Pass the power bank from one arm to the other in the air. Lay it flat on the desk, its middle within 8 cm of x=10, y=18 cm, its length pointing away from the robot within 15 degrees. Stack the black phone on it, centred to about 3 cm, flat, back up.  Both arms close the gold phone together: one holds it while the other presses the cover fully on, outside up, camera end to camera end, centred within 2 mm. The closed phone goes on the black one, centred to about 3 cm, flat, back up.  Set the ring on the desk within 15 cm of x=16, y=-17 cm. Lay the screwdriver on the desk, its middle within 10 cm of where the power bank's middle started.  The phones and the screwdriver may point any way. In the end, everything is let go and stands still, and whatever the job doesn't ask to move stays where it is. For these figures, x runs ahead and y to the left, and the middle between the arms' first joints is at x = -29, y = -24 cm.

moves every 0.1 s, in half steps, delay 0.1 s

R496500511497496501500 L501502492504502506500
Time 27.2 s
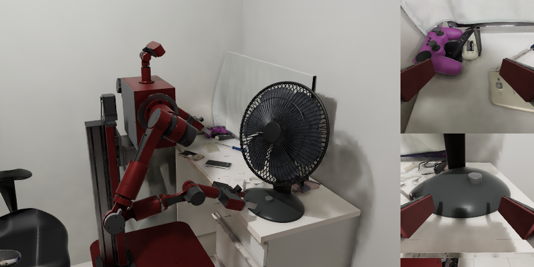C520 R555700584586540533536500407092e425681517 L514697796573561530537502407092e408708764

R490504524496494505500 L500502485509504510500
R479498552493486508500 L501500464518512525500
R468492574487480510500 L504500446526518536500
R461486592485474511500 L510494442528530543500
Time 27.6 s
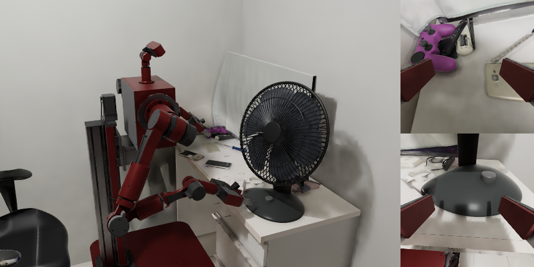C520 R550700594580547538545496411092e431687521 L515698789563570533525522406092e419706767

R457484608483468510500 L510492442527542552500
R460488607479468509500 L510490452521548549500
R462490601477470508500 L512490460515552549500
R463490604475470507500 L510490463509554547500
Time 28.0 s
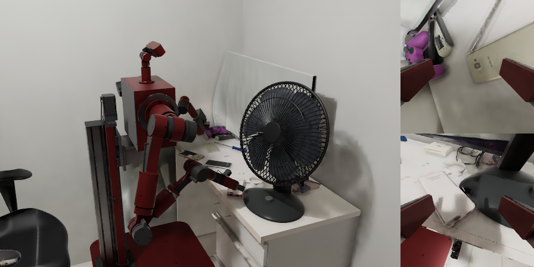C520 R540698617565560547566487426092e448701539 L516699777542587527477539411092e442698775

R461492607472468506500e583548669 L510488465506556543500
R458494615470464505500e581528679 L509490467503560540500
R456494620469462507500 L509490467498562538500
R456496620467458506500 L508492464494564536500
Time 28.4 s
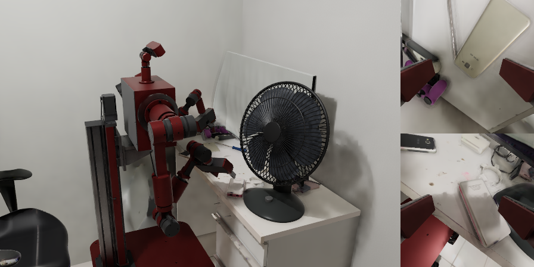C520 R531697638550572547582477448092e464708569 L517698771524596516433528431092e456688780

R456496620468456504500 L509494461490566535500
R456498620467456506500 L508498464489558528500
R457500618469454507500 L506500468489552522500
R455498618475450509500 L501512481493530512500
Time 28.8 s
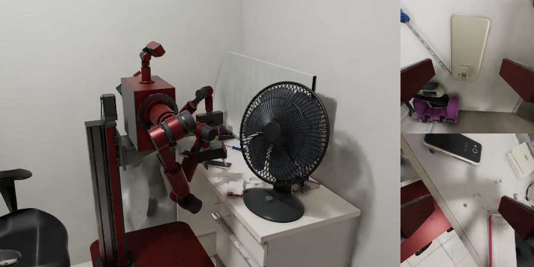C520 R519697668528587541596473492092e482701603 L518698763501600501403501475092e465680783

R453498617477450510500 L501522492497508503500
R451498616480448512500 L500516496
R451498616484448513500
R451496616487448516500
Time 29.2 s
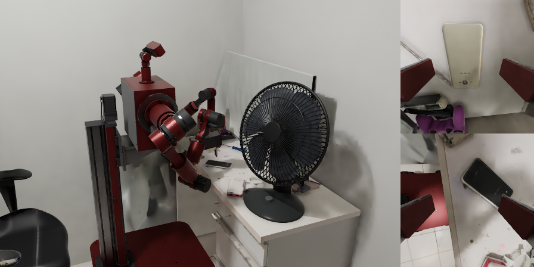C520 R508697693504594533593484534092e489688623 L518701761500600499402500479092e466679783

R449494615491446518500
R448492613499448519500 Le500496506
R449490611504450521500 Le501496509
R459496591503460519500
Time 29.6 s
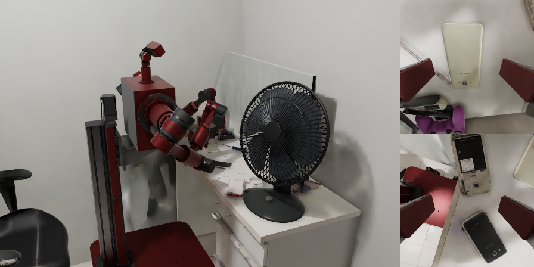C520 R498695715480594528575496566092e493675636 L518701761500600499402500479092e466679784

R467500571503470514500
R485514537503484508500
R499528508
R503522499
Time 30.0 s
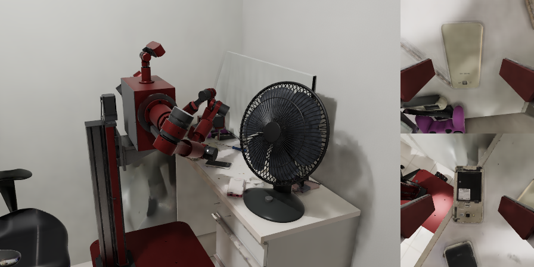C520 R492696728467590527561499579092e496666643 L518701761500600499402499479092e466679784

R503508499
R504504500
R505506498
R503506497
R503504499
R503504499
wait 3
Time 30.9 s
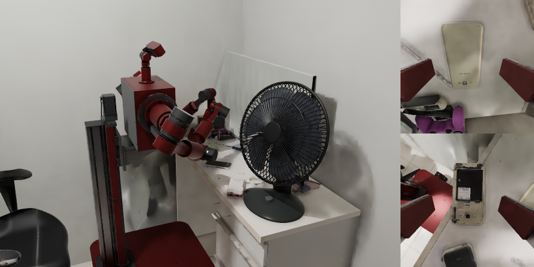C520 R492697727467591526561499579092e496667642 L518701761500600499402499479092e465679784

hold
R502510501 L503510503
R504520500 L504522506
R506540500 L507542509500496500500
R506556502500502500500 L509560510
R503550499 L504548506
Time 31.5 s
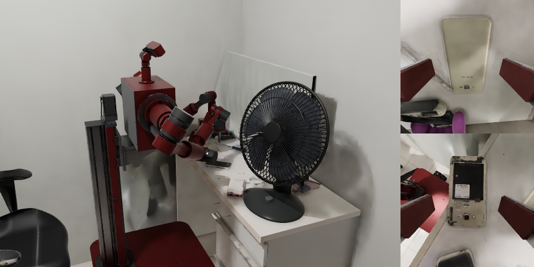C520 R493706728467591527562499579092e495669640 L520709763501600499403500477092e462681785

R501540498 L499532502
R500526500 L500520500
R500516500 L500514500
R500508500500500500470 L499508502500498500478
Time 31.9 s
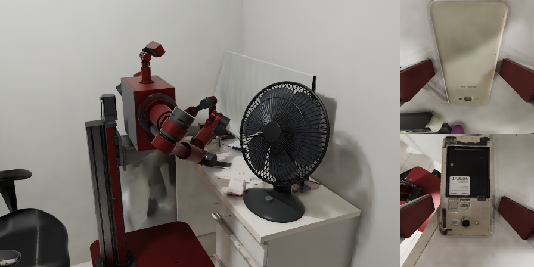C520 R494712728467591527562499578092e495671639 L520714763500600499403500477092e460683786

R500502500500500500470 L499502502500498500478
R500500500500500500485 L500500500500500500492
R500500500500500500485 L500500500500500500492
R500500500500500500485 L500500500500500500492
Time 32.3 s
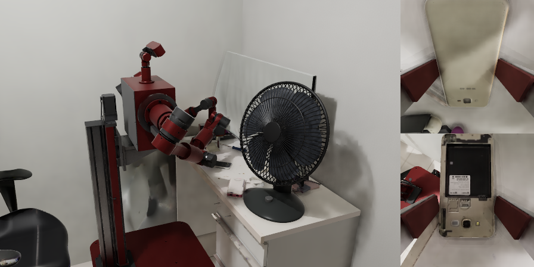C520 R494712728467591527562499578078e495671639 L520715763500600499403500477078e460683786

R499488502 L501484496
R499476504 L505468493
R513468510 L505448493
R528462516 L503432497
R525472512 L503446499
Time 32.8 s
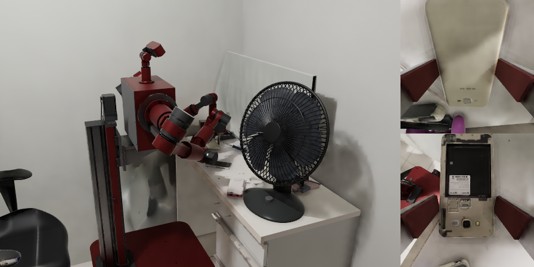C520 R496707729467591526562499579078e496669640 L520707763499600500403499477078e463680785

R520484508 L503464499
R511494504 L500484500
hold
hold
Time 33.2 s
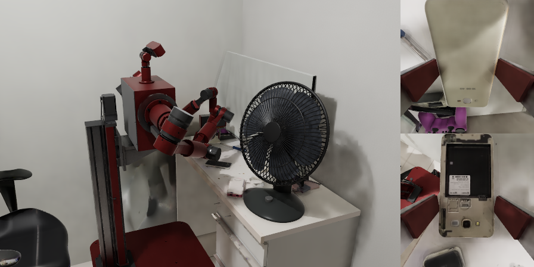C520 R499705730467591526562500579078e500665642 L521700763500600500403500477078e467677785

hold
R506502500498506499490
R513504501496514499490
R527506502495530496490
R539510505495542496490
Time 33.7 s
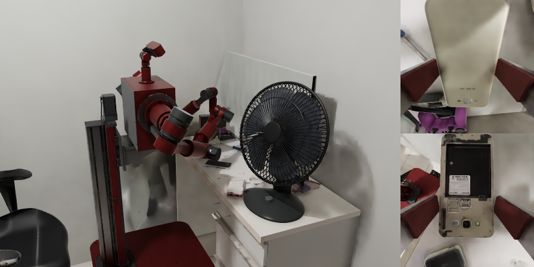C520 R502705731472592528571500570078e499666642 L521700763500600500403500477078e467677784

R550508509497554497490 L503500499500490500490
R558504512497564497490 L503500499502482501490
R557502514499566497490 L504502500500462500490
R557502514503566497490 L507506499500442500490
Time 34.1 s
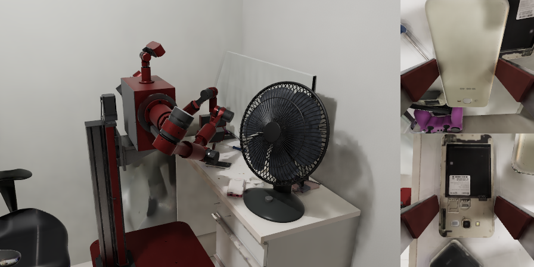C520 R513706733487593534593500536078e497668640 L521700762500600500406500465078e468678782

R553502513507560499490 L510508497500426500490
R548504510508554501490 L510506497500416500490
R531518508506536500490 L510506497500414500490
R516528504504516500490 L510508496500412500490
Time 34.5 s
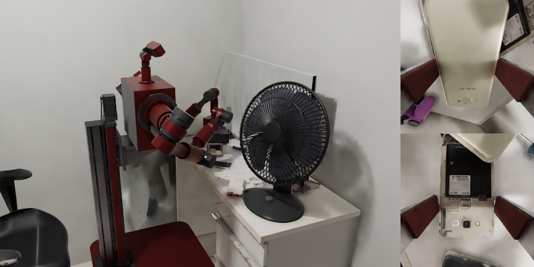C520 R524708737505591541599499490078e494671639 L524701762501600501450501413078e469682770

R506526500502506501490 L510508496500412500490
R500520500 L510506496500412500490
R500510500500502500514 L510506496498412499490
R500502500500502500513 L510508496498412499490
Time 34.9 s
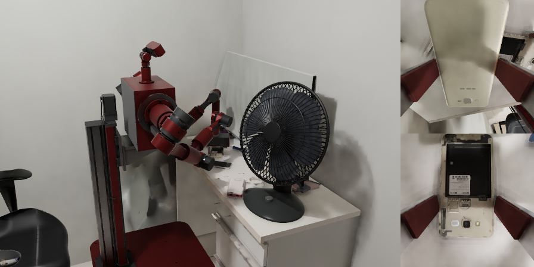C520 R525712737506591542599500487087e492673638 L527703762500600501518501402078e471683757

L510508496500412500490
L510506496500412500490
R499500497503500499500 L510506496500412500490
R500500496507500499500 L512506496500414500490
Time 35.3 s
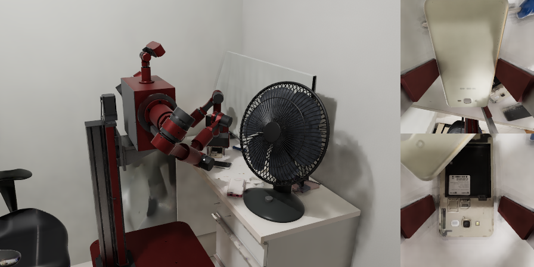C520 R525712737506590543599500486091e491675636 L529704762500600501578501437078e473682744

R499500491518500499500 L510504497500426500490
R497498486527500496500 L508504497500436500490
R496502483527500496500e447556449 L505504498500458500490
R496502483527500496500e449550449 L503502499500478500490
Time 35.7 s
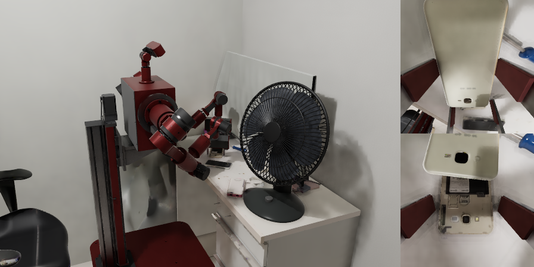C520 R525711735509582557599499487090e485683630 L530706762499600501598501480078e475680736

R496502488520500497500 L503500499500488500490
R497504490511500500500
R498502495
hold
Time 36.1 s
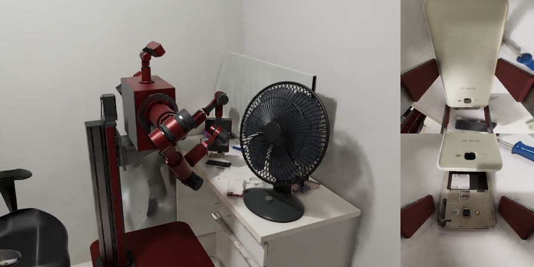C520 R525711733509575565599500486090e480688624 L530706762499600501599501485078e475679734

hold
hold
hold
hold
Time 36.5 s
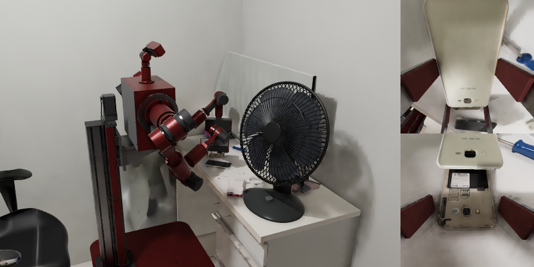C520 R525711733509575565599500486090e480689624 L530706762499600501599501485078e474680733

L493506486
L485512473
L484510455
L487506441
L491508442
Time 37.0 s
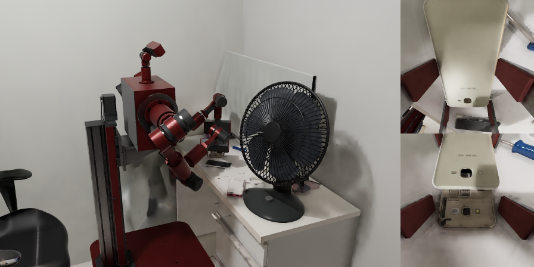C520 R525711733509575565599500486090e480689624 L528708753499600501599501486078e472681728

L492512449
L496518473
L499522493
L498514499
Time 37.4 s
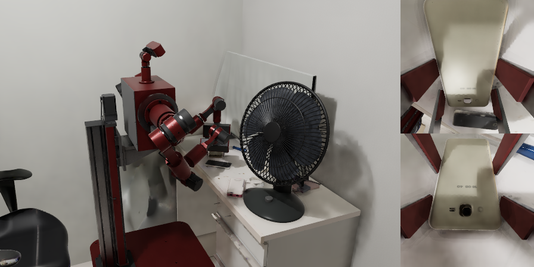C520 R525711733509575565599500486090e480689624 L527711746500600500599500485078e469682722

hold
hold
hold
hold
R500500500500500500485
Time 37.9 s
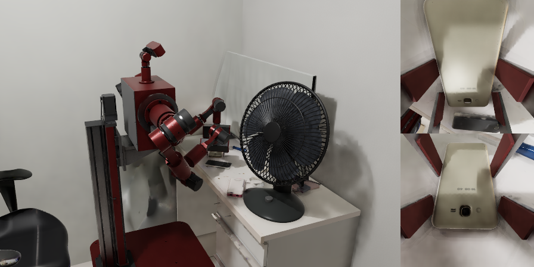C520 R525711733509575565599500486090e480689624 L527711746500600500599500486078e468683722

R500500500500500500485
hold
hold
hold
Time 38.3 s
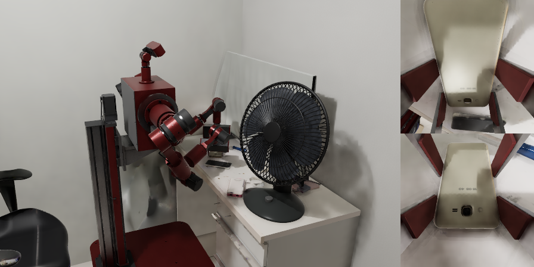C520 R525711733509575565599500486078e480689623 L527711746500600500599500486078e468683722

hold
L502504501
L503508499
L500512500
L499512502
L499508502500500500514
L500502500500500500508
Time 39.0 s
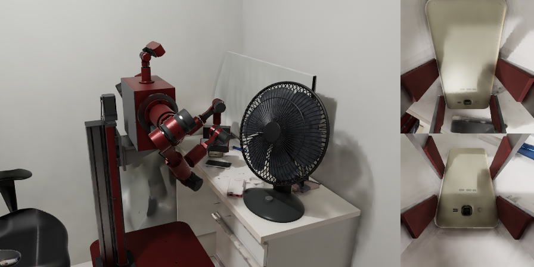C520 R525711733509575565599500486078e480689623 L527713746500600501599500486082e468683722

hold
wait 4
L502492494
L502484490
L503482488
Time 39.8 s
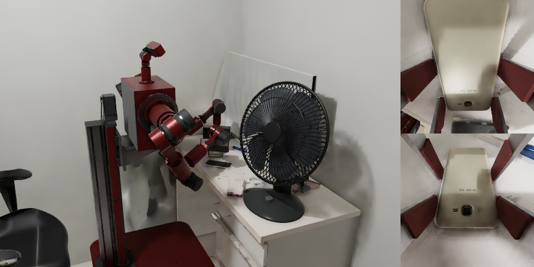C520 R525711733509575565599500486078e480689623 L527713746500600500599501486086e468683722

L503480486
L501488492500500500462
L501498498500500500462
L500500500500500500488
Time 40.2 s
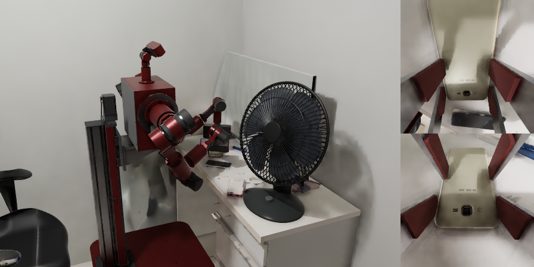C520 R525711733509575565599500486078e480689623 L527710744499600500599501486056e469682720

hold
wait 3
L499508502
L497516503
L495518502
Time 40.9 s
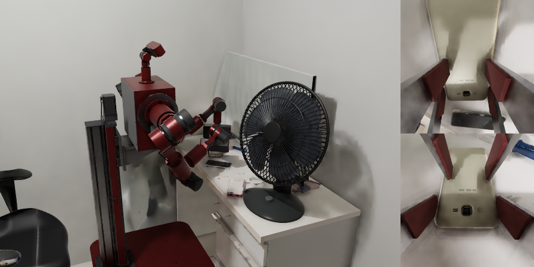C520 R525711733509575565599500486078e480689623 L527711744499600500599501486049e469682720

L495520502
L499512502
L500500500
L500500500
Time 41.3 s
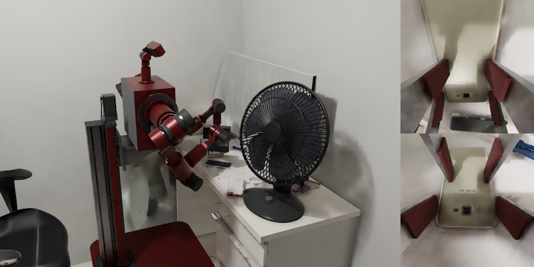C520 R525712733509575565599499487078e480689623 L528711744501600501599499485049e468683720

L494506504
L498496499
L503488499
L503490499
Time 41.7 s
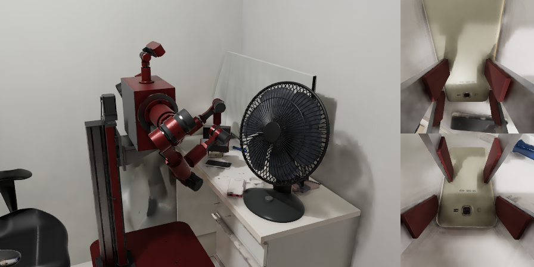C520 R525712733509575565599500487078e480689623 L527711744500600501599500485049e468683721

hold
hold
hold
R500500500500500500513
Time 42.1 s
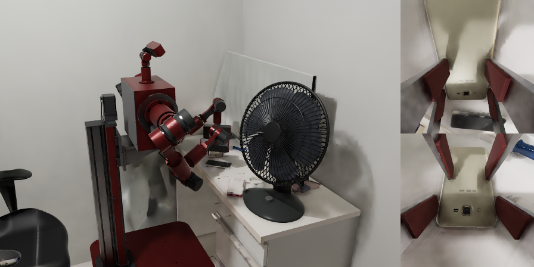C520 R525712733509575565599500487078e480689623 L528711744500600501599500485049e469682721

R500500500500500500513
hold
hold
hold
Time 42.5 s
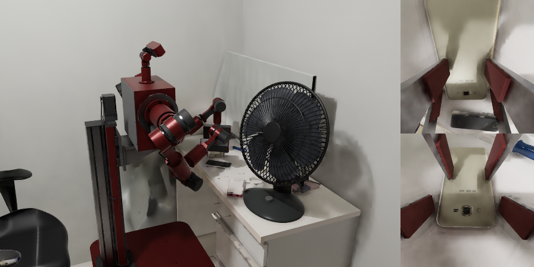C520 R525712733509575565599499487091e479689623 L528711744500600501599500485049e469682721

hold
R499496487 L502486501
R497490475 L504470501
R499480448497506507500 L501452503499516497500
R503468423493512512500 L497438501497534497500
R518468417484530528500 L493450501493558495508
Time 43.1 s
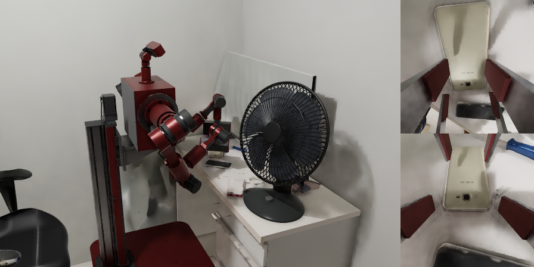C520 R524707724508576564599503484091e479690622 L527703744500600500597500477049e472680723

R534470415476546544500 L490468504492578493508
R536472420474552543500 L489476506494582489509
R532476425473556541500 L489476506494584487508
R527482427472562538500 L487476506496584488511
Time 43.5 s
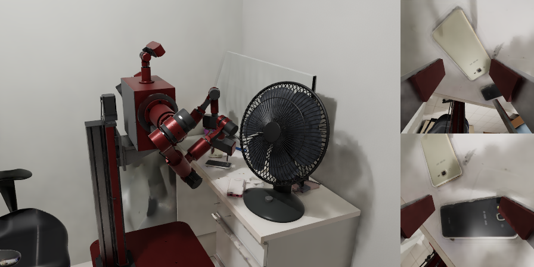C520 R532702703501590544577527443091e482683629 L525695744505600492560490421064e474681734

R522484429473564535500 L487476506497582486509
R519488432474566528500 L487476506498582484510
R518492434473568526500 L489476506499582482509
R515494435471570523500 L489476506499582480509
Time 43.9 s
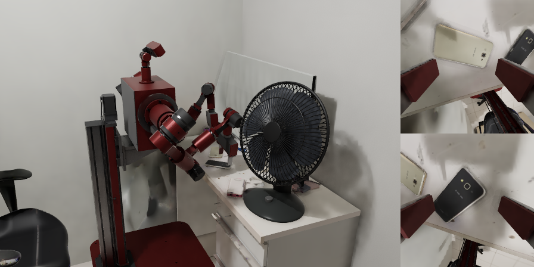C520 R536700690498596527536526410091e486676635 L522690745509599486506485401081e474682744

R513496434471572519500 L487476506499582480507
R513496434471572514500 L487476506500582478500
R513498436470574510500 L489476506503580477500
R511498435472574506500 L489478506504568480500
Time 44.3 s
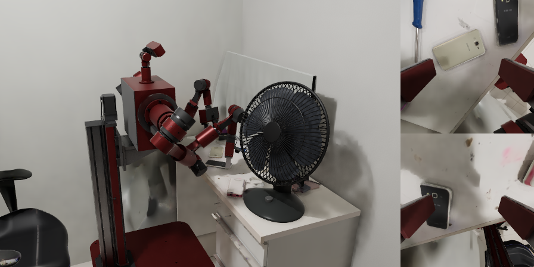C520 R540700675494600506478505403091e489672639 L519685745513597478443489419089e473681756

R511496435471574503500 L490482504501556481500e489494571
R511496435468574498500 L495488502501538487500e487494566
R511496435467574496500 L496494505503522493500
R511494435470574490500 L499496502501510496500
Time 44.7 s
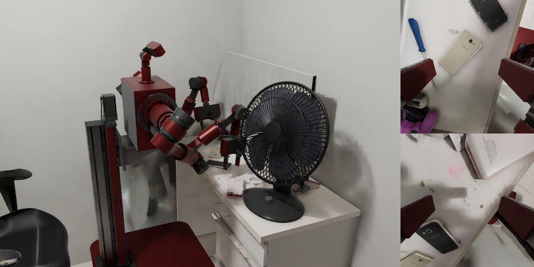C520 R542699660491599487427485433091e491670640 L517682746516595474417498445089e471680768

R513494436469572486500
R511492435469572481500 Le493496529
R510490437470572477500 Le490496535
R509494445474562479500
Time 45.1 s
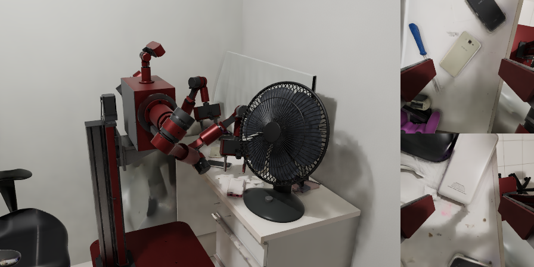C520 R544698646490595469402486489091e493670639 L517681746516595474415499447089e471680771

R506498453478552480500
R504512474487530488500
R501526492495508496500 Le491494533
R499518497 Le493496529
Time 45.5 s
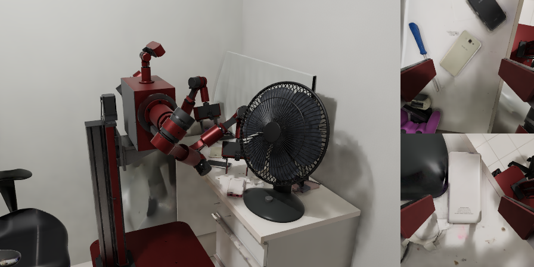C520 R546698638490591460402499521091e494671638 L517681746516595474415499447089e471679773

R498504499
hold
hold
hold
hold
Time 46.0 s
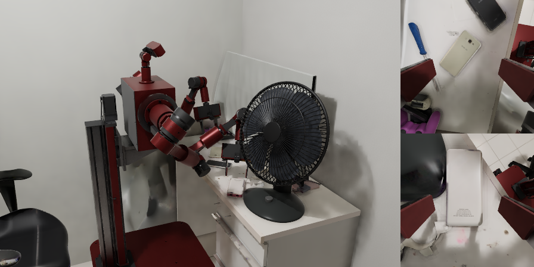C520 R546700638490591460402499521091e493672637 L517681746516595474415499447089e470679775

hold
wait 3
R504512500
R506524500500496500500
R503542499
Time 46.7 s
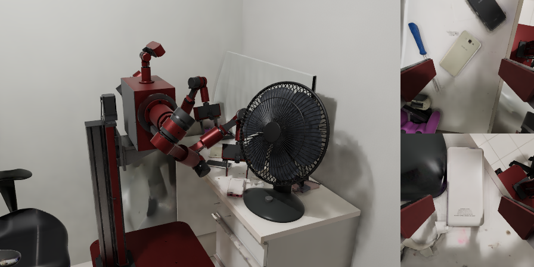C520 R546701638491591460402499521091e493673637 L517681746516595474415499447089e470679776

R501554498
R498542499
R498526499
R500512500500500500467
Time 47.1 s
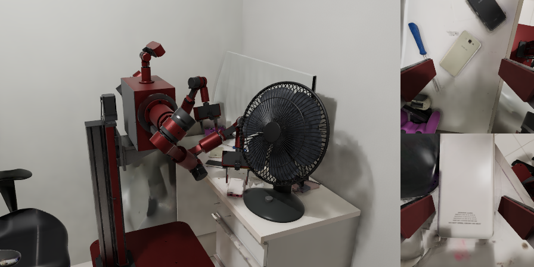C520 R547711638491591459402499520091e490675635 L517681746516595474415499447089e470679776

R500502500500500500467
R500500500500500500486
R500500500500500500486
R500500500500500500486
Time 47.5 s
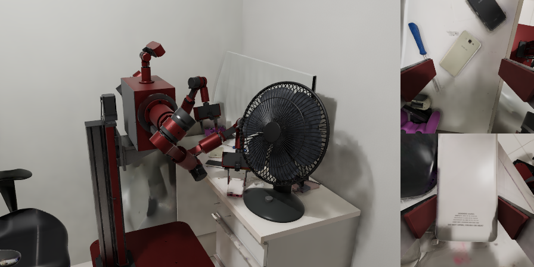C520 R547711638491591459402500520074e490675635 L517681746516595474415499447089e470679776

R499484502
R500468504
R501448503
R499432502
R499448502
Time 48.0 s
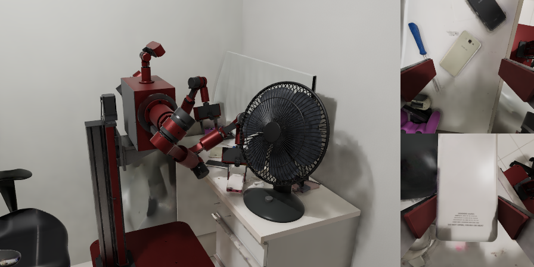C520 R546701638490591459402499520074e492673637 L517681746516595474415499447089e470679776

R502466501
R502484501
hold
hold
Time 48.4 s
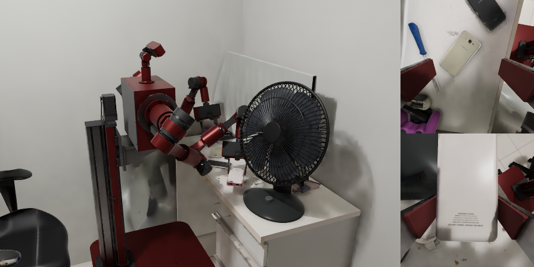C520 R546697638491591459402499520074e494671638 L517681746516595474415499447089e470679776

hold
R498498506503492503490 L503502482500504500500
R498498510506484507490 L506504464500510500500
R495492524512464513490 L515500435500520500500
R490486537518448520490 L523496410500528500500
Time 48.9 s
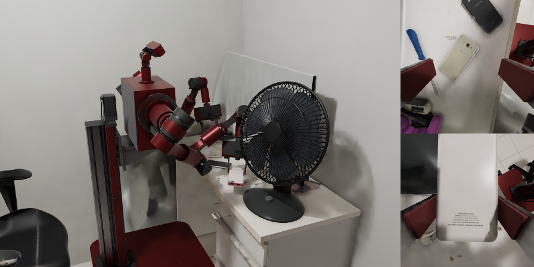C520 R546697640491592462401494509074e494670638 L518682740514595473412500452089e472678773

R487482549522434522490 L526494403500530500500e536478463
R487478555526424521490 L526494403500528500500e535476462
R487484555527422519490 L516508439500518500500
R487490553525420519490 L508522475498506499500
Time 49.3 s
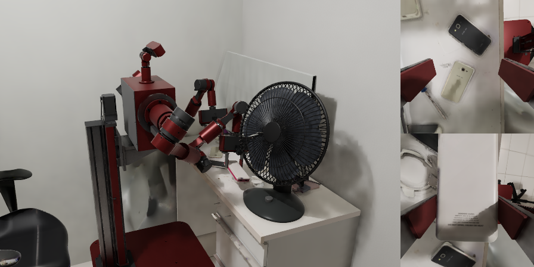C520 R543693652493597476417481447074e493668640 L524681719508595470404500473089e478674765

R486494552522418515490e486492509 L504516491
R486498551523418512490e483496506 L499504497
R486500551525418508490
R489502549524418505490
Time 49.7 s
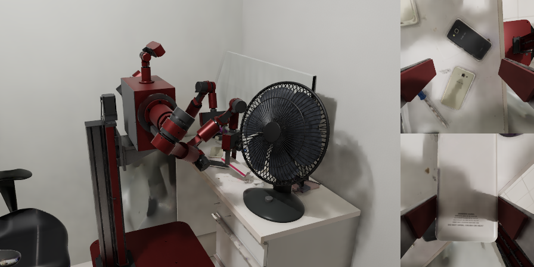C520 R540691664494599491470490405074e491668641 L524683718508595469404499473089e478675764

R489504549523418503490
R489506549523418501490
R489506549523418496490
R489506549522418494490
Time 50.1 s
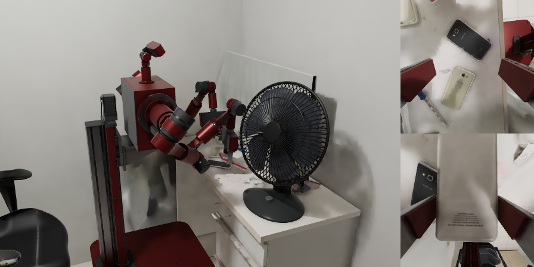C520 R537693675495600506534507406074e491671639 L524683718508595469404499473089e478675764

R487506549523418492490
R487506549523418490490
R486506551523420486490
R487504553524420484490
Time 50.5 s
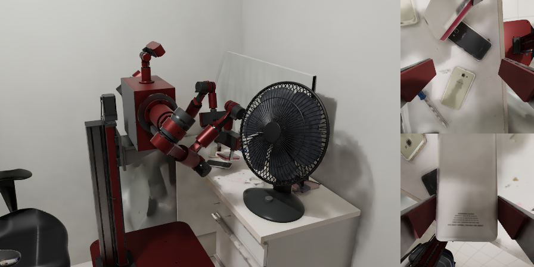C520 R534694685495598519580515442074e492674636 L524683718508595469404499473089e478675764

R485502554524420484490
R485502554524422484490
R487502549523432486490
R489500543521444485490
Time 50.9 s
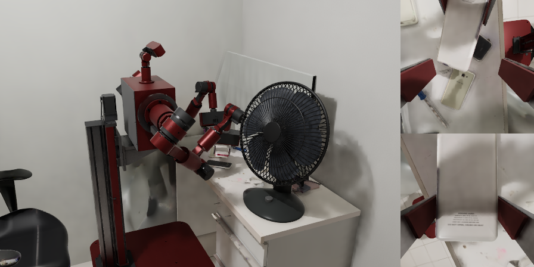C520 R530694697491594533600509502074e495678633 L524683718508595469404499473089e478675764

R493500529515464489490
R495500517509478495490
R497500507503490497490
hold
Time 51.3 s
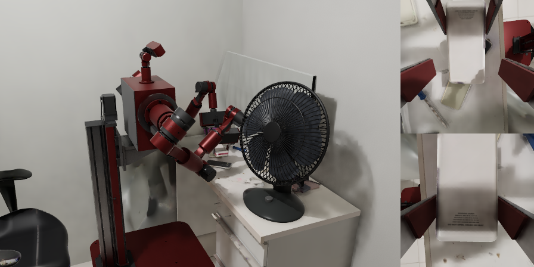C520 R529694702488591540596500528074e497679631 L524683718508595469404499473089e478675764

hold
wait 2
L500514506
L499526513500498500500
L499540508
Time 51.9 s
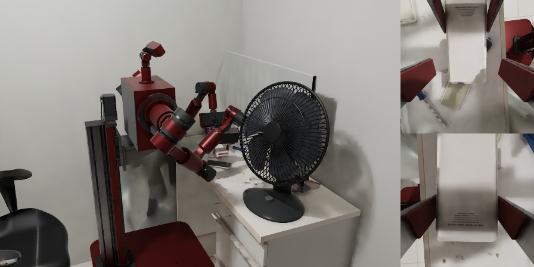C520 R529694702488591540596500528074e497679631 L524686720508595470404499472089e476677765

L499550502502498501500
L501540498
L502528494
L501514496500500500470
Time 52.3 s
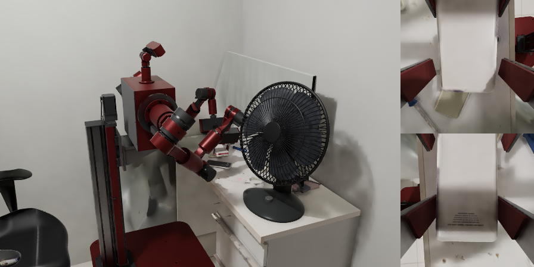C520 R529694702488591540596500528074e497679631 L524694720509595470404500471089e472681766

L498504499500500500470
L500500500500500500486
L500500500500500500486
L500500500500500500486
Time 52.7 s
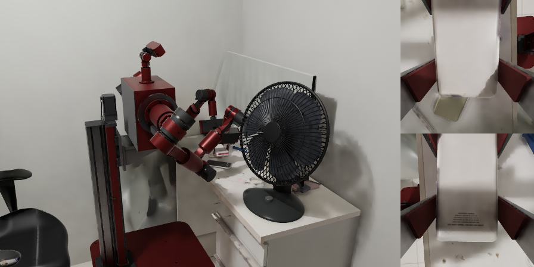C520 R529694702489591540596500528074e497679631 L524695719509595470404500471073e471681766

R500500500500500500519
R500500500500500500519
hold
hold
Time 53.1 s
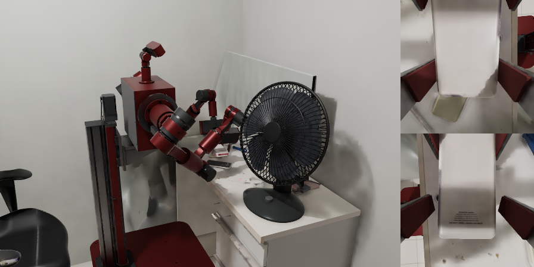C520 R529694702488591540596500528092e497679631 L524696719508595471404499471073e471682767

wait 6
R501490496 L496500511
R500478494 L491498522
R509460478497510501500 L483500549500498500490
R517446464493520501500 L475500572
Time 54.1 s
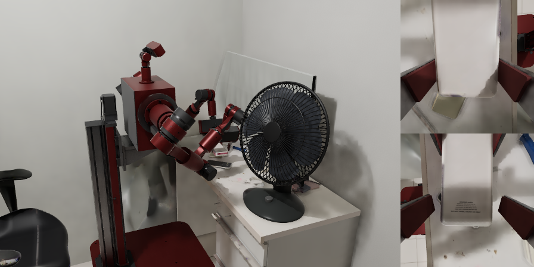C520 R529689700489591539597500525092e498678632 L522695725508595470404499471073e469683770

R526474450486544503500 L463506587505468504490
R537506439481564505500 L453512591509440510490
R538518433483568504500 L449516583509432510490
R538518433485570500500 L451516573509426506490
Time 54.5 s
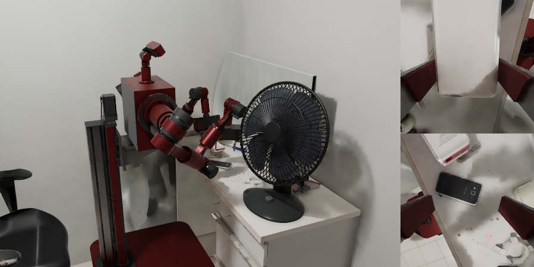C520 R536686690500595532599504489092e499676633 L514697742512597478418497444073e462687775

R537518435487570499500 L450516571507426503490
R537518435491570496500 L450516571506426502490
R538518433494572493500 L452516571505424498490
R539518434495572491500 L452514571504424495490
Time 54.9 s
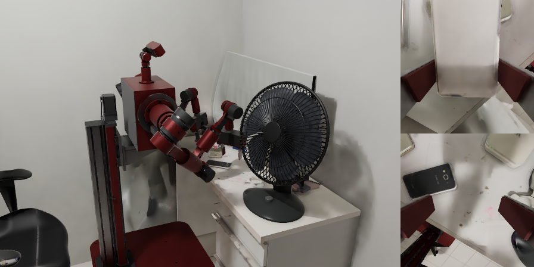C520 R546691673518597517573499431092e494680630 L503700760520598495470501405073e450694774

R538518433498570488500 L449516572502424494490e440526510
R537518435501570487500 L449516572501424492490e435526511
R537518435504568484500 L454518568500432489490
R537518435507568481500 L458520561501438487490
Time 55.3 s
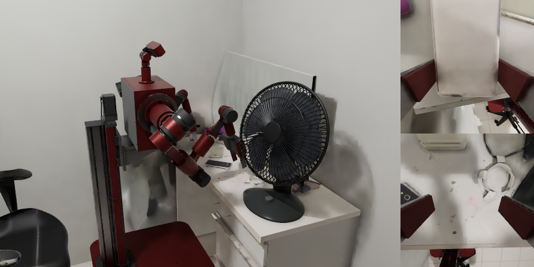C520 R555695659533594504525495403092e489685627 L493703776526596509527502404073e437700774

R531520444509558484500 L474532533501464492490
R526522452508546486500 L489542511499490497490
R513526473504524491500 L495534502
R503528493 L497522501
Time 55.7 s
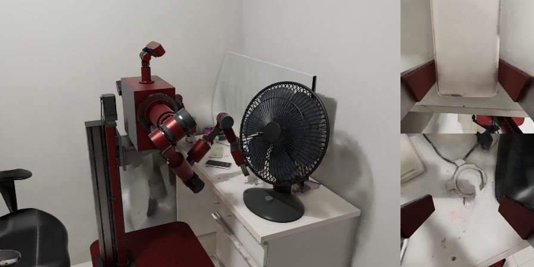C520 R560699649543590496490500400092e483689623 L490710780528595513543500410073e426704773

R501516498 L499510502
hold
hold
hold
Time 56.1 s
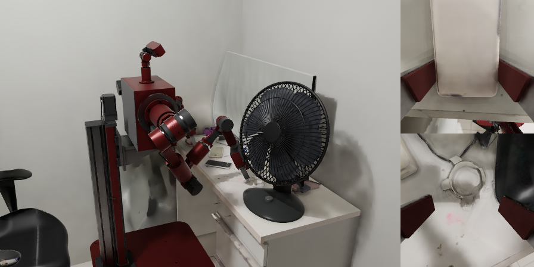C520 R560701649543590496491500400092e482690621 L490712780527595513543500410073e424705772

R500510500500502500470 L500500500500500500519
R500520500500504500470 L500500500500500500519
R501536498500502500477 L500500500502500501505
R501548498500500500482
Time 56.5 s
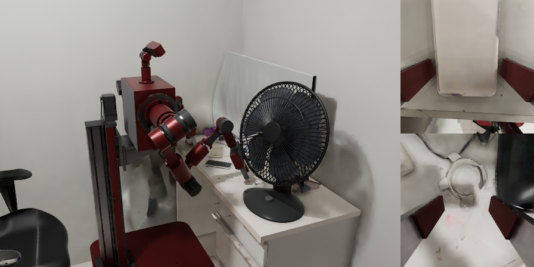C520 R561706649543590495489500401050e480691620 L490711781528595513543500410092e425704773

R501540498499500502495 L500488500
R500526500 L500478500
R500516500 L514458480499504502500e569486484
R500512500 L528442462498508506500e605474475
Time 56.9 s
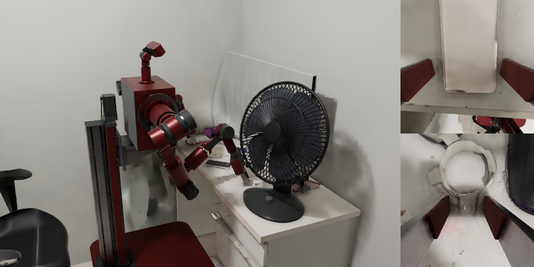C520 R561712649543590495489499401046e478693617 L490706779526596513542501409092e432702771

R500506500500500500463 L555464427498516510500
R500502500500500500463 L573488398499524513500
R498500499500500500487 L572498389499528514500
R498500499500500500489 L569500387500532515500
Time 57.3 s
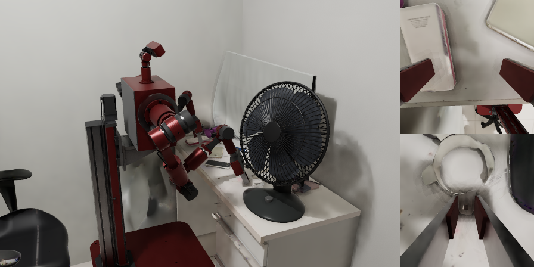C520 R560712649543590495489499401021e478694617 L502702763521597509529502404092e449698763

R498498499500500500489 L564502383501534513500
R500500500500500500489 L562504383501534513500
L558502381500536511500
L556498380498536510500
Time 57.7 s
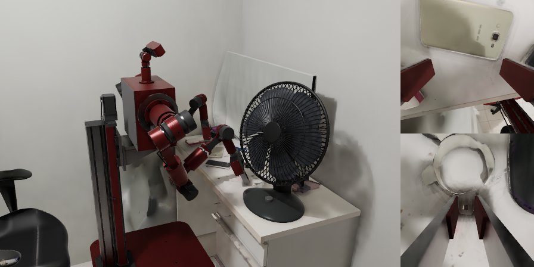C520 R560712649543590495489500401021e478693617 L517703734510599504500504400092e464691749

R500486500 L548494379496538505500
R501474503 L543488377494540498500
R501458503 L531486390496536494500
R499444502 L522484403496530490500
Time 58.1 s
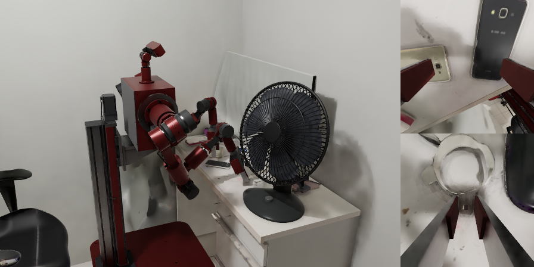C520 R560709649542590495489499401021e479692618 L525702711509600498474501403092e471685739

R502454501 L511504446499516493500
R502472501 L502524484
R500488500 L498518499
L499504502e493504491
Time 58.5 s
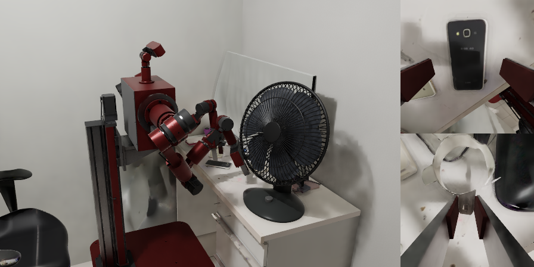C520 R560701649542590495489500401021e482690622 L528703700513599495464500407092e472684735

Le496502490
hold
hold
hold
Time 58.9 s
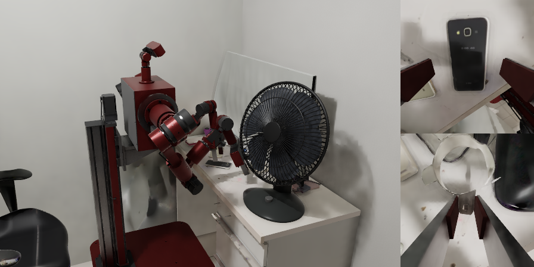C520 R560700649542590495489500401021e483690622 L528703701513599495464500407092e471685735

L503514497
L504526495500498500500
L501538496500496500500
L501548496
L500536500e477518488
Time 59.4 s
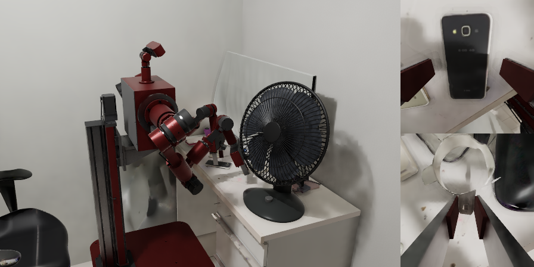C520 R560700649542590495489500401021e483690622 L528709700514599495465500406092e469687735

L499520502e481512482
L499508497500498500465
L498502499500498500465
L500500500500500500486
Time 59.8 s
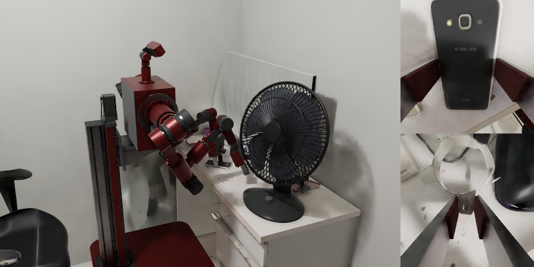C520 R560700649542590495489500401021e483690622 L528714700514599496466501406072e466689733

L500500500500500500486
L500500500500500500486
L501486498
L504472495
L504456495
L501442496
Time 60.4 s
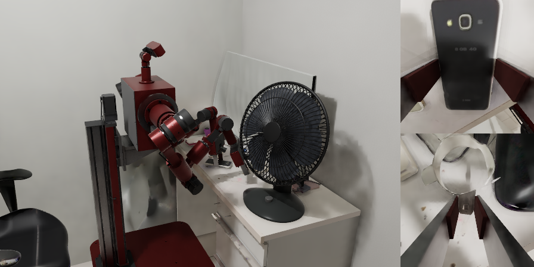C520 R560700649542590495489500401021e483689622 L528709699513599496466501406072e468687731

L501454498e515480474
L503470499e507488477
L501486498
hold
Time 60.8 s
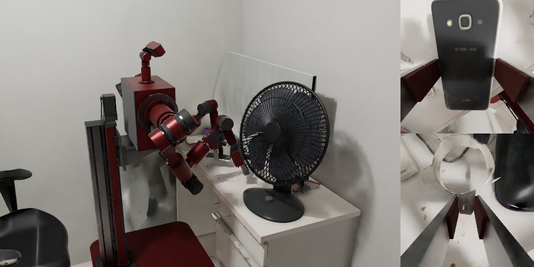C520 R560700649542590495489500401020e483689622 L529702699513599496466501406072e470684728

hold
hold
R494504515500492500490 L493506517500496500490
R490510526499486502490 L485510533500494500490
R477510558500470504490 L475506563499486502490
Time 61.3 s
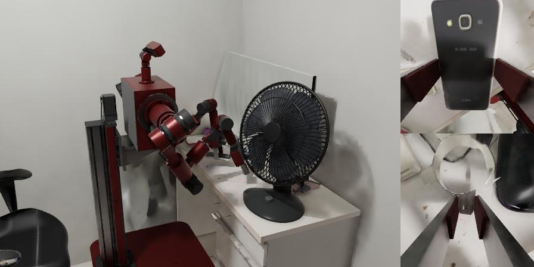C520 R559701651542591497494500400020e482689622 L527702702514599496468501405072e469685730

R466510585500456504490 L470502587499476502490
R460510607501446503490 L464500606500470500490
R454512620502438501490 L458500621500468500490
R454512620503440499490 L456500627501468503490
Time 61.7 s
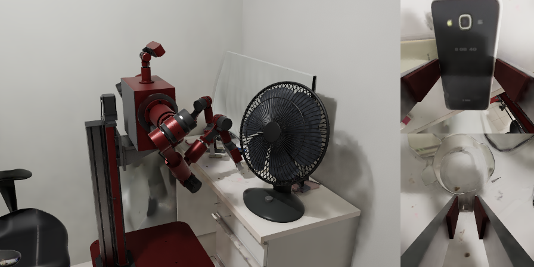C520 R551703674538591514535500406020e480689623 L520702725514599498489500401072e464690739

R457512614501442496490 L456500627501468503490
R473528569501464496490 L458500627500466500490
R489542528501486498490 L458500627501466498490
R496536509 L456498627501466498490
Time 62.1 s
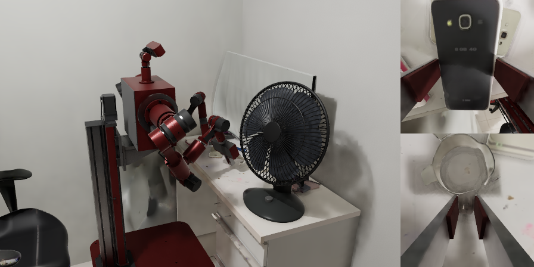C520 R544709690535590526560500420020e478689623 L510702753513599502514500401072e459694751

R499524502 L456498627500466500490
R500510500 L461498620500468500490
L461498614501470498490
L473512578503480499490
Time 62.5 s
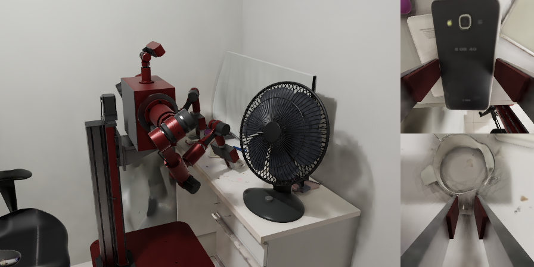C520 R544712690534590526561499421020e478690621 L502702776512599505536500407072e454695762

L485526543500488500490
L493526519
L498522506
L500512500
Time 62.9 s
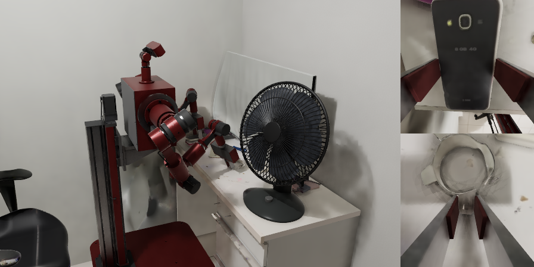C520 R544712690534590526561499421020e478690621 L499706785513599506543500410072e449697767

hold
hold
hold
R500500500500500500526 L500500500500502500521
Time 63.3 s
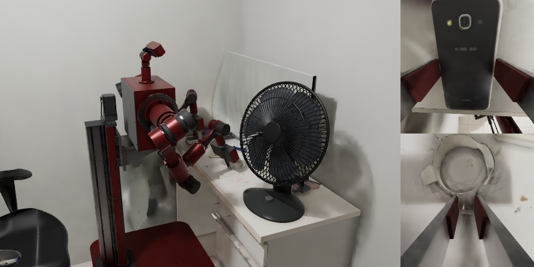C520 R544712690534590526561499421020e478690621 L499707785513599506543500410072e448697767

R500502500500500500526 L500500500500502500521
R500500500500500500507 L500500500500500500505
hold
hold
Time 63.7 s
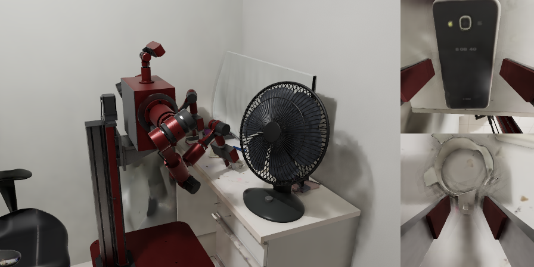C520 R544712690534590526561499421046e478690622 L499707785513599506543500410092e449697767

hold
R500484500 L501486498
R502466501 L502474494
R501450477503500497500 L522466472504482500500
R500440451507498494500 L539462451509462499500
R497464410507498492511 L560476425512444496500
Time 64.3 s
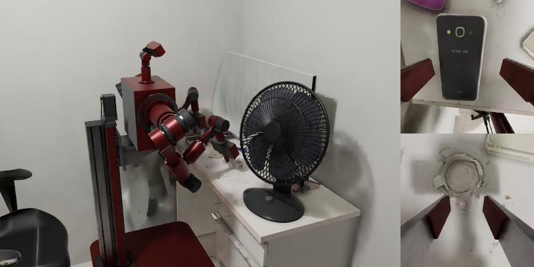C520 R544702685536589528561500421046e478692619 L503700780512599511556503417092e456694760

R498488376509498488511 L577492404516428493500
R496496365510498487511 L580496396517426490500
R496496365512498487509 L579496398519428486500
R496496365512496487512 L568498411517438485500
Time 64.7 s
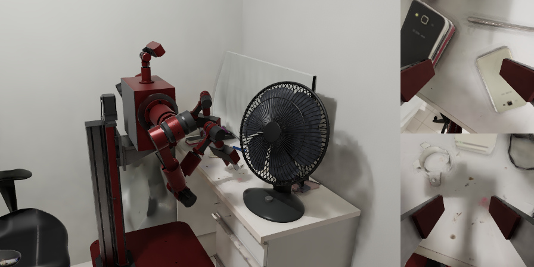C520 R544699658544582536563501422066e473701602 L520698760507595530593505463092e465689738

R496496365509496488511 L557500422514448486500
R496496365509498488511e462528386 L533514455507472492500
R496496365510498487509e451520370 L510526487
R496496365510498487507 L501518498
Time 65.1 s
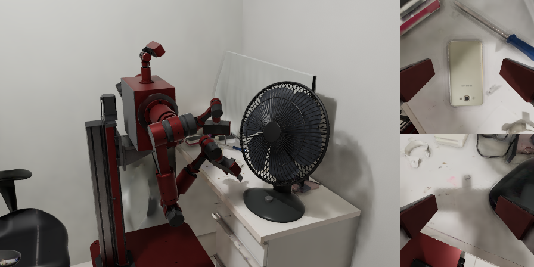C520 R543698628550574544565501424085e465706576 L528701749506593537599500485092e467685724

R496496365508496486506 L498504499e496500488
R494498381507496488500 Le498498488
R494498396506498491500
R497500428504500495500
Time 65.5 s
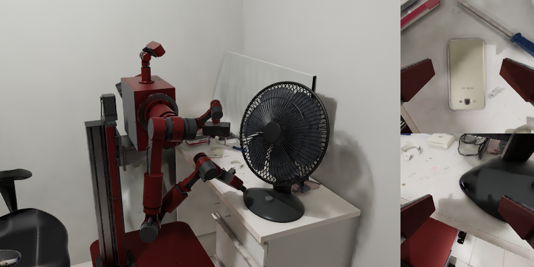C520 R542696605556567550567500425091e453705549 L528702749506592538599500486092e466686723

R497500458
R497500481
R498500495e490492487
Re492496493
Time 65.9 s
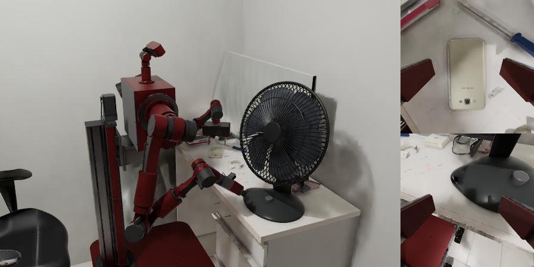C520 R542696597557565550566499425091e446700538 L528702749506592538599500486092e466686723

hold
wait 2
L499516502
L498532506500496500500
L498544506
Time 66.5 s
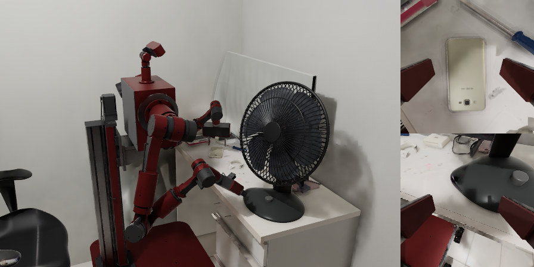C520 R542696597557565550567499425091e446700537 L528705749506593537599500486092e464687723

L499552504
L497538501
L498520499
L500508500500498500472
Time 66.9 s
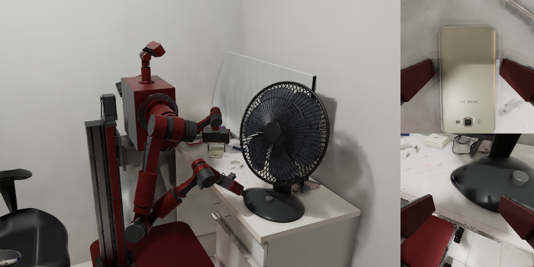C520 R542696597557565550567499425091e446700537 L528712750505593538599500487092e461690723

L500502500500498500472
L500500500500500500487
L500500500500500500487
L500500500500500500487
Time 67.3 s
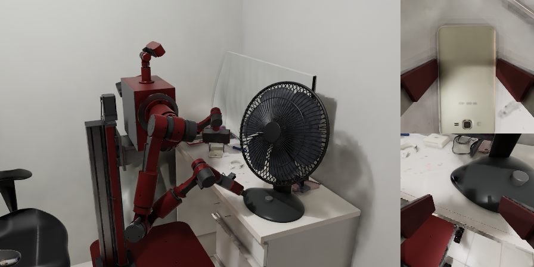C520 R542696597557565550567499425091e446700537 L528713750505593538599500487078e461690723

L503486499
L506472496
L505454498
L503442499
L503454499
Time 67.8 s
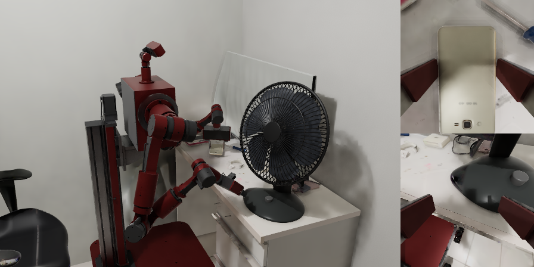C520 R542696597557565550567499425091e446700537 L528706750504593538599501488078e464688723

L503470499
L500486500
hold
hold
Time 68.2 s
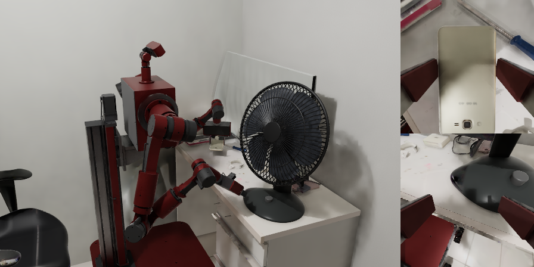C520 R542696597557565550567499425091e446700537 L528701750504593538599501488078e467685723

hold
L491504512499506502490
L485506522497514501490
L473502541496528500490
L462500556495540502490
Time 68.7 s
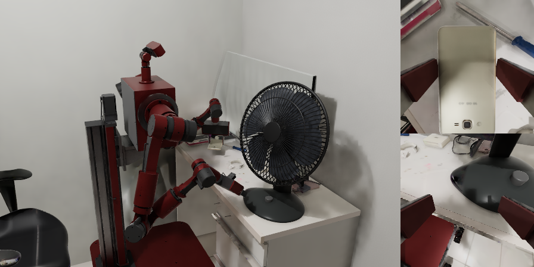C520 R542696597557565550567499425091e446700537 L526701753507593536598500479078e465687727

L452498576497552501490
L445494588497562501490
L441492593498564499490
L441492595501566496490
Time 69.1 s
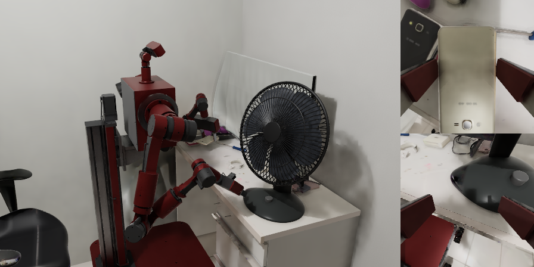C520 R542696597557565550567499425091e446700537 L514699771522594525575500434078e456695749

L445494584504560495490
L451496575504552495490
L470512548503532497490e448514544
L487526523503512499490e456516508
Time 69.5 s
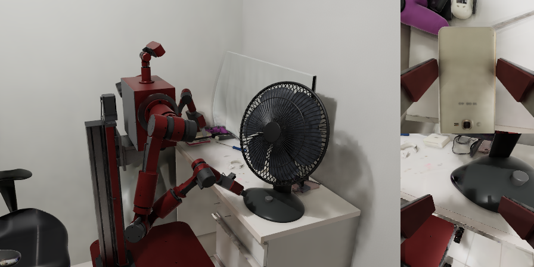C520 R542696597557565550567499425091e446700537 L504699787533593518545501411078e444699766

L495524507
L497518503
L498510499
hold
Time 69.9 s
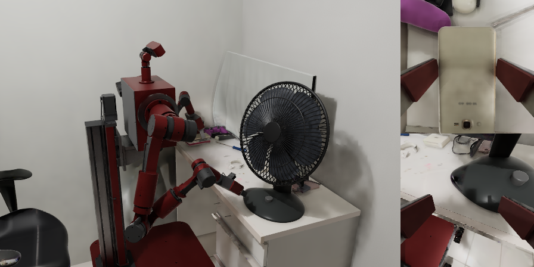C520 R542696597557565550567499425091e446700537 L504703787534593517543500410078e439701767

hold
hold
L500500500500500500514
L500500500500500500514
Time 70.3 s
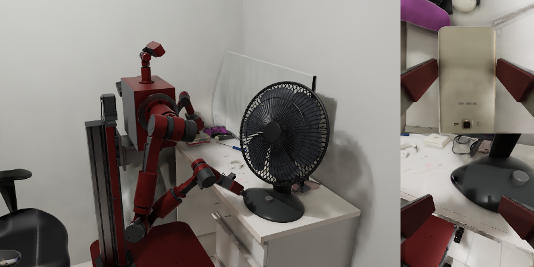C520 R542696597557565550567499425091e446700537 L504703787534593516543500410088e439701767

hold
hold
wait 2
L500490500
L500478500
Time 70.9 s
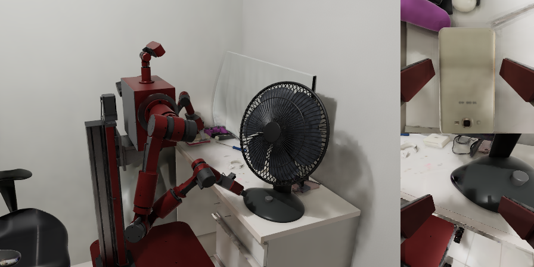C520 R542696597557565550567499425091e446700537 L504703787533593517544501410092e441701767

L528468483499516497500
L556464467499534497500
L587480451500550496485
L609496438501562492485
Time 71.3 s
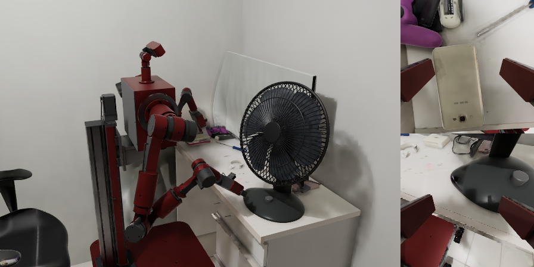C520 R542696597557565550567499425091e446700537 L512698782537592510526500404086e447697769

L613500433502566490485
L611500432503564486487
L611500432505562483488
L613500433506562481491
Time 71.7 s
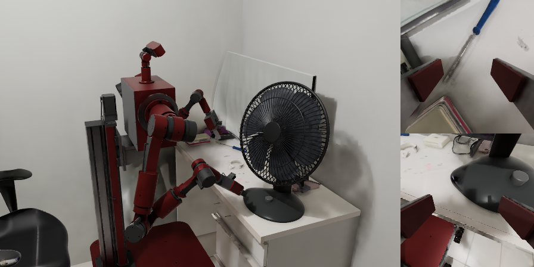C520 R542696597557565550567499425091e446700537 L540698764547588488470503405060e454692773

L598500442506552481500
L582504451506544481500
L545516473502524490500
L511526494
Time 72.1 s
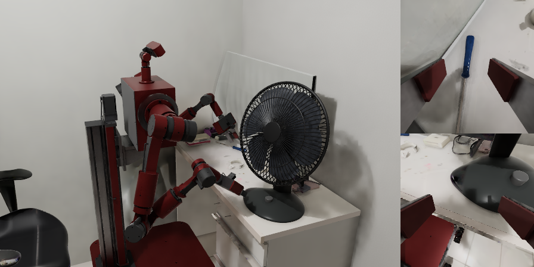C520 R542696597557565550567499425091e446700537 L557699754551582475442512419058e458688776

L503518499
L500504500
hold
hold
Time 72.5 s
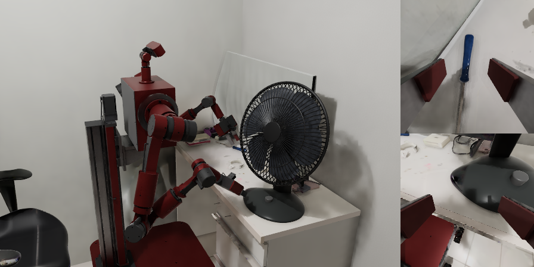C520 R542696597557565550567499425091e446700537 L557702754551582475442511419058e457689776

L509510493500502496488
L517520483500504494488
L512536487500502496493
L509548495500500496495
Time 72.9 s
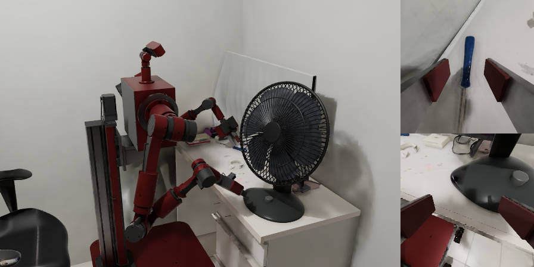C520 R542696597557565550567499425091e446700537 L560705752554580474442514420044e455691775

L503538497
L498522499
L500508500500500500463
L500502500500500500463
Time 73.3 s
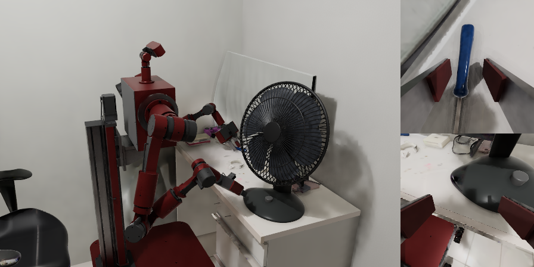C520 R542696597557565550567499425091e446700537 L560711752554580475442514420018e453693774

L500500500500500500489
L500500500500500500490
L500500500500500500490
L500500500500500500490
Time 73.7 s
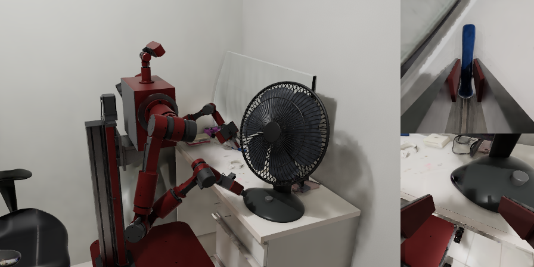C520 R542696597557565550567499425091e446700537 L560711752554580475442514420017e453693774

L496486494
L494472489
L490454477
L486440466
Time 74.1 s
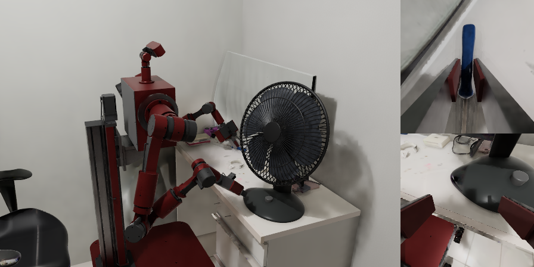C520 R542696597557565550567499425091e446700537 L558706749554580475442514420017e454692773

L489454474
L494470483
L497486490
L499496497
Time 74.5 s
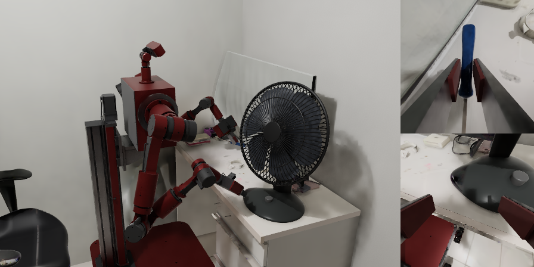C520 R542696597557565550567499425091e446700537 L557699745554580474442514420017e457691771

hold
hold
L496506488499504502490
L491512473501506503490
L489510442502512505490
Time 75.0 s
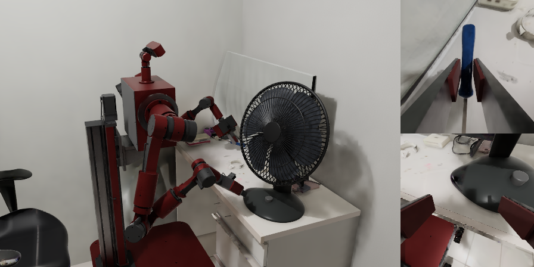C520 R542696597557565550567499425091e446700537 L556699743553581474440514421017e459691769

L488506418501520507490
L487502392501524507490
L485504376503528508490
L485504371501530507490
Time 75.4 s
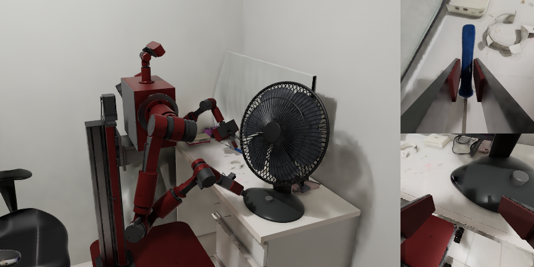C520 R542696597557565550567499425091e446700537 L553701723545583468428512431017e462690763

L485502371500530506490
L486502369500530506490
L486502369498530506490
L486502369496530505490
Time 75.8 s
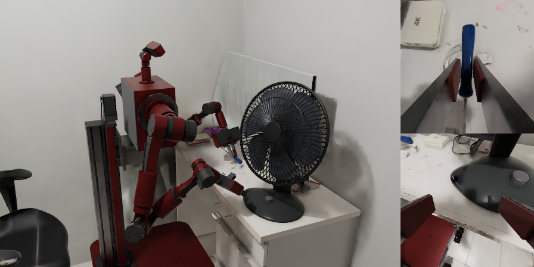C520 R542696597557565550567499425091e446700537 L549702692530586458412507452017e470686749

L486502369496530505490
L483500370496530505490
L483500370494528504490
L484502369492528503490
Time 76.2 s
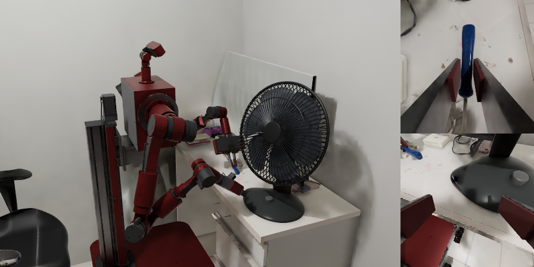C520 R542696597557565550567499425091e446700537 L546703667518585451405503470017e475681737

L484502369490530503490
L486502378490528503490
L487502387491524501490
L491520430496514500490e496486447
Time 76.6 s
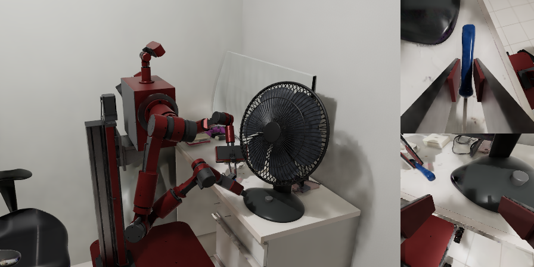C520 R542696597557565550567499425091e446700537 L542704640505582443400500492017e479674724

L496538473497506501490e485506468
L498532488
L499522497
L498510499
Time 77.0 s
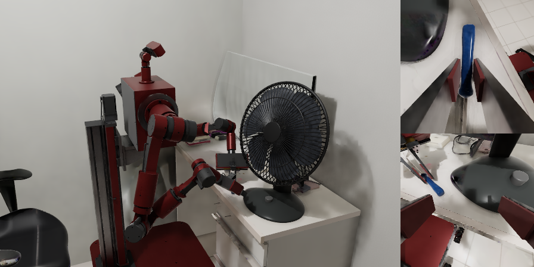C520 R542696597557565550567499425091e446700537 L541711633501581441400500497017e477673717

hold
hold
hold
L500500500500500500526
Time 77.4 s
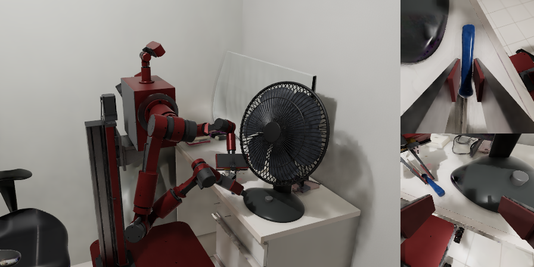C520 R542696597557565550567499425091e446700537 L541711633502581441400500497017e477673717

L500500500500500500526
L500500500500500500508
hold
hold
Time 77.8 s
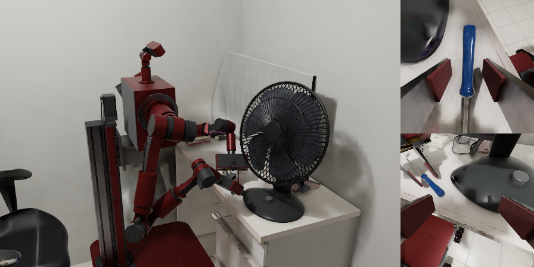C520 R542696597557565550567499425091e446700537 L541711633501581441400500497042e477673717

hold
L501490503
L501478503
L503454514499500502500
L506434524496500505500
L516436558498492516523
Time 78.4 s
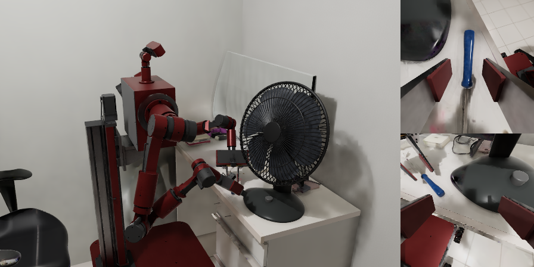C520 R542696597557565550567499425091e446700537 L542703636500580440400498497042e480671719

L522444591502484527523
L517452569515470517525
L510460539527456507521
L502472512519456495509e479518472
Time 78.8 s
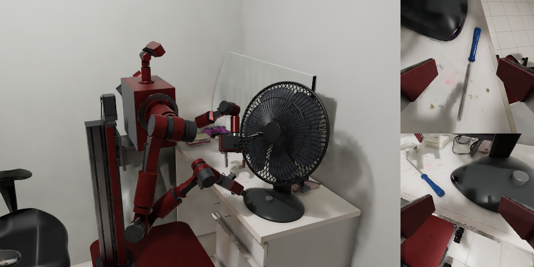C520 R542696597557565550567499425091e446700537 L546692650502586449405486472087e483668721

L499482497509458484505e461540469
L495492491502466484500
L494496489500474485500
L495498491498482488500
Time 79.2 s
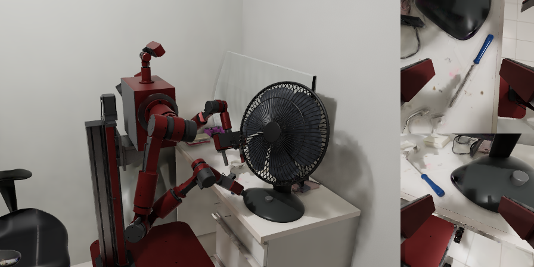C520 R542696597557565550567499425091e446700537 L545688649525586456415498447091e477673716

L498500495499490493500e475518477
Le484508481
hold
hold
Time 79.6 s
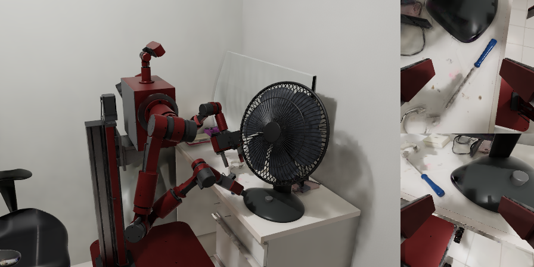C520 R542696597557565550567499425091e446700537 L545689648530585457418500443091e473677713

hold
hold
hold
hold
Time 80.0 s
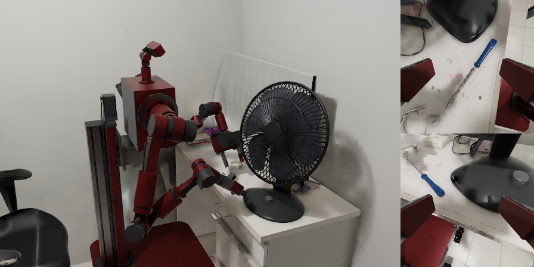C520 R542696597557565550567499425091e446700537 L545689648530585457418500443091e473677713

hold
hold
hold
hold
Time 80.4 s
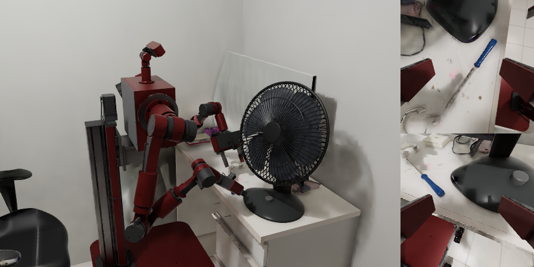C520 R542696597557565550567499425091e446700537 L545689648530585457418500443091e473677713

hold
hold
hold
hold
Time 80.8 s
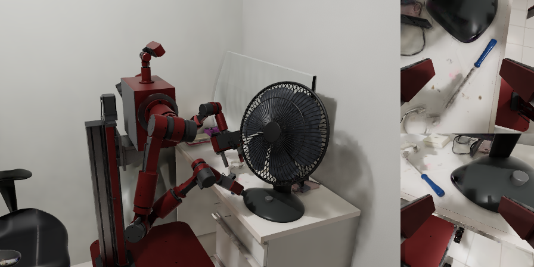C520 R542696597557565550567499425091e446700537 L545689648530585457418500443091e473677713

done
